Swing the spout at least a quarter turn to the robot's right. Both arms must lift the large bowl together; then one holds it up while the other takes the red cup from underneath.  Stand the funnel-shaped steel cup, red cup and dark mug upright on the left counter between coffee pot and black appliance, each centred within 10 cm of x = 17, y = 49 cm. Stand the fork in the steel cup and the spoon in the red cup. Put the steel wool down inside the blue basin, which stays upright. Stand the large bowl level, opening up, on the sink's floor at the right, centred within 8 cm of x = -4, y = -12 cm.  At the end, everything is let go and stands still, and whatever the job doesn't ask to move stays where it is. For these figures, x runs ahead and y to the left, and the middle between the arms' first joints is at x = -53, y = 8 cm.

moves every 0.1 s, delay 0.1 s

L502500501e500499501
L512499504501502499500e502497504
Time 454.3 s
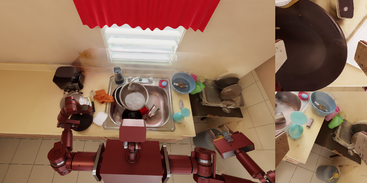C563 R617676283501564577589464528074e670673217 L395754325502600498600498499074e359737301

L522498508503504497500e504494507
L531497511504506496500e505491510
L539495513505507495500e506487513
L546494513505508494500e507484514
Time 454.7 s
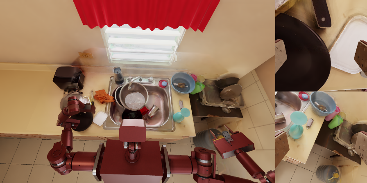C563 R617676283501564577589464528074e670673217 L406753330507600504599493492074e360733305

L552495512506509494500e508481516
L557495510506510493500e509479516
L560495506505511492500e510477517
L563496503505512492500e511475517
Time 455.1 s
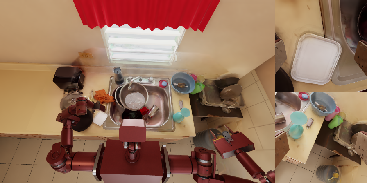C563 R617676283501564577589464528074e670673217 L431751334519597511596484476074e363724311

L563497500505512492500e512473516
L561499496504512492500e513471516
L558502492503512493500e513470514
L554504489502511493500e514470513
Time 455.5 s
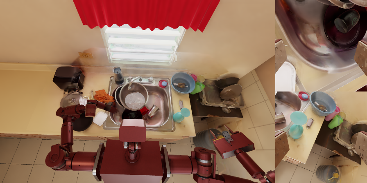C563 R617676283501564577589464528074e670673217 L457751332533594512587475457074e368712317

L548506487501510494500e513471511
L542508487500509494500e514471510
L538509487500508494500e513472508
L532510487499507495500e513472507
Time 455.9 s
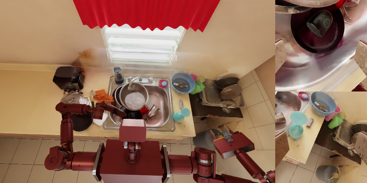C563 R617676283501564577589464528074e670673217 L475754326543590508577468445074e373700321

L527509489499506496500e513474506
L522509491499504497500e512477504
L517509493499503497500e510480503
L513508494499503497500e508483502
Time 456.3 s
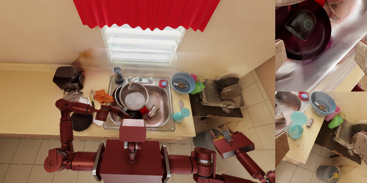C563 R617676283501564577589464528074e670673217 L485758322549587503571462440074e378691323

L509506496499502498500e507487501
L507504497e506490501
L504502499499500499500e504494501
L502501499e502498500
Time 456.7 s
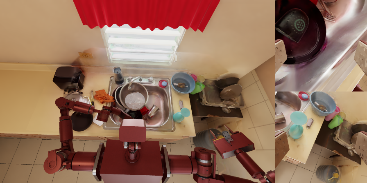C563 R617676283501564577589464528074e670673217 L488760320552586501568460439074e380687323

hold
hold
hold
hold
R494499514502498502476 L500512503500500497460
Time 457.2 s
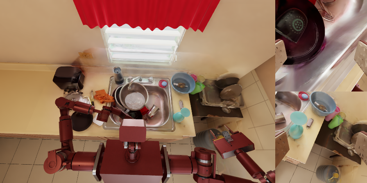C563 R617676283501564577589464528074e671673218 L488760320552586501568460439074e378689323

R489498528504497503476 L498524506500500493460
R483498544506495505492 L496535507500499490481
R479497554508493506500 L497540508500499487492
R476496558508493507500 L495538507500499490500e477551483
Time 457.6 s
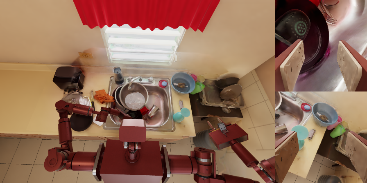C563 R610674300491556583589467532051e671673220 L487772323564577501561450439032e372701320

R475497561508493507500 L493534506500499494500e484541484
R471499559508492507500 L492528504
R468503558506493507500 L492525503
R461507553504494506500e485452516 L496514502
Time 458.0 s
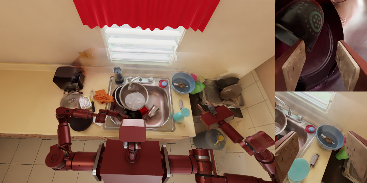C563 R598673326476543587588472538050e669665227 L484785326568573502559447439032e366714316

R456510549503495505500e477442524 L499504500
R450513541501496504500
R445518535498497503500 Le499507497
R441521526497497502500 Le499508497
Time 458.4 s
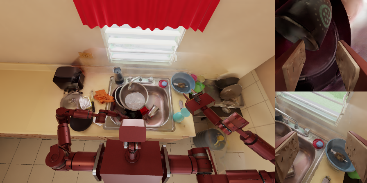C563 R578678345469540586589480541050e658643241 L484786326568573502559447439031e365716315

R441524519496498501500
R439525513494499500500
R439527509493500500500
R438527507493500500500
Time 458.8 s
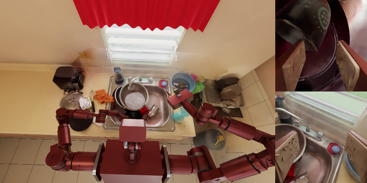C563 R552688353467546582589486543050e636628264 L484786326568573502559447439031e365717314

R439527507493500500500
R437527507492500500500
R437527507492500500500 Le499508497
R437528507492500501500 Le499508496
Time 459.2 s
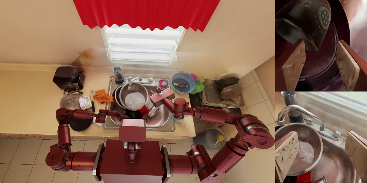C563 R526699357467554577589492544050e611626283 L484786326568574502559447439031e365718314

R437528506493500501500
R442525507493501501500
R443524506493501501500
R457519504494501501500
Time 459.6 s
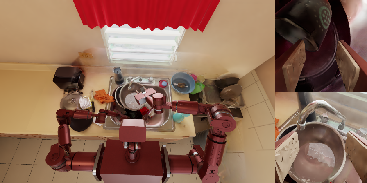C563 R501709361467561572590499543050e590632295 L484786326568574502559447439031e365719314

R468515502496500500500
R483508500
R496503499e499505504 Le499506497
Re503503503 Le499506497
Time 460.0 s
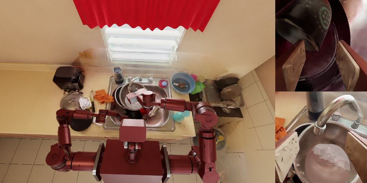C563 R492713362467564569590501543050e580637299 L484786326568574502559447439031e365719313

hold
hold
hold
R496507508 L505507500500501499500
R492515516 L511515500500502499500
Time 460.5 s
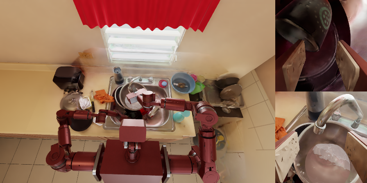C563 R492714363467564569590500543050e580639301 L485787326568573502559447439031e366721313

R490519519 L512514500
R489521520e493528518 L511511500
R489521520e494530519 L510510500
R489521520 L510511499
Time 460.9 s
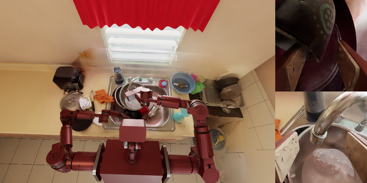C563 R488722372467564569590500543050e576648307 L489792326568573501558447438031e370724314

R489520519 L506506499
R490518517
R495510509e499517508
R499504501e503509505
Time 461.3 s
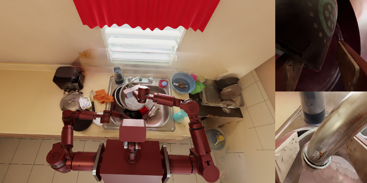C563 R484729379467564569590500543050e573656311 L491794326568573501558447438031e372726314

hold
hold
hold
hold
R508500499500499501500 L500500500500500500469
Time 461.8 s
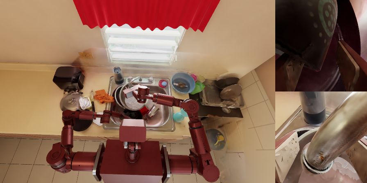C563 R484729379467564569590500543050e575657312 L491794326568573501558447438031e372726314

R516500497 L500501500500500500469
R520500497500499500500 L499501500500500500490
R520500497e524500504 L500500500500500500492
R522500498500499500500e525501504 L500501500500500500492
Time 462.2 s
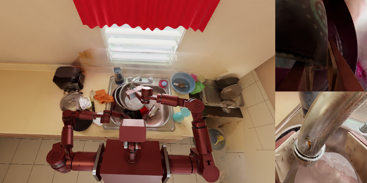C563 R490729376464564568589501546050e582656312 L492793326569572501557447437009e372726314

R521500498 L499501500500500500492
R526500498500498500500
R530500498
R533500498500498500500 L493491497499500502492
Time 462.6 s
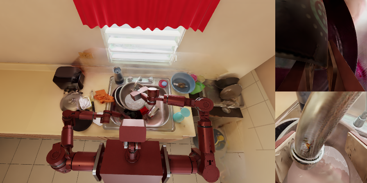C563 R501730374462564567588502548051e593655312 L492793326569572501557446437009e371725314

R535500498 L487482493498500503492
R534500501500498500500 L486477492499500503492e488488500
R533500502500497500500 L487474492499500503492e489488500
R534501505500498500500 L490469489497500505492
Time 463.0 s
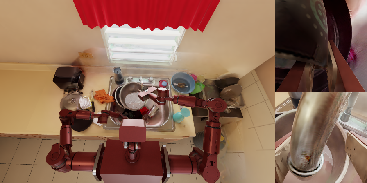C563 R515730374459564565586502551050e607653309 L485786322564577498561448440000e368719315

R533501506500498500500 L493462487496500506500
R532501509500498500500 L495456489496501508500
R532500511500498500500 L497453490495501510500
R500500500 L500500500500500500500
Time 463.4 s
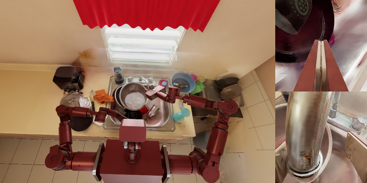C563 R529730377457564564584501555050e618653306 L482768317554584493567452444000e369708318

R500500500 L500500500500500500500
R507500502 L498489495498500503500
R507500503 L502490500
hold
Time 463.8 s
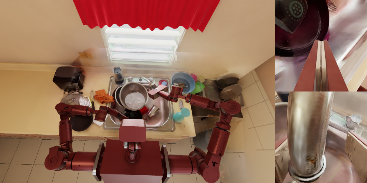C563 R530730378458564564584501554050e621654306 L482768317554584493567451444000e370705320

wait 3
L500507503504504496530
L499514506508508493530
L497521509510510490511
L497525511512512488500
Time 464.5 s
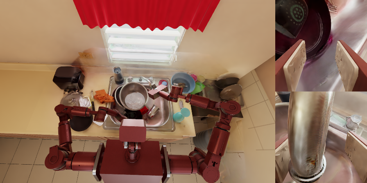C563 R530730378458564564584501554050e621654306 L482773319562578495555452432030e366711316

L498529511511510490500e485533481
L499532513509508491500e491530484
L500530511504504495500
L501525510
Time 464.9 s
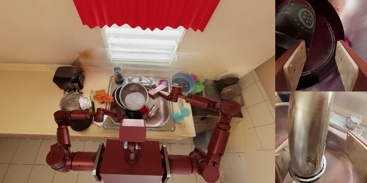C563 R530730378458564564584501554050e621654306 L481786325571571497541456420030e361721311

L501513506
L501502500
hold
hold
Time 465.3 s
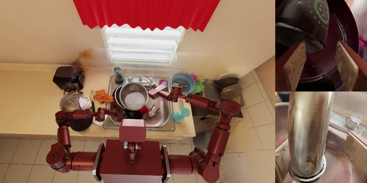C563 R530730378458564564584501554050e621654306 L481789326570571497541456420030e363723311

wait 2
L507505501500503499500
L513511503501505499500
L513511501
L511511499
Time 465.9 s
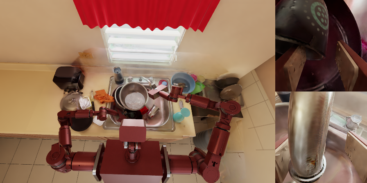C563 R530730378458564564584501554050e621654306 L485792327571570494537456418030e366724312

L510511499
L510510499
L506505499
L502501500
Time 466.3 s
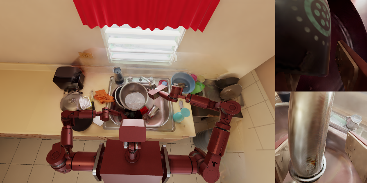C563 R530730378458564564584501554050e621654306 L489796326571570494537456418030e370726313

hold
hold
hold
R507500504500499499500 L500500500500500500470
R515500508501498499500 L500500500500500500470
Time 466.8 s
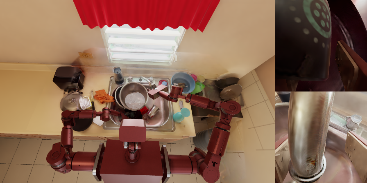C563 R530730378457564563583500556050e622654305 L489796327572570494536456418012e370726313

R519500510 L500500500499500500489
R519501509500499500500 L500501500499500500489
R519501510 L500501500500499500489
R518501510499499501500
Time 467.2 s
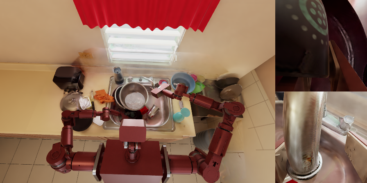C563 R538730382456564563582499557050e628656303 L490795327572569495537456418012e370726313

R521500515500498501500
R523501519
R524501523499499501500 L494489499
R522501524499498500500 L488479499
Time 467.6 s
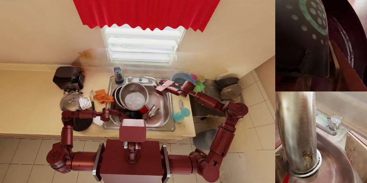C563 R547730389454563562579498561050e634662302 L488795325571570494537455419012e369725313

R521501526499498501500 L487475497
R520502528 L487471495500500501490
R517502529499498501500 L486466490500501503490
R513502528499497500500 L485462485499501505490
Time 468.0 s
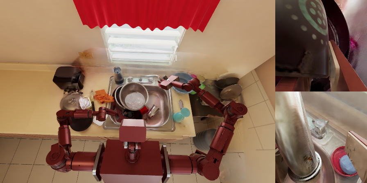C563 R556730401452564560577498564050e637672304 L482783323569572493538455419012e364717314

R510502524499498501500 L487458486497500510490
R507501519 L490455488496500515490
R505501514 L491447494496503521490
R504501510 L490444500495505526490e549432524
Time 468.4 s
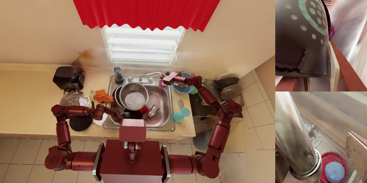C563 R560730410450564559576499565050e636679306 L476764318550585487548460422012e367700318

R508501496 L478453520503512521490e533449511
R511500482 L465466535509520514490
R512504468499500494500 L461473544512521509490
R511507458499501489500 L459478545513522506490
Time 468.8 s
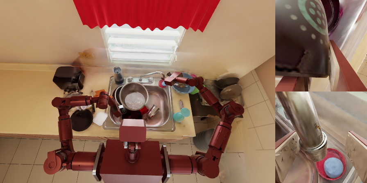C563 R564731403452566558576498565050e636675305 L464748330525596488532480408012e376682322

R494512468500502479500 L458480548513522506490
R478518480499503470500 L458480548513522506490
R468523475496506471500 L457482548513522507490
R465526467493511476500 L457484548513522508490
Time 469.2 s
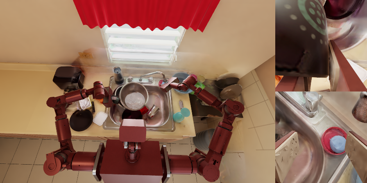C563 R557739391483581556577476559050e624660306 L446739351514599500498500400012e373677320

R477526461491518491500e442483509 L458487548513523510490
R483525457491523506500e471492503 L457490549513522512490
R493524460491524512500 L457494549513522513490
R495523461491524515500 L456496550513522515490
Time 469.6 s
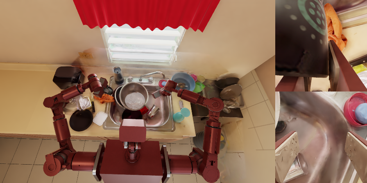C563 R549751374498589546592484535050e607654310 L428735372500599517461516409012e371674319

R496521461492525515500 L456499549513521516490
R497521462492525515500 L458502548513520517490
R496521462492524515500 L458504548513520518490
R497522462491524515500 L458504547513520518490
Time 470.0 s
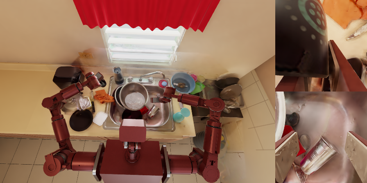C563 R546760357492593536599510496050e609655310 L410735394485591539430518431011e368676318

R496522462491524516500 L458504548513520518490
R496521462492524516500 L459505547512520518490
R496520463492523515500 L466514545510517514490
R497519466493522513500 L475525541508513510490
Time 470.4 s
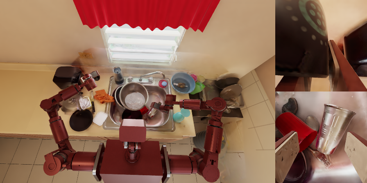C563 R544769340481594530585531458050e613657310 L394739414478577560410508457011e364681317

R498516473494517510500 L487528529505507506490
R498512480496511508500 L496527518
R499506490498507504500 L500516509
R500502496 L501503503
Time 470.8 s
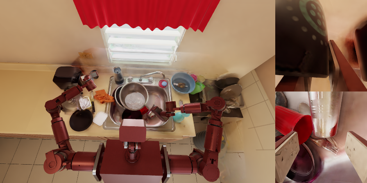C563 R543774332476593528572537441050e615660311 L390749423478574564407504463011e364687318

hold
hold
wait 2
R500500500500500500523 L500508502499500499490
R500500500500500500524 L500516503498499499490
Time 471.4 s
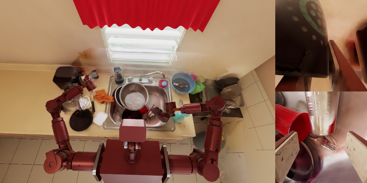C563 R543774331476593528571537440068e615661312 L390750424478574564407505463011e365689319

R497511503498499498506 L500518503498499498490
R493522507496498496500 L500519502498500498490
R491529507495498495500 L500511501
R490532507495498495500 L501503500
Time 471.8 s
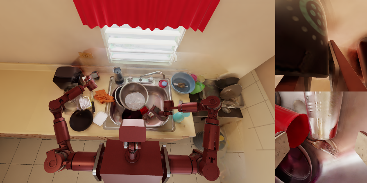C563 R540782334479595524574531441073e611666314 L390757425479576562408506462012e367691320

R492529505497499497500
R495524504498500498500
R496522505
R496522504
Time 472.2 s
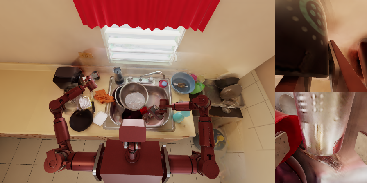C563 R538793337483597520575525440073e605676318 L390757425479576562408506462012e367691320

R496521503
R496520503
R498512502
R500504500
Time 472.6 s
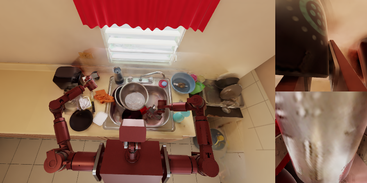C563 R537801338483597519576525439073e602682320 L390757425479576562408506462012e367691320

hold
hold
hold
R500500500500499500460 L500500500500500500523
R500500500500500500460 L500500500500500500523
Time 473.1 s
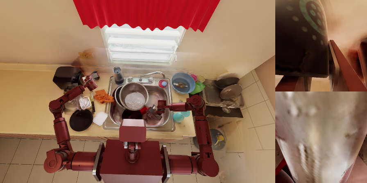C563 R537801338483597519576525440063e602682320 L390757425479576562408506462024e367691320

R500500500500500500460 L500500500500500500509
R500500500500500500460
R500500500500500500460
hold
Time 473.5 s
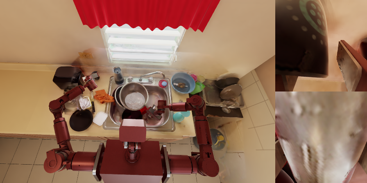C563 R537801338483597519576525440063e602682320 L390757425479576562408506462034e367690320

L501485499
L501470497
R502487498 L509463493498494495500
R504475495 L516464488496488490500
R506467495 L526469484494483485500
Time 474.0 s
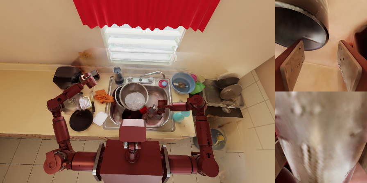C563 R537796337483597520576525441063e604678319 L394744421480579557412511454034e370684320

R508464495 L530477481492479482500
R512454495 L532481480491478481500
R515443494 L533480480491477480500
R511438498504497500490 L532480480492478481500
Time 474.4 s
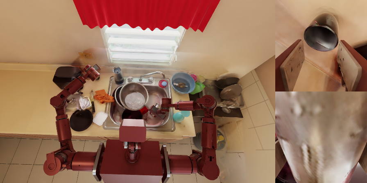C563 R541779334483597520576525440063e610666314 L405736414486590542434523428034e378677322

R506436501507494500490 L533480480492478481500
R492446509515487498490 L533479480492478480500
R480458517521481497490 L532479481492478481500
R474467518522478496490 L534480480491478481500
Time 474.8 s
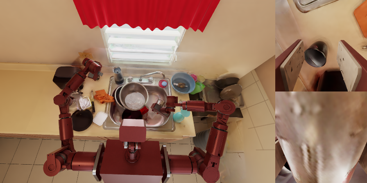C563 R540753337481592535586533461063e613648305 L420726404504596526477526406034e386672322

R473472519522478496490 L537481479491478481500
R472477518522478496490 L539483479490477482500
R472481518522479497490 L540484478489478483500
R472484518522479497490 L543485477488478484500
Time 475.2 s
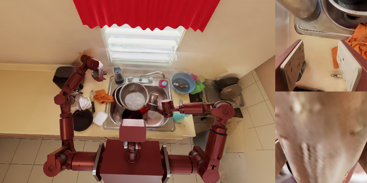C563 R528743346471577556594533503063e605641303 L437718394524596516518511402034e389669322

R471486517522478496490 L546486477488478484500
R472491517521478496490 L548489477487478485500
R472493517521478496490 L551489476486478485500
R474495516521480496490 L551489476486478485500
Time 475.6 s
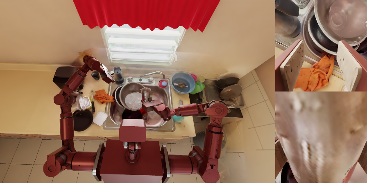C563 R517738354456559567589519542063e600644305 L457713383541591507551484415034e389668322

R475496515520481497490 L551490476486478485500
R480497511515485498490 L549491477486479486500
R486498509511489498490 L548491478487481487500
R493499504505495499490 L536494483490485490500
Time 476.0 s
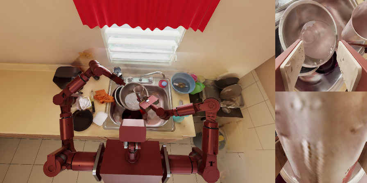C563 R508736359442545568576502564063e600651310 L479709373558582505568455442034e388668322

R498500501 L528495487492489492500
L514497494496494496500
L503500498
L500500500
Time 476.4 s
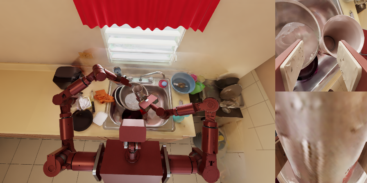C563 R507737359442545568576501565063e600652311 L486707369563578505570447453034e387669322

hold
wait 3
L509510499501501501500
L519521497
L521524498
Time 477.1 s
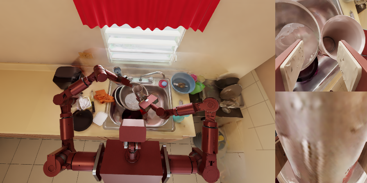C563 R507737359442545568576501565063e600652311 L490711369562578506570448452034e389670322

L517522500
L516521501
L515519502
L509511501
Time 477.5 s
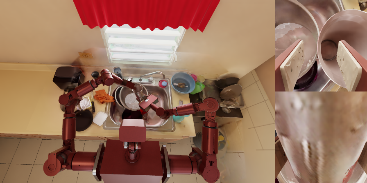C563 R507737359442545568576501565063e600652311 L497720369562578506570448452034e393673323

L502503500
hold
hold
L500500500500500501466
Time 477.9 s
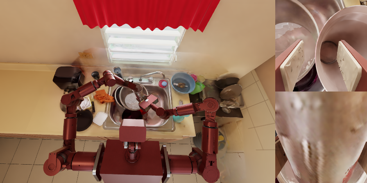C563 R507737359442545568576501565063e600652311 L498721369562578505570447452034e395675324

L500500500500500501466
L500499500500500500492
L500500500500500500493
L500500500500500500493
L500500500500500500493
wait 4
R500500500500500500514
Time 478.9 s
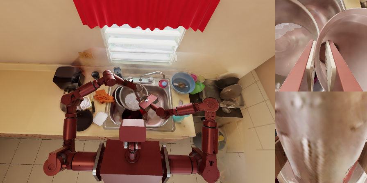C563 R507737359442545568576501565063e600652311 L498721369562578506570448452008e395675324

R500500500500500500512
R500500500500500500507
hold
hold
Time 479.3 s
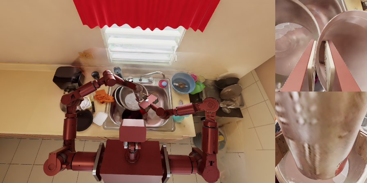C563 R507737359442545568576501565075e601652310 L497721369562579506571448452007e395675324

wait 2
R509494491
R518487481
R526488482495501502500
R531491486491503504500
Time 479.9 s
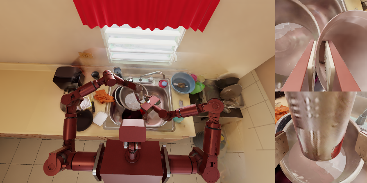C563 R514733354441546567576504565074e607649308 L497721369562579506571448452007e395675324

R527507505483508508500
R520524521477511512500
R515532515479515514500 L486499504501497502494
R513535506482518514500 L473499509502494503494
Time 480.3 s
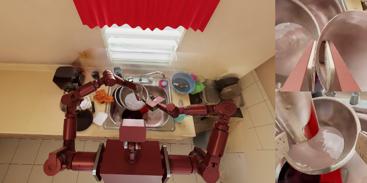C563 R524740358443554562582533547074e619654306 L496721369561579507572449453007e392673323

R510537501482519514500 L458497515503490505494
R511537499482521514500 L448496518503487506494
R510534498484519513500 L442496520504486506494
R510533499485518512500 L439496521504486507494
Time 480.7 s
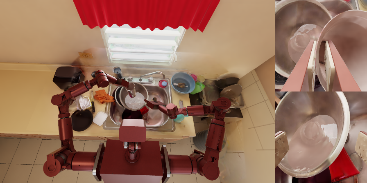C563 R528755358449558563580559510074e625672311 L475720377552583521583457465007e381669320

R508526500488515510500 L438498522504485507494
R505520499491511507500 L438499521504485507494
R502511499495505503500 L439501520504486507494
R501503499 L439504520504485507494
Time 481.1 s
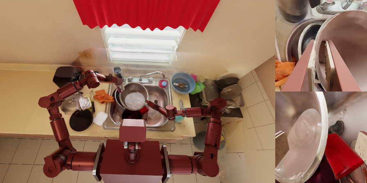C563 R530764357453562563573567489074e627683312 L449720387537586536593468482007e368666315

L440506520504485507494
L439507521504486508494
L439508520504486507494
L440509519504486507494
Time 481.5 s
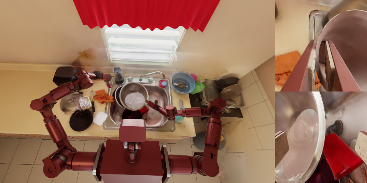C563 R530764357453562563573567489074e627684312 L423723396518586547598478502007e361666312

L452519522503489506494
L465528524502491504494
L481531520501495502494
L496527515
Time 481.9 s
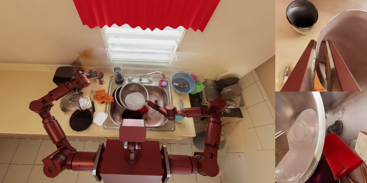C563 R530764357453562563573567489074e627684312 L406733406505585552598484516007e358670312

Re497495501 L500515508
Re497495501 L500504502
hold
hold
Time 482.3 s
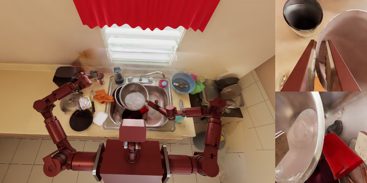C563 R531764357453562563573567488074e627683312 L407738408505585552598485515007e359673313

hold
R500500500500500500465 L501508498499497498494
R500500500500500500465 L502516497498494496494
R500500500500500500490 L502519497498493496494
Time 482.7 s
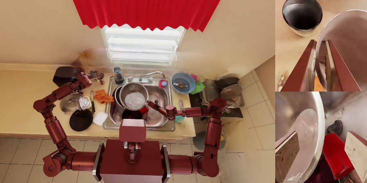C563 R531764357453562563573567488042e627683312 L407739407506586551596481520007e359674314

L501519497498493496494
L501511499499496498494
L500503500
hold
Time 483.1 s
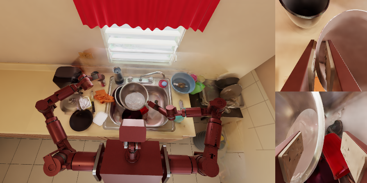C563 R531764357453562563573567488041e627683312 L408745407505586550594479527007e359676314

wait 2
L500500500500500500527
L500500500500500500527
L500500500500500500510
hold
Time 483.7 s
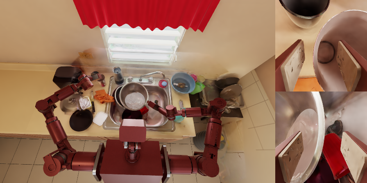C563 R531764357453562563573567488041e627683312 L408745407505586550594479527033e360675314

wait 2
L500487499
L500474498
L510469492499503498500
L519471485497506496500
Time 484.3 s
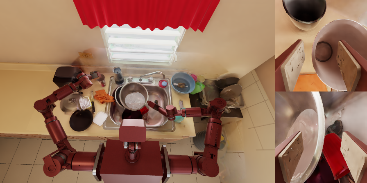C563 R531764357453562563573567488041e627683312 L409737405507587549594478525033e359673313

L534485476495510492500
L546498469494513490500
L549506466494514490500
L550511465493515489500
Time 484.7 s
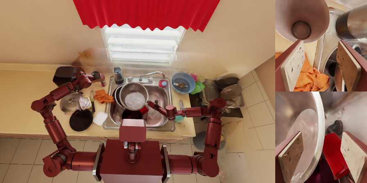C563 R531764357453562563573567488041e627683312 L427733392526588539594468510033e359672313

L549518466493514489500
L548523467493513490500
L544525470494513491500
L539525473494511492500
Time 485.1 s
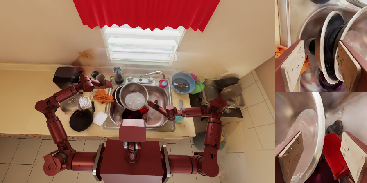C563 R531764357453562563573567488041e627683312 L446742378546586523589454494033e359679315

L530521478495508494500
L524516483497507495500
L512508492498504497500
L502502498
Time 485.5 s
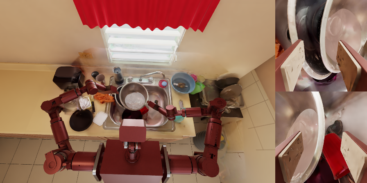C563 R531764357453562563573567488041e627683312 L457749371554583513584447488033e361685317

hold
hold
hold
R494507508501501500500 L506511502502500499500
R488513515501501499500 L512522505503500498500
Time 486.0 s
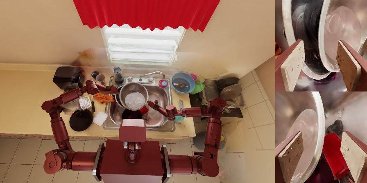C563 R530765359454561564573567489041e625684313 L458749372555582514583446487033e362687317

R487516515501500498500 L514525505502500498500
R487516516 L514525504502500498500
R488514514 L513522504
R490513512 L513519503
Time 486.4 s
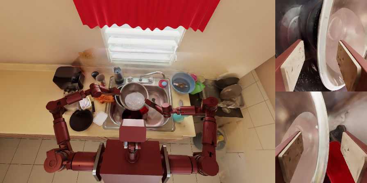C563 R525771366455561565574566489041e619688316 L463760373557581516582445486033e365692319

R495507506 L507510501
R498502501 L502503500
hold
hold
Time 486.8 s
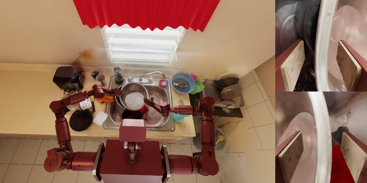C563 R523773368455561565574566489041e617690317 L466763373557581516582445486033e367694320

hold
R500500500500500500460 L500500500500500500467
R500500500500500500460 L500500500500500500467
R500500500500500500485 L500500500500500500490
R500500500500500500487 L500500500500500500490
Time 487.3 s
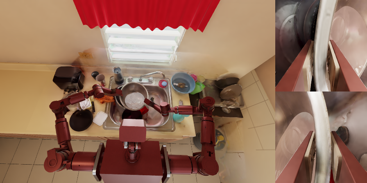C563 R523773368455561565574566488013e617690317 L466762373557581516582445486012e367694320

R500500500500500500487 L500501500500500500490
R500500500500500500487
R500490499 L501490499
R501480497 L501480497
R498474494499500499490 L497477495498500499490
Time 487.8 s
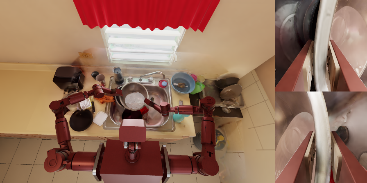C563 R524770367455562565574566488013e616686317 L466759373557581516582445487012e366693319

R494472492498500497490 L493477493497500498490
R484469487495500495490 L483479488495500496490
R476468482492500494490 L475483483493500493490
R473468479492500493490 L472485482492500493490
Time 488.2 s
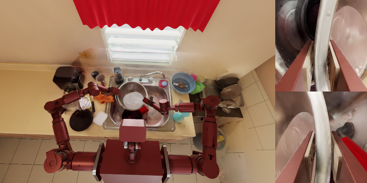C563 R517757361459569559578561483013e610672316 L459750368562578509579439491012e360691316

R474468480492500493490 L471485483491500493490
R478474484494499494490e478481496 L477488485493500494490
R483480487495500496490e483490497 L483491489495499495490
R490489493497500498490 L491496494497499498490
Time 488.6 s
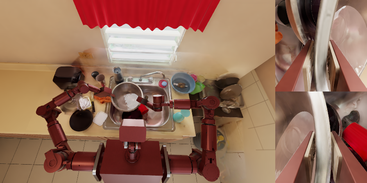C563 R508745355465578552583552478013e600661315 L449744361568573501573432497012e351693310

R497498498 L498500499
hold
hold
R500500500500500500527
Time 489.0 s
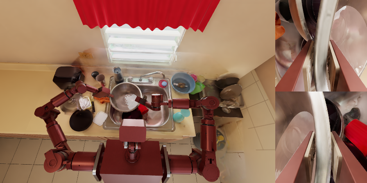C563 R507744354465578552583551477013e598660314 L448744361569573501573432498012e349693309

R500500500500500500527
R500500500500500500512
hold
hold
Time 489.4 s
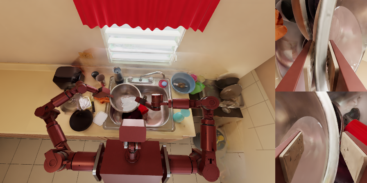C563 R507744354466579552583551478040e599660314 L448745361568573501573432498011e349693309

hold
R506489493
R511478485
R524486486505495492500
R535501490510490483500
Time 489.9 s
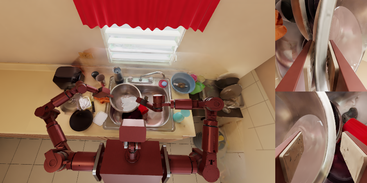C563 R511739349467579552586548482040e600655312 L448745361568573501573432498011e349693309

R539513494513487479500
R539521498514486478500
R538526498514485477500
R537527497514484477500
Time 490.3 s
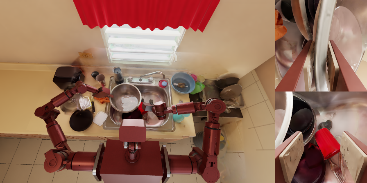C563 R528748347482576562598517507040e599651310 L448745361568573501573432498011e349693309

R530538494512480482500
R523548493510476486500
R512554489505476492500
R501555487500476498500
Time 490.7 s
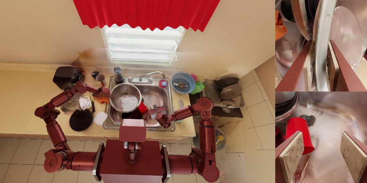C563 R538767344476571567591492540040e597659314 L448745361568573501573432498011e349693309

R499546489498480500500
R498533493499486501500
R499518496499493500500
R500505498
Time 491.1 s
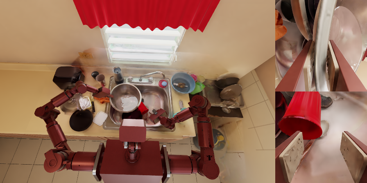C563 R538782340462572558580494560040e602670318 L448745361568573501573432498011e349693309

R501500500
hold
hold
R495508508501499500492
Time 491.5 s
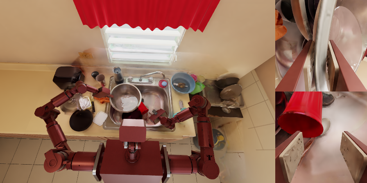C563 R537782340462572558580494560040e602672318 L448745361568573501573432498011e349693309

R490516515502499500492
R488521517
R488522518501499500500
R490519515
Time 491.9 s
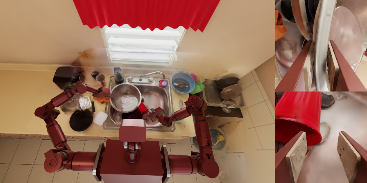C563 R533789348462571559579493560033e599678320 L448745361568573501573432498011e349693309

R492515511
R493514510
R493514510
R496508505
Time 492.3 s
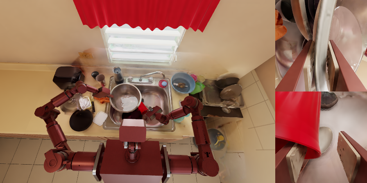C563 R530795353461571559579492560032e597683321 L448745361568573501573432498011e349693309

hold
hold
hold
R500500500500499500467
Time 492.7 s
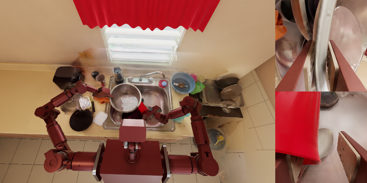C563 R530796354462571560579492560032e596685321 L448745361568573501573432498011e349693309

R500500500500499500467
R500499500500500500492
R500500500500500500493
R500500500500500500493
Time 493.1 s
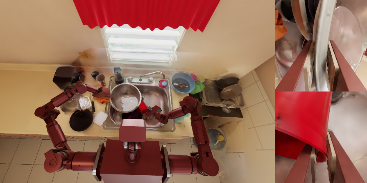C563 R529796354461570559579492561007e597684321 L448745361568573501573432498011e349693309

R500500500500500500493
R510493497
R519487493
R523479495500506498493
R524472497500511497493
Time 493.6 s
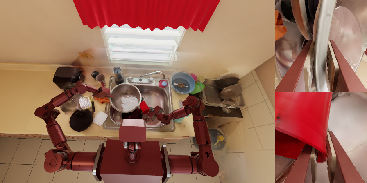C563 R536791351464571560581491558007e599677319 L448745361568573501573432498011e349693309

R526458500499517496493
R530448501498524494493
R524451501495526501493
R517455502492526509493e524466483
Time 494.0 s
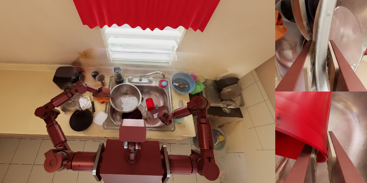C563 R547772351487575565595490531007e600661315 L448745361568573501573432498011e349693309

R510464503491524515493e534479485
R505471501490524518493
R503472502490523518493
R503472502490522519493
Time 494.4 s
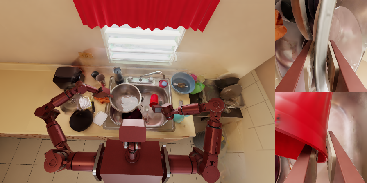C563 R550758350489581557598517495007e612652308 L448745361568573501573432498011e349693309

R504471502490523519493
R504473502490523519493
R503472502490523519493
R503471502490522519493
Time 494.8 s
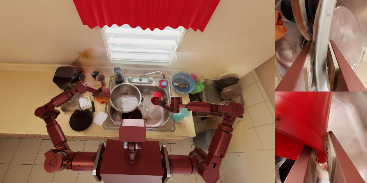C563 R551746351483585549582540459007e625650301 L448745361568573501573432498011e349693309

R503472501490522519493
R504473501490522519493
R503474502490521517493
R503474502491521517493
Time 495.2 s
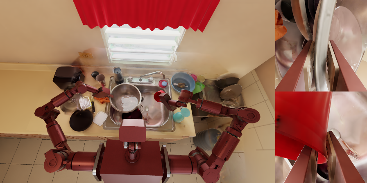C563 R552734352474586544549551430007e635650295 L448745361568573501573432498011e349693309

R502479501493516514493
R502484501495511510493
R501492501497506504493
hold
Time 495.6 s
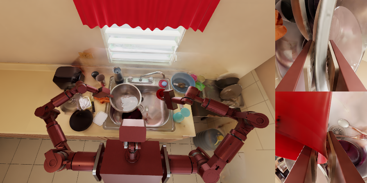C563 R553728352469585543527551418007e639651292 L448745361568573501573432498011e349693309

hold
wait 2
L512503507503500501490
L523506513507500503490
L533508518510500504490
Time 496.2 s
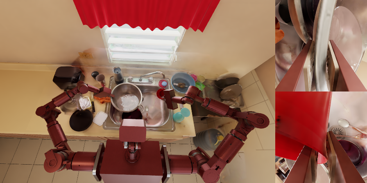C563 R553728352469585543527551418007e639650291 L453746364567575505575434495011e353693312

L539510522511500505490
L530515517508501504490
L520518512506501503490
L509521509503500502490
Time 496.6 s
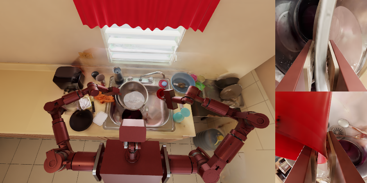C563 R553728352469585543527551418007e639650291 L465752372562577515578439487011e362692317

L502522504
L498521503
L498520503500500501490
L498514502500500503490
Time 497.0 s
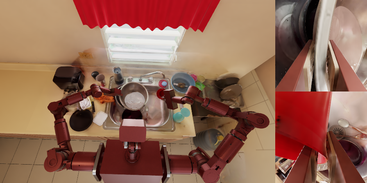C563 R553728352469585543527551418007e639650291 L465761373562577515579440487011e365695318

L499509501500500504490
L499505500
hold
hold
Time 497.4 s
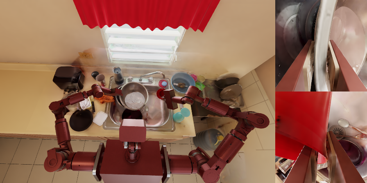C563 R553728352469585543527551418007e639650291 L466761374560578516580442486011e366695319

hold
L500501500500500500523
L500500500500500500523
L500500500500500500508
hold
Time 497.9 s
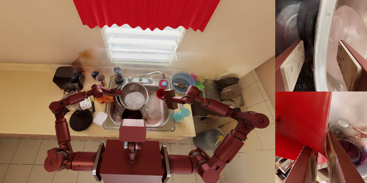C563 R553728352469585543527551418007e639650291 L466762374560579516580442486034e365695319

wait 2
L492490498
L485479495
L486467495504502501500
L488458495508503501500
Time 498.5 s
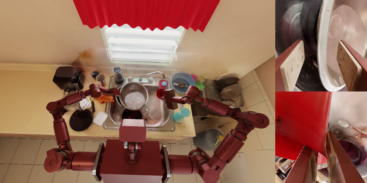C563 R553728352469585543527551418007e639650291 L461755371559579516581443484034e362691317

L504453497517507501500
L518450500524511501500
R487500502501499500493 L523453500525512502500
R475499505501498500493 L523455500525511502500
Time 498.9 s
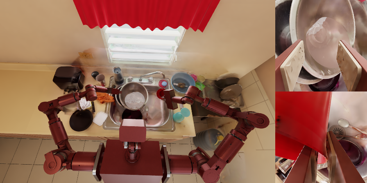C563 R551727352469585543527551418007e636650293 L466735371561573531577453457034e358684315

R460498508501496500493 L524460500526511502500
R451497510501496500493 L524465499526512502500
R445497511502495500493 L523472500526512502500
R443497511502495499493 L523478499525511502500
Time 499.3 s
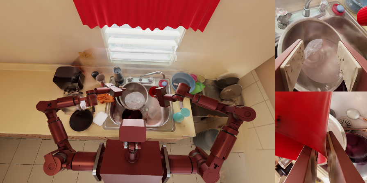C563 R532726357466584543532553421007e622650302 L476718371567558547568478430034e359681315

R445498510501496499493 L523483498523511502500
R449498509501496500493 L522486498522511501500
R460498507501496500493 L517489499517508501500
R470499505501497499493 L512493499512505501500
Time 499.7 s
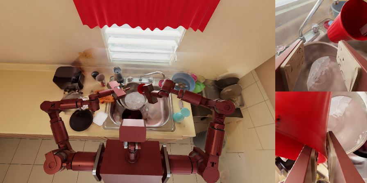C563 R511725362464583542537554424007e605651309 L485713370573544552557502418034e361685316

R484500502 L506496499506503501500
R496501500
Le500505500
Le500506500
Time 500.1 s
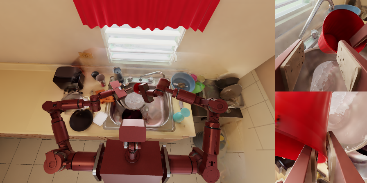C563 R507724363464583542538554425007e600652310 L487711370575541553555508417034e362687317

hold
hold
hold
hold
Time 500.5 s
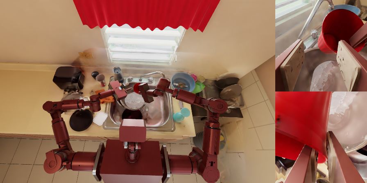C563 R507725363464583542538554425007e600652310 L487711370575541553555508417034e363688318

L509504505502499501500
L518508510504499503500
L522510511504499504500
L522508512503499503500
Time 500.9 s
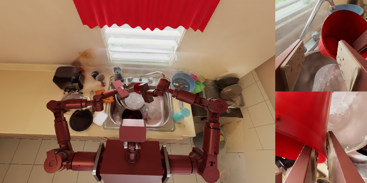C563 R507725363464583542538554425007e600652310 L493713373572541556555513418034e369690320

L520509511
L516509511
L515509511
L514508510
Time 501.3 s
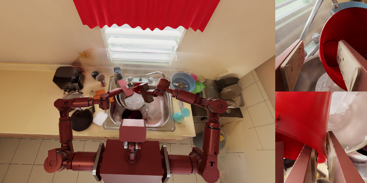C563 R507725363464583542538554425007e600652310 L500717378572541556556515418034e377691323

L508505505
L502502501
hold
hold
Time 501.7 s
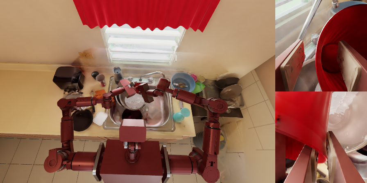C563 R507725363464583542538554425007e600652310 L502718380572541556556515418034e380692323

L500500500500500500467
L500500500500500500467
L501499500500500500492
L500500500501500500492
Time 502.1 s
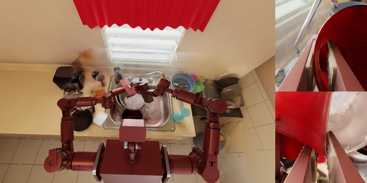C563 R507724363464583542538554425007e600652310 L503718379572541556556514418009e380692323

L500500500501500500492
hold
hold
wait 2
R500500500500500500527
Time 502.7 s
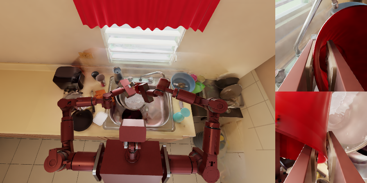C563 R507724363464583542538554425007e600652310 L503718379572541556556514418009e380693323

R500500500500500500527
R500500500500500501510 L500500500499499499493
L500500500499500500494
L500500500499500500494
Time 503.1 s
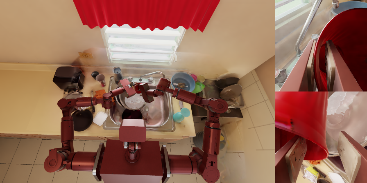C563 R507724363464583542538555425033e601652310 L502719379572541556556515418008e380693324

hold
R505487494
R510475487
R514487481504493495500
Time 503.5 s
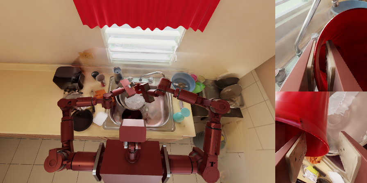C563 R509720361464583543538555425033e603650308 L502719379571541556556515418008e380692324

R518503477508485489500
R516519478510480486500
R514532479511478485500
R513536479511478485500 L485501499498496502494
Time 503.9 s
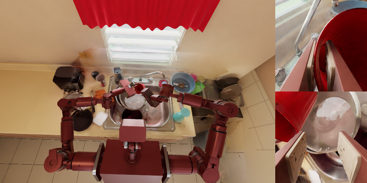C563 R516727351469584544567553447033e606646305 L502719379571542556556515418008e379691323

R513537479511477484500 L471501499495491504494
R512537478511477484500 L456500499492486506494
R512537478512476484500 L444500499490482507494
R512537480511476485500 L438500500489481508494
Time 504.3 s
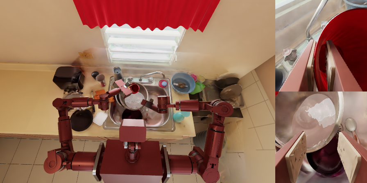C563 R521743342473583549591539484033e602646306 L485720379555554564570512429008e374685321

R512539479510477484500 L437500498489481508494
R513549481502481484500e475512510 L436499498489480508494
R514560483494484483500 L435500498489479508494
R512561490486493486500 L435500498489480507494
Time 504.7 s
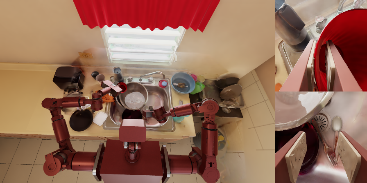C563 R527764334480587544598515515033e594652310 L457720379527570565587511452008e367675317

R510559495480501488500 L435500498489480507494
R507546497481505491500 L435501501490479505494
R504533497485505494500 L437503503492479502494
R502518497492503498500e504525508 L437506507494479498494e479507490
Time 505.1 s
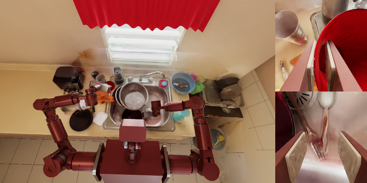C563 R530784333494598520599505509033e590665317 L429721380503581559597513478008e360670312

R501504498e505510503 L438507510495479496494
L437510514498478492494
L440511516501479490494
L439514518502478488494
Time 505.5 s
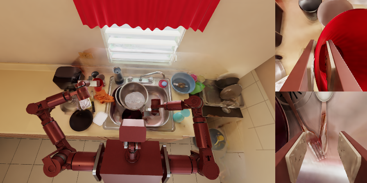C563 R530785332494598519600505508033e591670318 L402725386493583555599501511008e350675307

L440514520502478487494
L452522522502483490494
L464531524502487492494
L481532520501493496494
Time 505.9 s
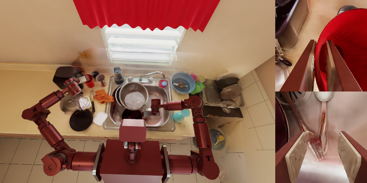C563 R530785332494598519600505508033e591670318 L382734397492583555592485536007e342682303

L495527515
Re502505501 L501515508
Re502505501 L500504501
hold
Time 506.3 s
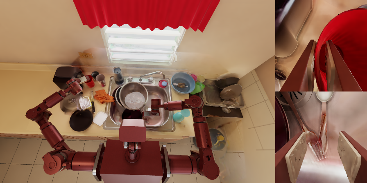C563 R530785332494598519600505508033e592671318 L380742400491583555591485538007e343686304

hold
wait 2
R500513502500500499490 L500509501500499499494
R500526504500501499490 L501517502
R500534504 L501519502499498499494
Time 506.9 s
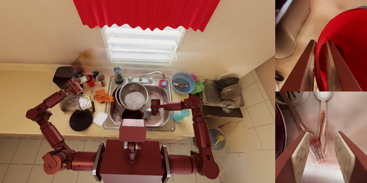C563 R530790333495598518600504507025e591675319 L380744401492583555591483538007e343687304

R500536504500501500500 L500518502
R500530503 L500511501
R500522502 L500503500
R500514502
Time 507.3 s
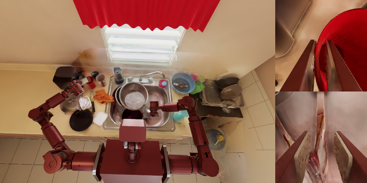C563 R530803335495598519600504506024e589684321 L380750401491584554590484540007e343690305

R500509501e503515501
R499506501e504514501
R500505501
R500502500
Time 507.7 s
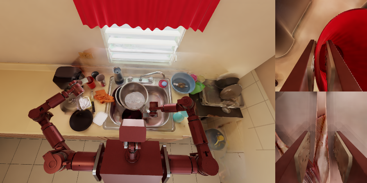C563 R530805335495598518600504506024e589688321 L380750401491584554590484540007e343690305

hold
hold
hold
R500501500501500499476 L500500500501500499524
R500501500501500499476 L500500500500500499524
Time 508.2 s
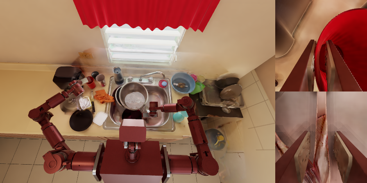C563 R531805335496598519600503506016e589689321 L380749401492583555590483540022e343690305

R500500500500500500484 L500500500500500500508
R500500500500500500484 L500500500
R500499501500500500484
hold
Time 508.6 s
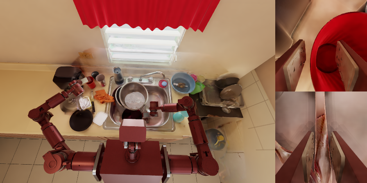C563 R531805335496598519600503506016e590688321 L380749401492583555590483540031e343690304

hold
hold
R508498504 L501487499
R515496508 L500473498
R520491504 L508464496500503498500
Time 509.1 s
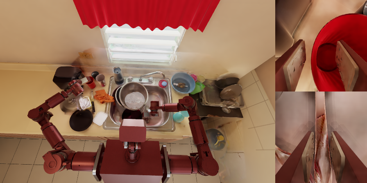C563 R534804337495598519600504506016e593686321 L380744401492583555590483540031e343687304

R523486499 L517461494500506497500
R527474495502499500490 L533464491501511494500
R530464492503498501490 L547467489501516491500
R513451500510492502490 L552469488501518491500
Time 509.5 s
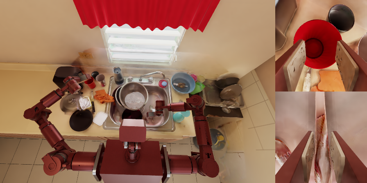C563 R545793334494598520600504508016e601675318 L393729397508583555593475525031e343682303

R497440509517487503490 L554468487501519490500
R485438513520484504490 L553470487501519490500
R479437516522483505490 L555471487501519489500
R472441520520485506490 L555475486501519490500
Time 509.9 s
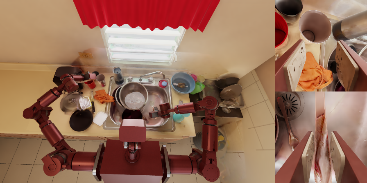C563 R540768339483588544595503531016e605657312 L417716391536579549592461497031e345680305

R466444522519486506490 L557476486501520489500
R459452524516488507490 L557480486501520489500
R454457526514489508490 L559483484501520489500
R453460527513490508490 L560486484501520489500
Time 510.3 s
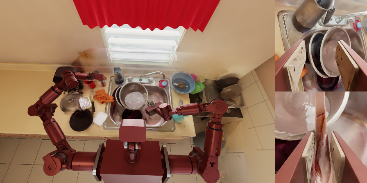C563 R523746349465572560587503549016e604648308 L442706384561571535579447469031e352681310

R452462527512490508490 L559488484501521489500
R453464526512491507490 L557490485501520490500
R456466525511492507490 L552491486500518491500
R465474519508493506490e495511506 L542494488500514492500
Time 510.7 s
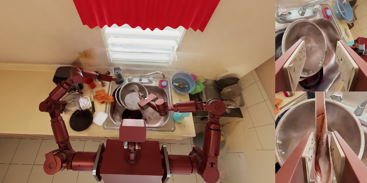C563 R504730362449556566579501561016e601649308 L466701377579559515557438447031e362684317

R474480514506494504490e497510506 L532495491500511494500
R488490507503498502490 L516498495500506497500
R496497502 L505500498
hold
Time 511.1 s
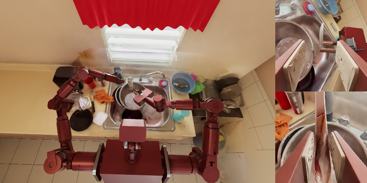C563 R497725365444550566576501564016e600652310 L474700374583555507548435441031e369686320

hold
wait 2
L511507502
L522514503
L526517502
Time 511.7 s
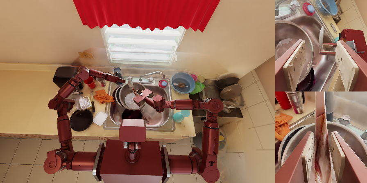C563 R497725365444550566576501565016e599652310 L478702375584554507548434441031e372687321

L524516503500500501500
L522515503
L520513502
L510507501
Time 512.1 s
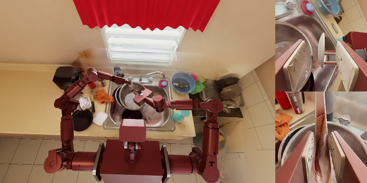C563 R497725365444550566576501565016e599652310 L488708376583555507548435441031e378689323

L502502500
hold
hold
hold
L500500500500500500470
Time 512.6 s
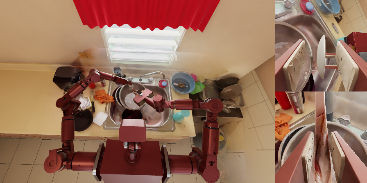C563 R497725365444550566576501565016e599652310 L489709376583555507548435441031e379689323

L500500500500500500469
L500500500500500500494
L500500500500500500495
L500500500500500500495
L500500499500500500495
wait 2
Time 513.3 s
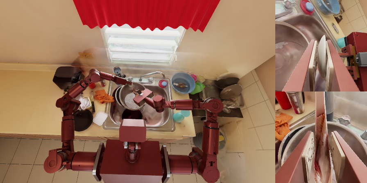C563 R497725365444550566576500565016e599652310 L489709376583555507548435441006e379689323

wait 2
R500500500500500500526
R500500500500500500526
R500500500500500500512
hold
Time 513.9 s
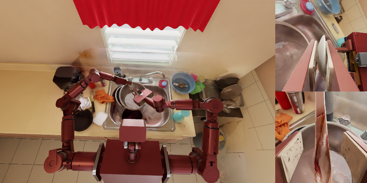C563 R497725365444550566576500565042e600651310 L489709376583555507548435442006e379689323

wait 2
R509493490
R519486480
R533498477494503496500
R543515475487507491500
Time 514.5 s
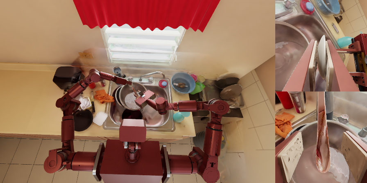C563 R504723358446554565577501563042e604646306 L489709376583555507548435442006e379689323

R550528476482510488500
R551536478480511487500
R547540478480511487500 L488496503504496501495
R545545476479510487500 L475492506508492502495
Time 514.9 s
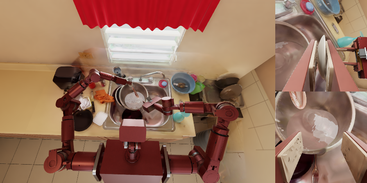C563 R525738347467579552586502551042e607642302 L487709376583556510550436441006e375689322

R533552474480507487500e499522517 L459487509513489503495
R521557472481504488500 L450485510516487504495
R505559474484499490500 L442484514517484506495
R493561474486496491500 L441482513518484506495
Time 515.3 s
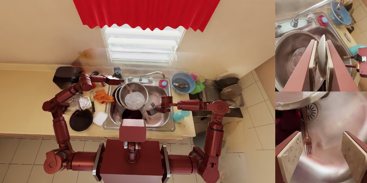C563 R534761336485595529589500545042e603652309 L468703381575555537565452441006e358686314

R484557476489494493500 L441484512516485506495
R479553478491493495500 L439487512513484507495
R481543482493494496500 L438490513510483509495
R486531487495495497500 L439493512507484509495
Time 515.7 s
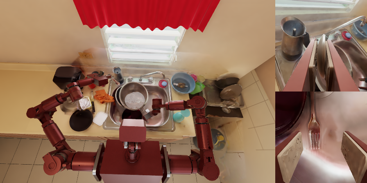C563 R526784327491599514585500553042e592667317 L442697386556551565582471451006e344683304

R493516493498497499500 L438495512505484509495
R499504498 L439498512502484510495
L439502512499484510495
Re504507502 L438503512496483510495
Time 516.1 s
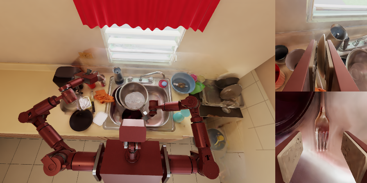C563 R525788326492599512583501555042e588673319 L416697392532555577595486471006e338681298

Re505508502 L444504511495484510495
L447504510495485509495
L459504507496489507495
L470503505498492505495
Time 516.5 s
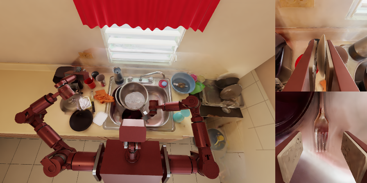C563 R525788326491599512583501555042e589674319 L393699397506564577600497494006e337678297

L484501503499495503495
L496500501
hold
hold
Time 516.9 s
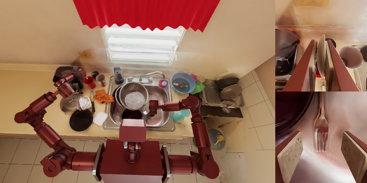C563 R525787326491599512583501555042e589675319 L389700398501564577600500498006e337678297

hold
R499512500 L496513503498501496495
R499524501 L491525506495501493495
R499530501499501500500 L489534507494500492495
R498531500 L491535507495501491495
R498525500 L494533505496501493495
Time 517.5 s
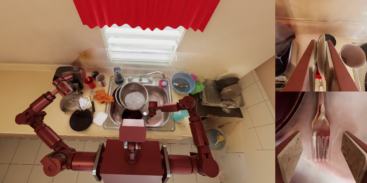C563 R524799326492599511584501554042e587682320 L386712401511569572599489496006e335682295

R499518501 L497530503497500494495
R499512501e503519501 L498530503498500494495
R500508500e505516501 L499530503498501495495
R500505501 L499529502498501496495
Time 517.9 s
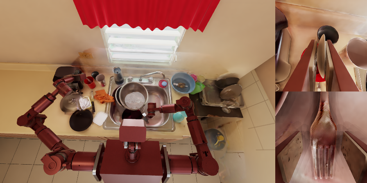C563 R524805327492599511584501554042e587689321 L385724402517570569598480496006e334688294

R499504501 L499527502498500495495
R500502500 L499516501498500497495
L500504500
hold
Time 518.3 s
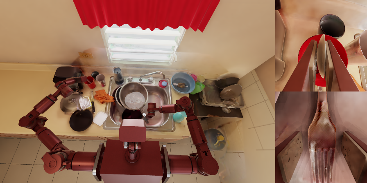C563 R524806327492599511584501554042e587691321 L384733403520572567597476497006e333691293

hold
hold
R500500500500500499460 L500500500500500500525
R500500501500500500460 L500500500500500500525
R499500500500500500475 L500500500500500500509
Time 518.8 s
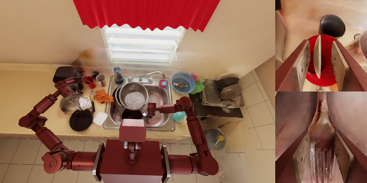C563 R524806327492599512584500555025e587691321 L384732403520572567597476497030e333691293

R499500499500500500475
R500500500500500500475
hold
L497490490
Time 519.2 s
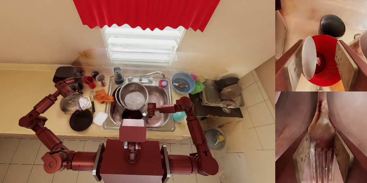C563 R524806327492599512584500555025e587690321 L384732403520572567597476497030e332691292

L495479480
R505495502 L506470477500503499500
R510489505 L518464475499506498500
R517483504501507500490 L536465482498510496500
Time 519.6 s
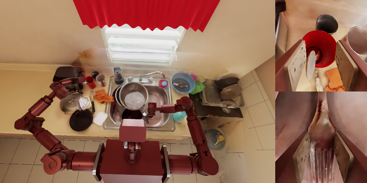C563 R526804328492599511584500554025e589688321 L387721393524572565596474493030e331688291

R524480502501513500490 L552467488497514495500
R530475501501516499490e524478498 L557469489497515495500
R534469501502520499490e526474495 L557469490497515495500
R526458509506517497490 L558472490497515494500
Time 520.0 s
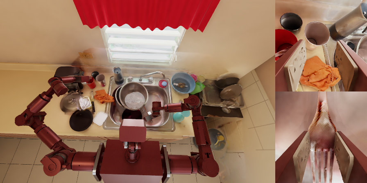C563 R538793327496599514595499531025e596678319 L410707388543572554590467474030e337681297

R518450517508513495490 L560475489497515494500
R507444522510509494490 L563479488496516494500
R501442525512507494490 L564482487496516494500
R489444526514501498490 L564486487496516494500
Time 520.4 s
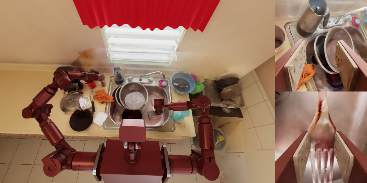C563 R543770336508596528598487515025e597661315 L436698382560570538579457456030e349676306

R480446527515497501490 L564489488496517494500
R468455525517491507490 L561491488497516495500
R459462523519485511490 L558494488497515495500
R455467521518483513490 L546496490497512496500
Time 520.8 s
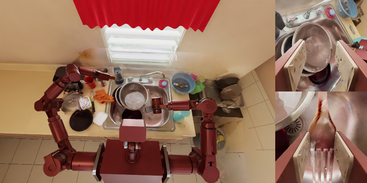C563 R531750347495586552597491524025e594650309 L462693377573566519562449440030e363674315

R453472519517482513490 L533498493497508497500
R453473520518481513490 L518499496499504498500
R453472519518481514490 L505500498
R457473517517483513490
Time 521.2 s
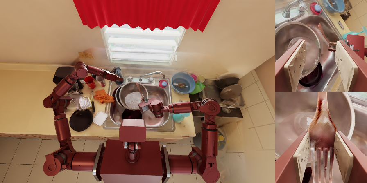C563 R510738356463565567587499549025e595649309 L471692375576564512556446437030e371674319

R460476515515484512490
R468482512512487509490
R476487509509490507490
R488493505504495504490
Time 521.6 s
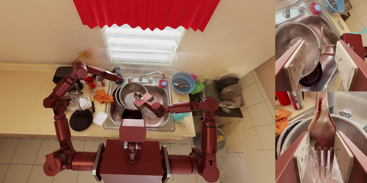C563 R497730361443547568577499564025e598655312 L471692375576564512556446437030e371674319

R497499502
R500500500
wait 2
L510508502
L519516504
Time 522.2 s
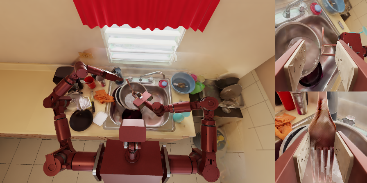C563 R495729362440544567575500566025e599657313 L472693375576564512556446437030e372675319

L522519504499501500500
L521519504
L519516503
L517514502
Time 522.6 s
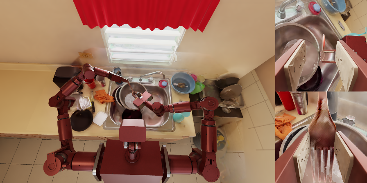C563 R495729362440544567575500566025e599657313 L481701376576564511555445437030e377678322

L509508501
L502502500
hold
hold
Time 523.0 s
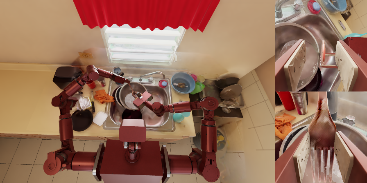C563 R495729362440544567575500566025e599657313 L484703376576564510555445437030e379679322

L499500501500500500470
L500500500500500500470
L500500500500500500495
hold
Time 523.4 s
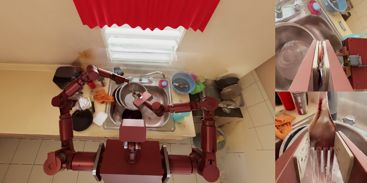C563 R495729362440544567575500566025e599657313 L484703376576564511555445438002e379679322

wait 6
R500500500500500500517
R500500500500500500517
R500500500500500500509
hold
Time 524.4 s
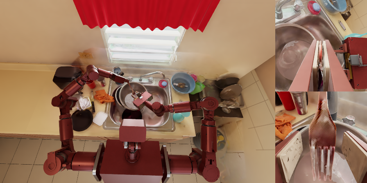C563 R495729362440544567575500566043e599657313 L484703377576564511555445437002e379679322

hold
hold
R508494491
R516488482
R525493486495508501500
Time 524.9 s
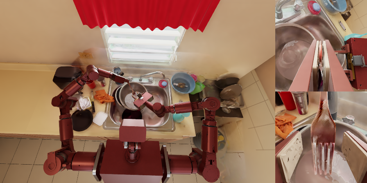C563 R498727358440544567575500566043e600655312 L484703377576564511555445437002e379679322

R530500491490516502500
R527509500487521503500
R524516506485523503500
R524524505484522507500 L488495504502496502499
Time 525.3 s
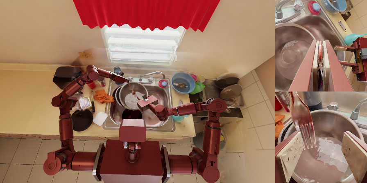C563 R510730357459555573590514540043e603655311 L484703377576564511555445437002e378678322

R525529504484521510500 L477491508504492504499
R527538503485518514500 L463485513506487507499
R526542502486515519500 L454480516508484509499
R525544501487512519500 L447479519510483511499
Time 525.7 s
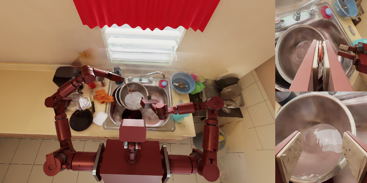C563 R521745359465563570591541508043e609666314 L470698382566569529571456445002e370672318

R523542501489511519500 L446481519509482511499
R519535500491508515500 L443483519510481511499
R514527499493506511500 L442486519510480512499
R507513499497503506500 L442490519510480512499
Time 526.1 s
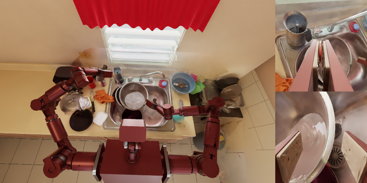C563 R529760359459563567578561490043e622681314 L446691391542572555590475464002e361663311

R503504499 L441492519510481512499
L446496518509482510499
Re497494501 L451498516509483510499
Re496494501 L461499512506487508499
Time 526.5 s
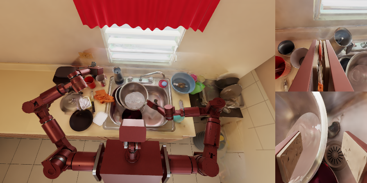C563 R530761358459563566577562489043e624684313 L422689399512567573599494489002e357660307

L470499509505490506499
L485499505503495503499
L497500501
hold
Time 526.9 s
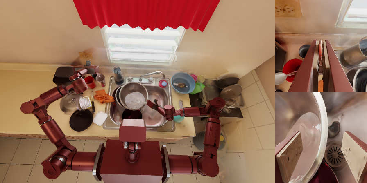C563 R530761358459562566577562490043e624683314 L414690401502565576600500498002e357660307

hold
L505510503498500503499
L509521506496500507499
L512530507495500508499
L512532507495500508499
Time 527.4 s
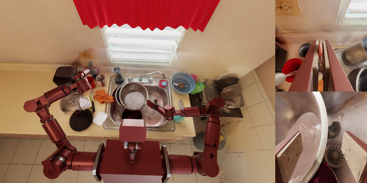C563 R530761358459562566578562490043e624683314 L418696403497568574600507498002e361660309

L508530505496500506499
L504528504497500504499
L501527504498500502499
L500526503498500502499
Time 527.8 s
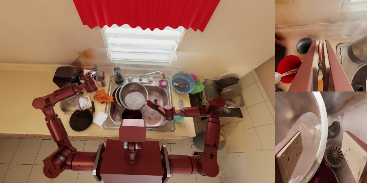C563 R530761358459562566578562490043e624683314 L420709406492571570599514498002e367663314

L500526502
L501527502498500502499
L500526502
L500524502499500502499
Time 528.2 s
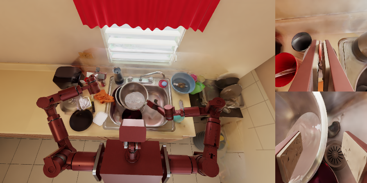C563 R530761358459562566578562490042e624683314 L420720407490572569599516497002e368667316

L500514501
L500504500
hold
hold
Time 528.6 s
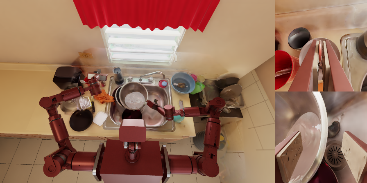C563 R530761358459562566578562490042e624683314 L419724407488573568598518497002e369669317

hold
L500500500500500499532
L500500500500500500532
L501500500500500500512
hold
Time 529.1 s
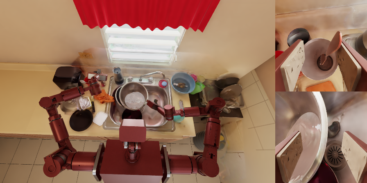C563 R530761358459562566578562490042e624683314 L420724407489572568598518497033e369669317

hold
hold
L502489490
L504479480
L508476480499508503500
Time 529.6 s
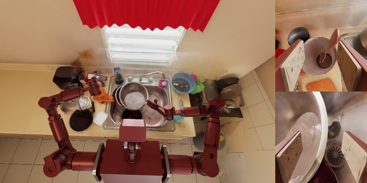C563 R530761358459562566578562490042e624683314 L421720403489572568598518497033e368667316

L512480483498517507500
L514491494499523509500
L515500503498527510500
L515504505498528510500
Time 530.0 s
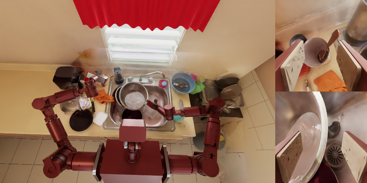C563 R530761358459562566578562490042e624683314 L427715399502573568588531464033e364664313

L515504505498528510500
L514505503498527510500
L514505502499528510500
L513506500500528510500
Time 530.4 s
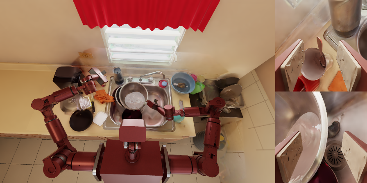C563 R530761358459562566578562490042e624683314 L433717401518576562557543430033e362666313

L513507497501527509500
L513509494503528509500
L512509492505528509500
L511510488506528508500
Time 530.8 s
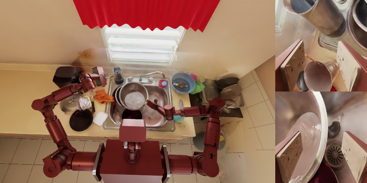C563 R530761358459562566578562490042e624683314 L438721398532577555516553417033e360670313

L510511485507528508500
L509512484508527507500
L509513482509527506500
L508513482509527507500
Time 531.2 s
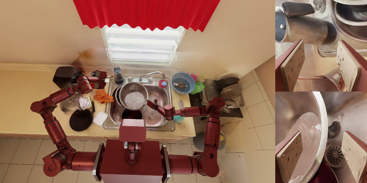C563 R530761358459562566578562490042e624683314 L443725391545575548474563427033e355675311

L509512483508527507500
L510512482508528507500
L509512482509528507500
L509513482509528506500
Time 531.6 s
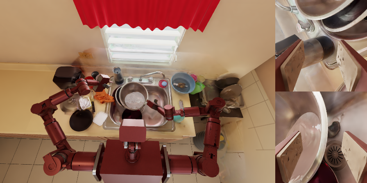C563 R530761358459562566578562490042e624683314 L447730383556575537440567456033e352681311

L509513482508527507500
L509513481508527507500
L509512481509528507500
L511522485508524506500
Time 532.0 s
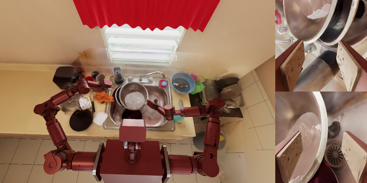C563 R530761358459562566578562490042e624683314 L450736375560577523422562497033e353687312

L514531488506521505500
L513534494503511503500
L511531500
L506517500
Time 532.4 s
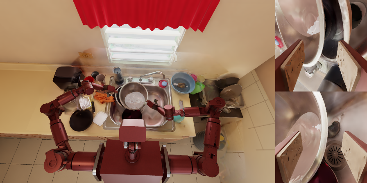C563 R530761358459562566578562490042e624683314 L455749372560578516420558514033e357692314

L501504499
hold
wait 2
R494509507499500501500 L508508501500501501500
R489518513499500503500 L515517502
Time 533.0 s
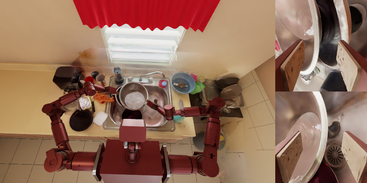C563 R529762360458562566577563489042e623684314 L457751373560579516420558515033e359695315

R487522514499499503500 L517520502500500502500
R488521515 L516520503
R489517514 L515518503
R489514513 L513517503
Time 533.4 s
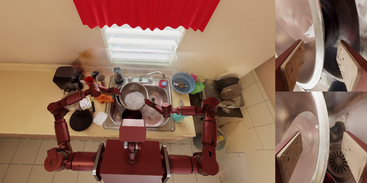C563 R524770366456562565575565489042e620690316 L463759374558580516419557515033e364697318

R494508507 L506509501
R499502501 L501503500
hold
hold
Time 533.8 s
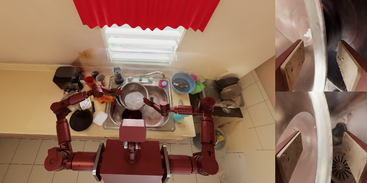C563 R523772368456562565575565489042e618693317 L465762374558580516419556515033e367698319

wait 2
R500500499500500501460 L500500500500500500467
R500500499500500501460 L500500500500500500467
R500500500499500500483 L500500500500500500490
R500500500500500500487 L500500500500500500490
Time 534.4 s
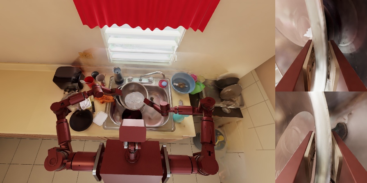C563 R523772368456562565575565489014e618693316 L465762374558580516419557515012e367698319

R499500500500500500487 L500500500500500500490
R500500500500500500487
R501487498 L501487498
R501474496 L501475495499500500490
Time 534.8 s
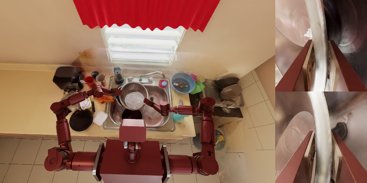C563 R523771367456562565575565488014e617689316 L466761373558580515419557514012e366698319

R493467490497500497490 L492473490496501498490
R484465485494500495490 L483474487494500496490
R474462479491500494490 L473478481491500494490
R467460474489500493490 L465480477489500492490
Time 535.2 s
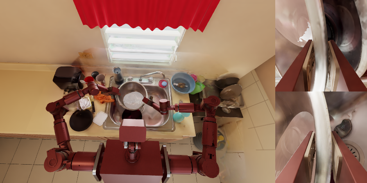C563 R517756361460570559578560483014e611676316 L459749367562578508422562509012e360695316

R470466477491499493490 L469484480491500493490
R477475482492500495490 L477488484493500494490
R487486490496500497490 L488493492496499497490
R495496497 L497498498
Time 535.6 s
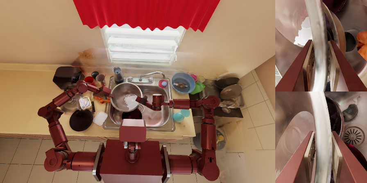C563 R506745354465579551582552477014e601665316 L448744361569573500427569502012e351697310

hold
hold
hold
R500500499500500500540
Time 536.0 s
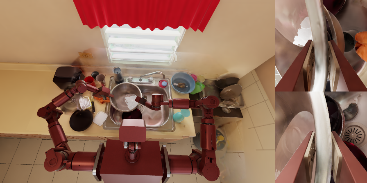C563 R507745354465579551583551477014e600664316 L448744361568573500427568502012e350697310

R500500500500500500540
R500500500500500501540
R500500500500500500521
R500500500500500500506
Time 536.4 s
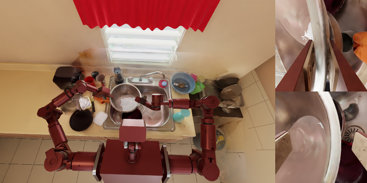C563 R506745354465579551583551478072e600664315 L448745361568574500426568501011e350697310

hold
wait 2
R505489493
R510479486
R520488485505494494500
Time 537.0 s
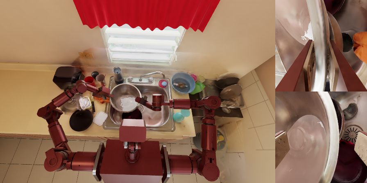C563 R508741351465579551583551478073e602661314 L448745361568573500427568501011e350697310

R528501485510488487500
R530515489513485484500
R529524493515483482500
R528528493514483482500
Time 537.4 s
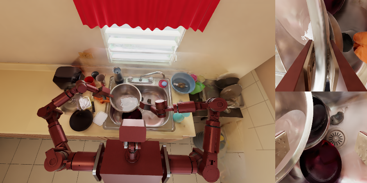C563 R521746346471577558595532504073e604656312 L448745361568573500427568501011e350697310

R528529493514483482500
R527528495514482483500
R525528497514480483500
R520528503511478485500e497505503
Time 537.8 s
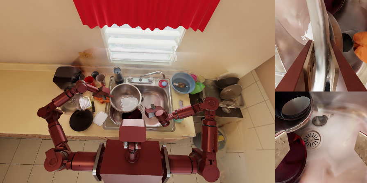C563 R532758344474571566594502534073e602657313 L448745361568573500427568501011e350697310

R515528509508476487500e506505502
R509526518505474490500
R503524524501473493500
R498520531497472496500
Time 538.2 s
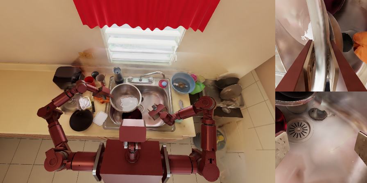C563 R536770350460571558572485568073e603659314 L448745361568573500427568501011e350697310

R492517534494472498500
R489515536493473499500
R488516536492472499500
R489516534492473499500
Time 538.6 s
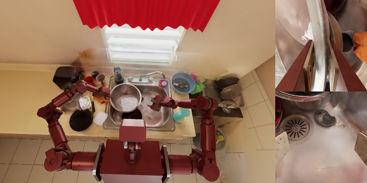C563 R532776367442576530538492592073e601662315 L448745361568573500427568501011e350697310

R491515533493476499500
R492511524494481499500
R494510516496486499500
R496507506498493500500
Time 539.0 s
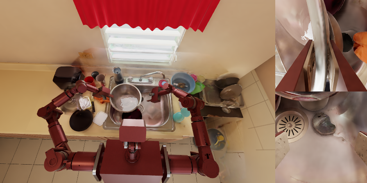C563 R529781378438578506509499600073e594676320 L448745361568573500427568501011e350697310

R499504500
hold
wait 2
R493509500
R487518501
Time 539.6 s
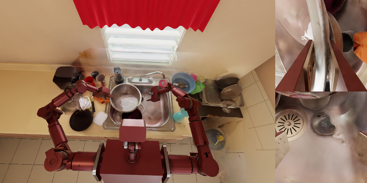C563 R528783379438578505507500600073e590683321 L448745361568573500427568501011e350697310

R481526500499500499500
R477531501
R480527499500501499500
R484522499
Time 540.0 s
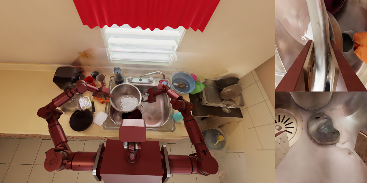C563 R519794379438579505508501600073e583693321 L448745361568573500427568501011e350697310

R486519500
R486519499
R487518499
R488517499
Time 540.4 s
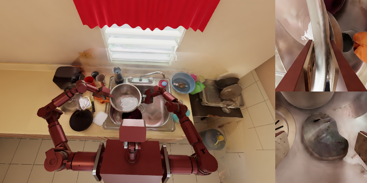C563 R514802380439579506509500600073e577702320 L448745361568573500427568501011e350697310

R493510500
R498503499
hold
hold
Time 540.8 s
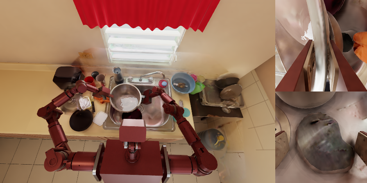C563 R512804380439579505508500600073e575706319 L448745361568573500427568501011e350697310

hold
hold
R500500500500500500460
R500500500499500500460
R500500500499500500460
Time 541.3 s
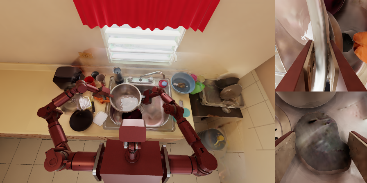C563 R512804380439579505509501600054e575706319 L448745361568573500427568501011e350697310

R500500500500500500460
R500500500500500500460
R507490500
R514480499
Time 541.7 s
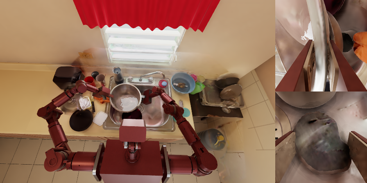C563 R513803379439579504508501600054e576703320 L448745361568573500427568501011e350697310

R517475500501502500490
R519473500501505501490
R520474500501514502490
R519477500501521503490
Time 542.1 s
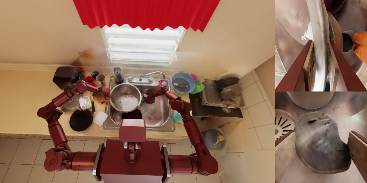C563 R520793378439578511518500598054e586687321 L448745361568573500427568501011e350697310

R521475498501525504490
R522474497502528504490
R523471496502529504490
R524470494502529504490
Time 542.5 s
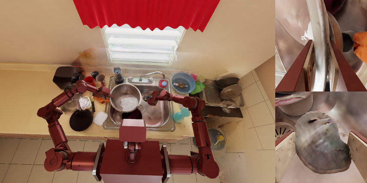C563 R529782376444574537556500583054e597669318 L448745361568573500427568501011e350697310

R525467492503528503490
R527466490503529502490
R529465490504529501490
R529463486504529501490
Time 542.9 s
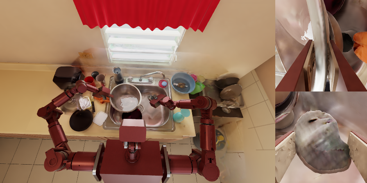C563 R541768371464570561586500551054e603657313 L448745361568573500427568501011e350697310

R529462485504529501490
R529462484504528501490e500480488
R527465486503526501490e498483490
R525468487503525501490
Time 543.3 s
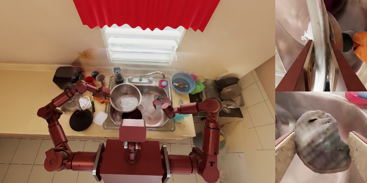C563 R554753363492567574599500511054e603648308 L448745361568573500427568501011e350697310

R519474489503519501490
R513481492502514501490
R507490497501508501490
R500497500
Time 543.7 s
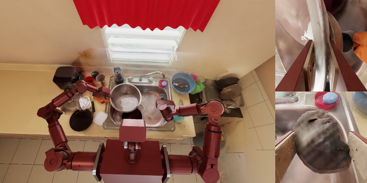C563 R560744360508564576599501488054e600643305 L448745361568573500427568501011e350697310

hold
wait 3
R511495508498501494490
R523489516496502487490
R536482527495504481490
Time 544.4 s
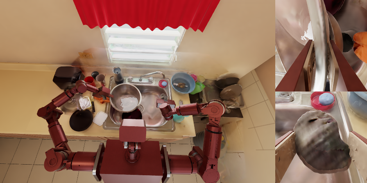C563 R565742363516566574599490488054e600641303 L448745361568573500427568501011e350697310

R544479532494506478490
R547479535493505480490
R551481536492504482490
R551491535489502496490
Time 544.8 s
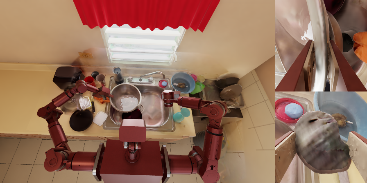C563 R585733377540565565590458486054e605640301 L448745361568573500427568501011e350697310

R552500535485501509490
R545507528486499520490 L515500500503499503490
R533513520487498526490 L530500499506497506490
R527520517489500524490 L542498499510495508490
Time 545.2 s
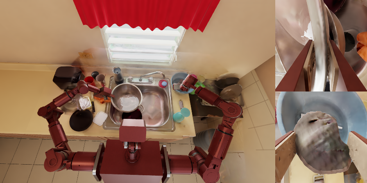C563 R604735389520584550598479497054e625648300 L454745361565576505424565502011e354694312

R520526514492499520490 L549498499512495510490
R513531509495500513490 L553497499513496510490
R507532506497501506490 L552498498512494510490
R502533505498500503490 L552501497511493509490
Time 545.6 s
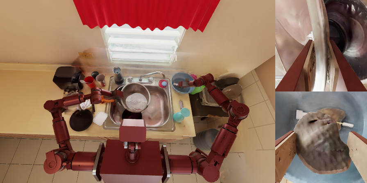C563 R610748393502591542600499498054e638662300 L476744360552582524415553502011e371684320

R501533504 L554503496510492508490
R501531503 L551510492506488503490
R500530503 L551514489504486499490
R500517501 L545521486500484494490
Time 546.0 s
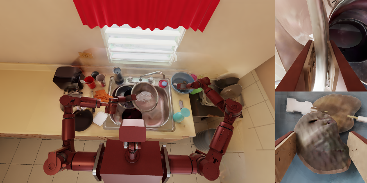C563 R610761395500591542600501497054e638669303 L498747357542581541413549491011e395681325

R500504500 L539526483496482490490
L531528483495481487490
L527528484495481486490
L525529484494482486490
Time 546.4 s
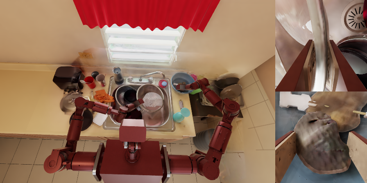C563 R610762395500591541600501497054e638671304 L512759350544576548431562463011e410693325

L525529484493483486490
L519531489496488490490
L513532493498492494490
L508531497500496496490
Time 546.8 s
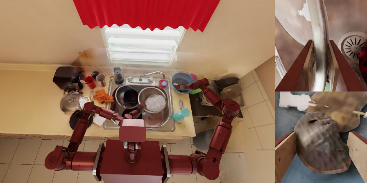C563 R610762395501591542600501497053e638671304 L520772345545573551451568446011e416709322

L504531500
L502530502
L502529501501500499490
L502521500
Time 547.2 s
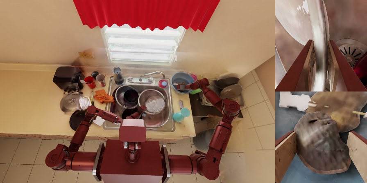C563 R610762395500591542600501497053e638671304 L522784346547571553453570447011e418717320

L501514500
L500511501
L500510500
L500505500
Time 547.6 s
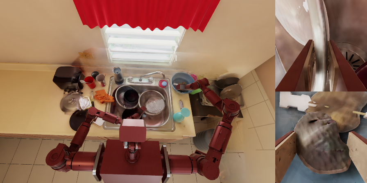C563 R610762395500591542600501497053e638671304 L522789346547570553452571448011e418721318

hold
hold
hold
R500500500500500500515 L500501500500499500514
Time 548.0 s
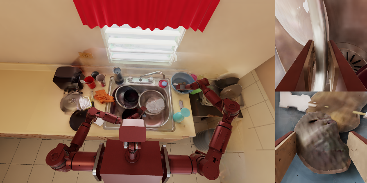C563 R610762395500591542600501497053e638671304 L522789346547570553453571448011e418721318

R500500500500500500515 L500501500500499500514
R500500500500500500508
hold
hold
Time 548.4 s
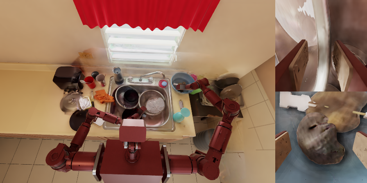C563 R610762395500591542600501497069e638670303 L522789346547570553454571447025e418721318

hold
R500485498 L494490493
R500471496 L488480486
R500457494 L487467486
R500451492 L489458488
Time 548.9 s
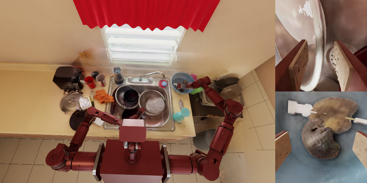C563 R611751394501591542600500497069e639665300 L519782340547571553453570447025e416717320

R500449484 L492448492
R500449476 L494441494
R501454468 L495444496
R501457460 L495446496
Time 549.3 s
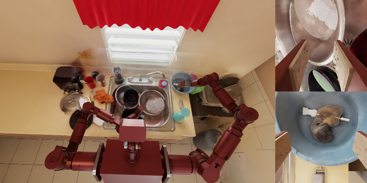C563 R610730384501591542600501498069e642654291 L515759338547571553453571447025e414703324

R500466467 L496459496
R500475476 L497469497
R500488487 L498484498
R501497497 L500495500
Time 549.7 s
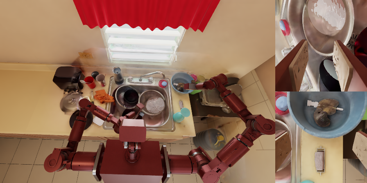C563 R609719373500591542600501498069e646648282 L514744337547570553454571447025e413693325

hold
hold
hold
hold
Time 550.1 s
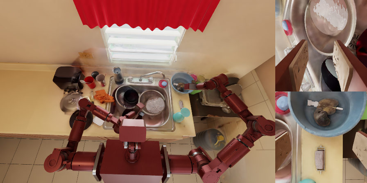C563 R609719373500591542600501498069e646647282 L514744336547570553454571447025e413692325

hold
hold
hold
hold
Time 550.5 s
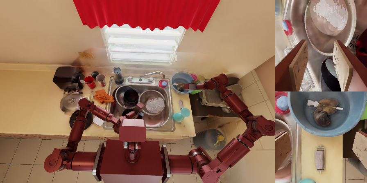C563 R609719373500591542600501498069e647647282 L514744336547570553454571447025e413692325

hold
hold
hold
hold
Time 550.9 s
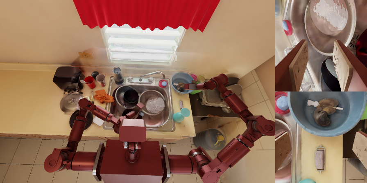C563 R609719373500591542600501498069e647647282 L514744336547570553454571447025e413692325

done
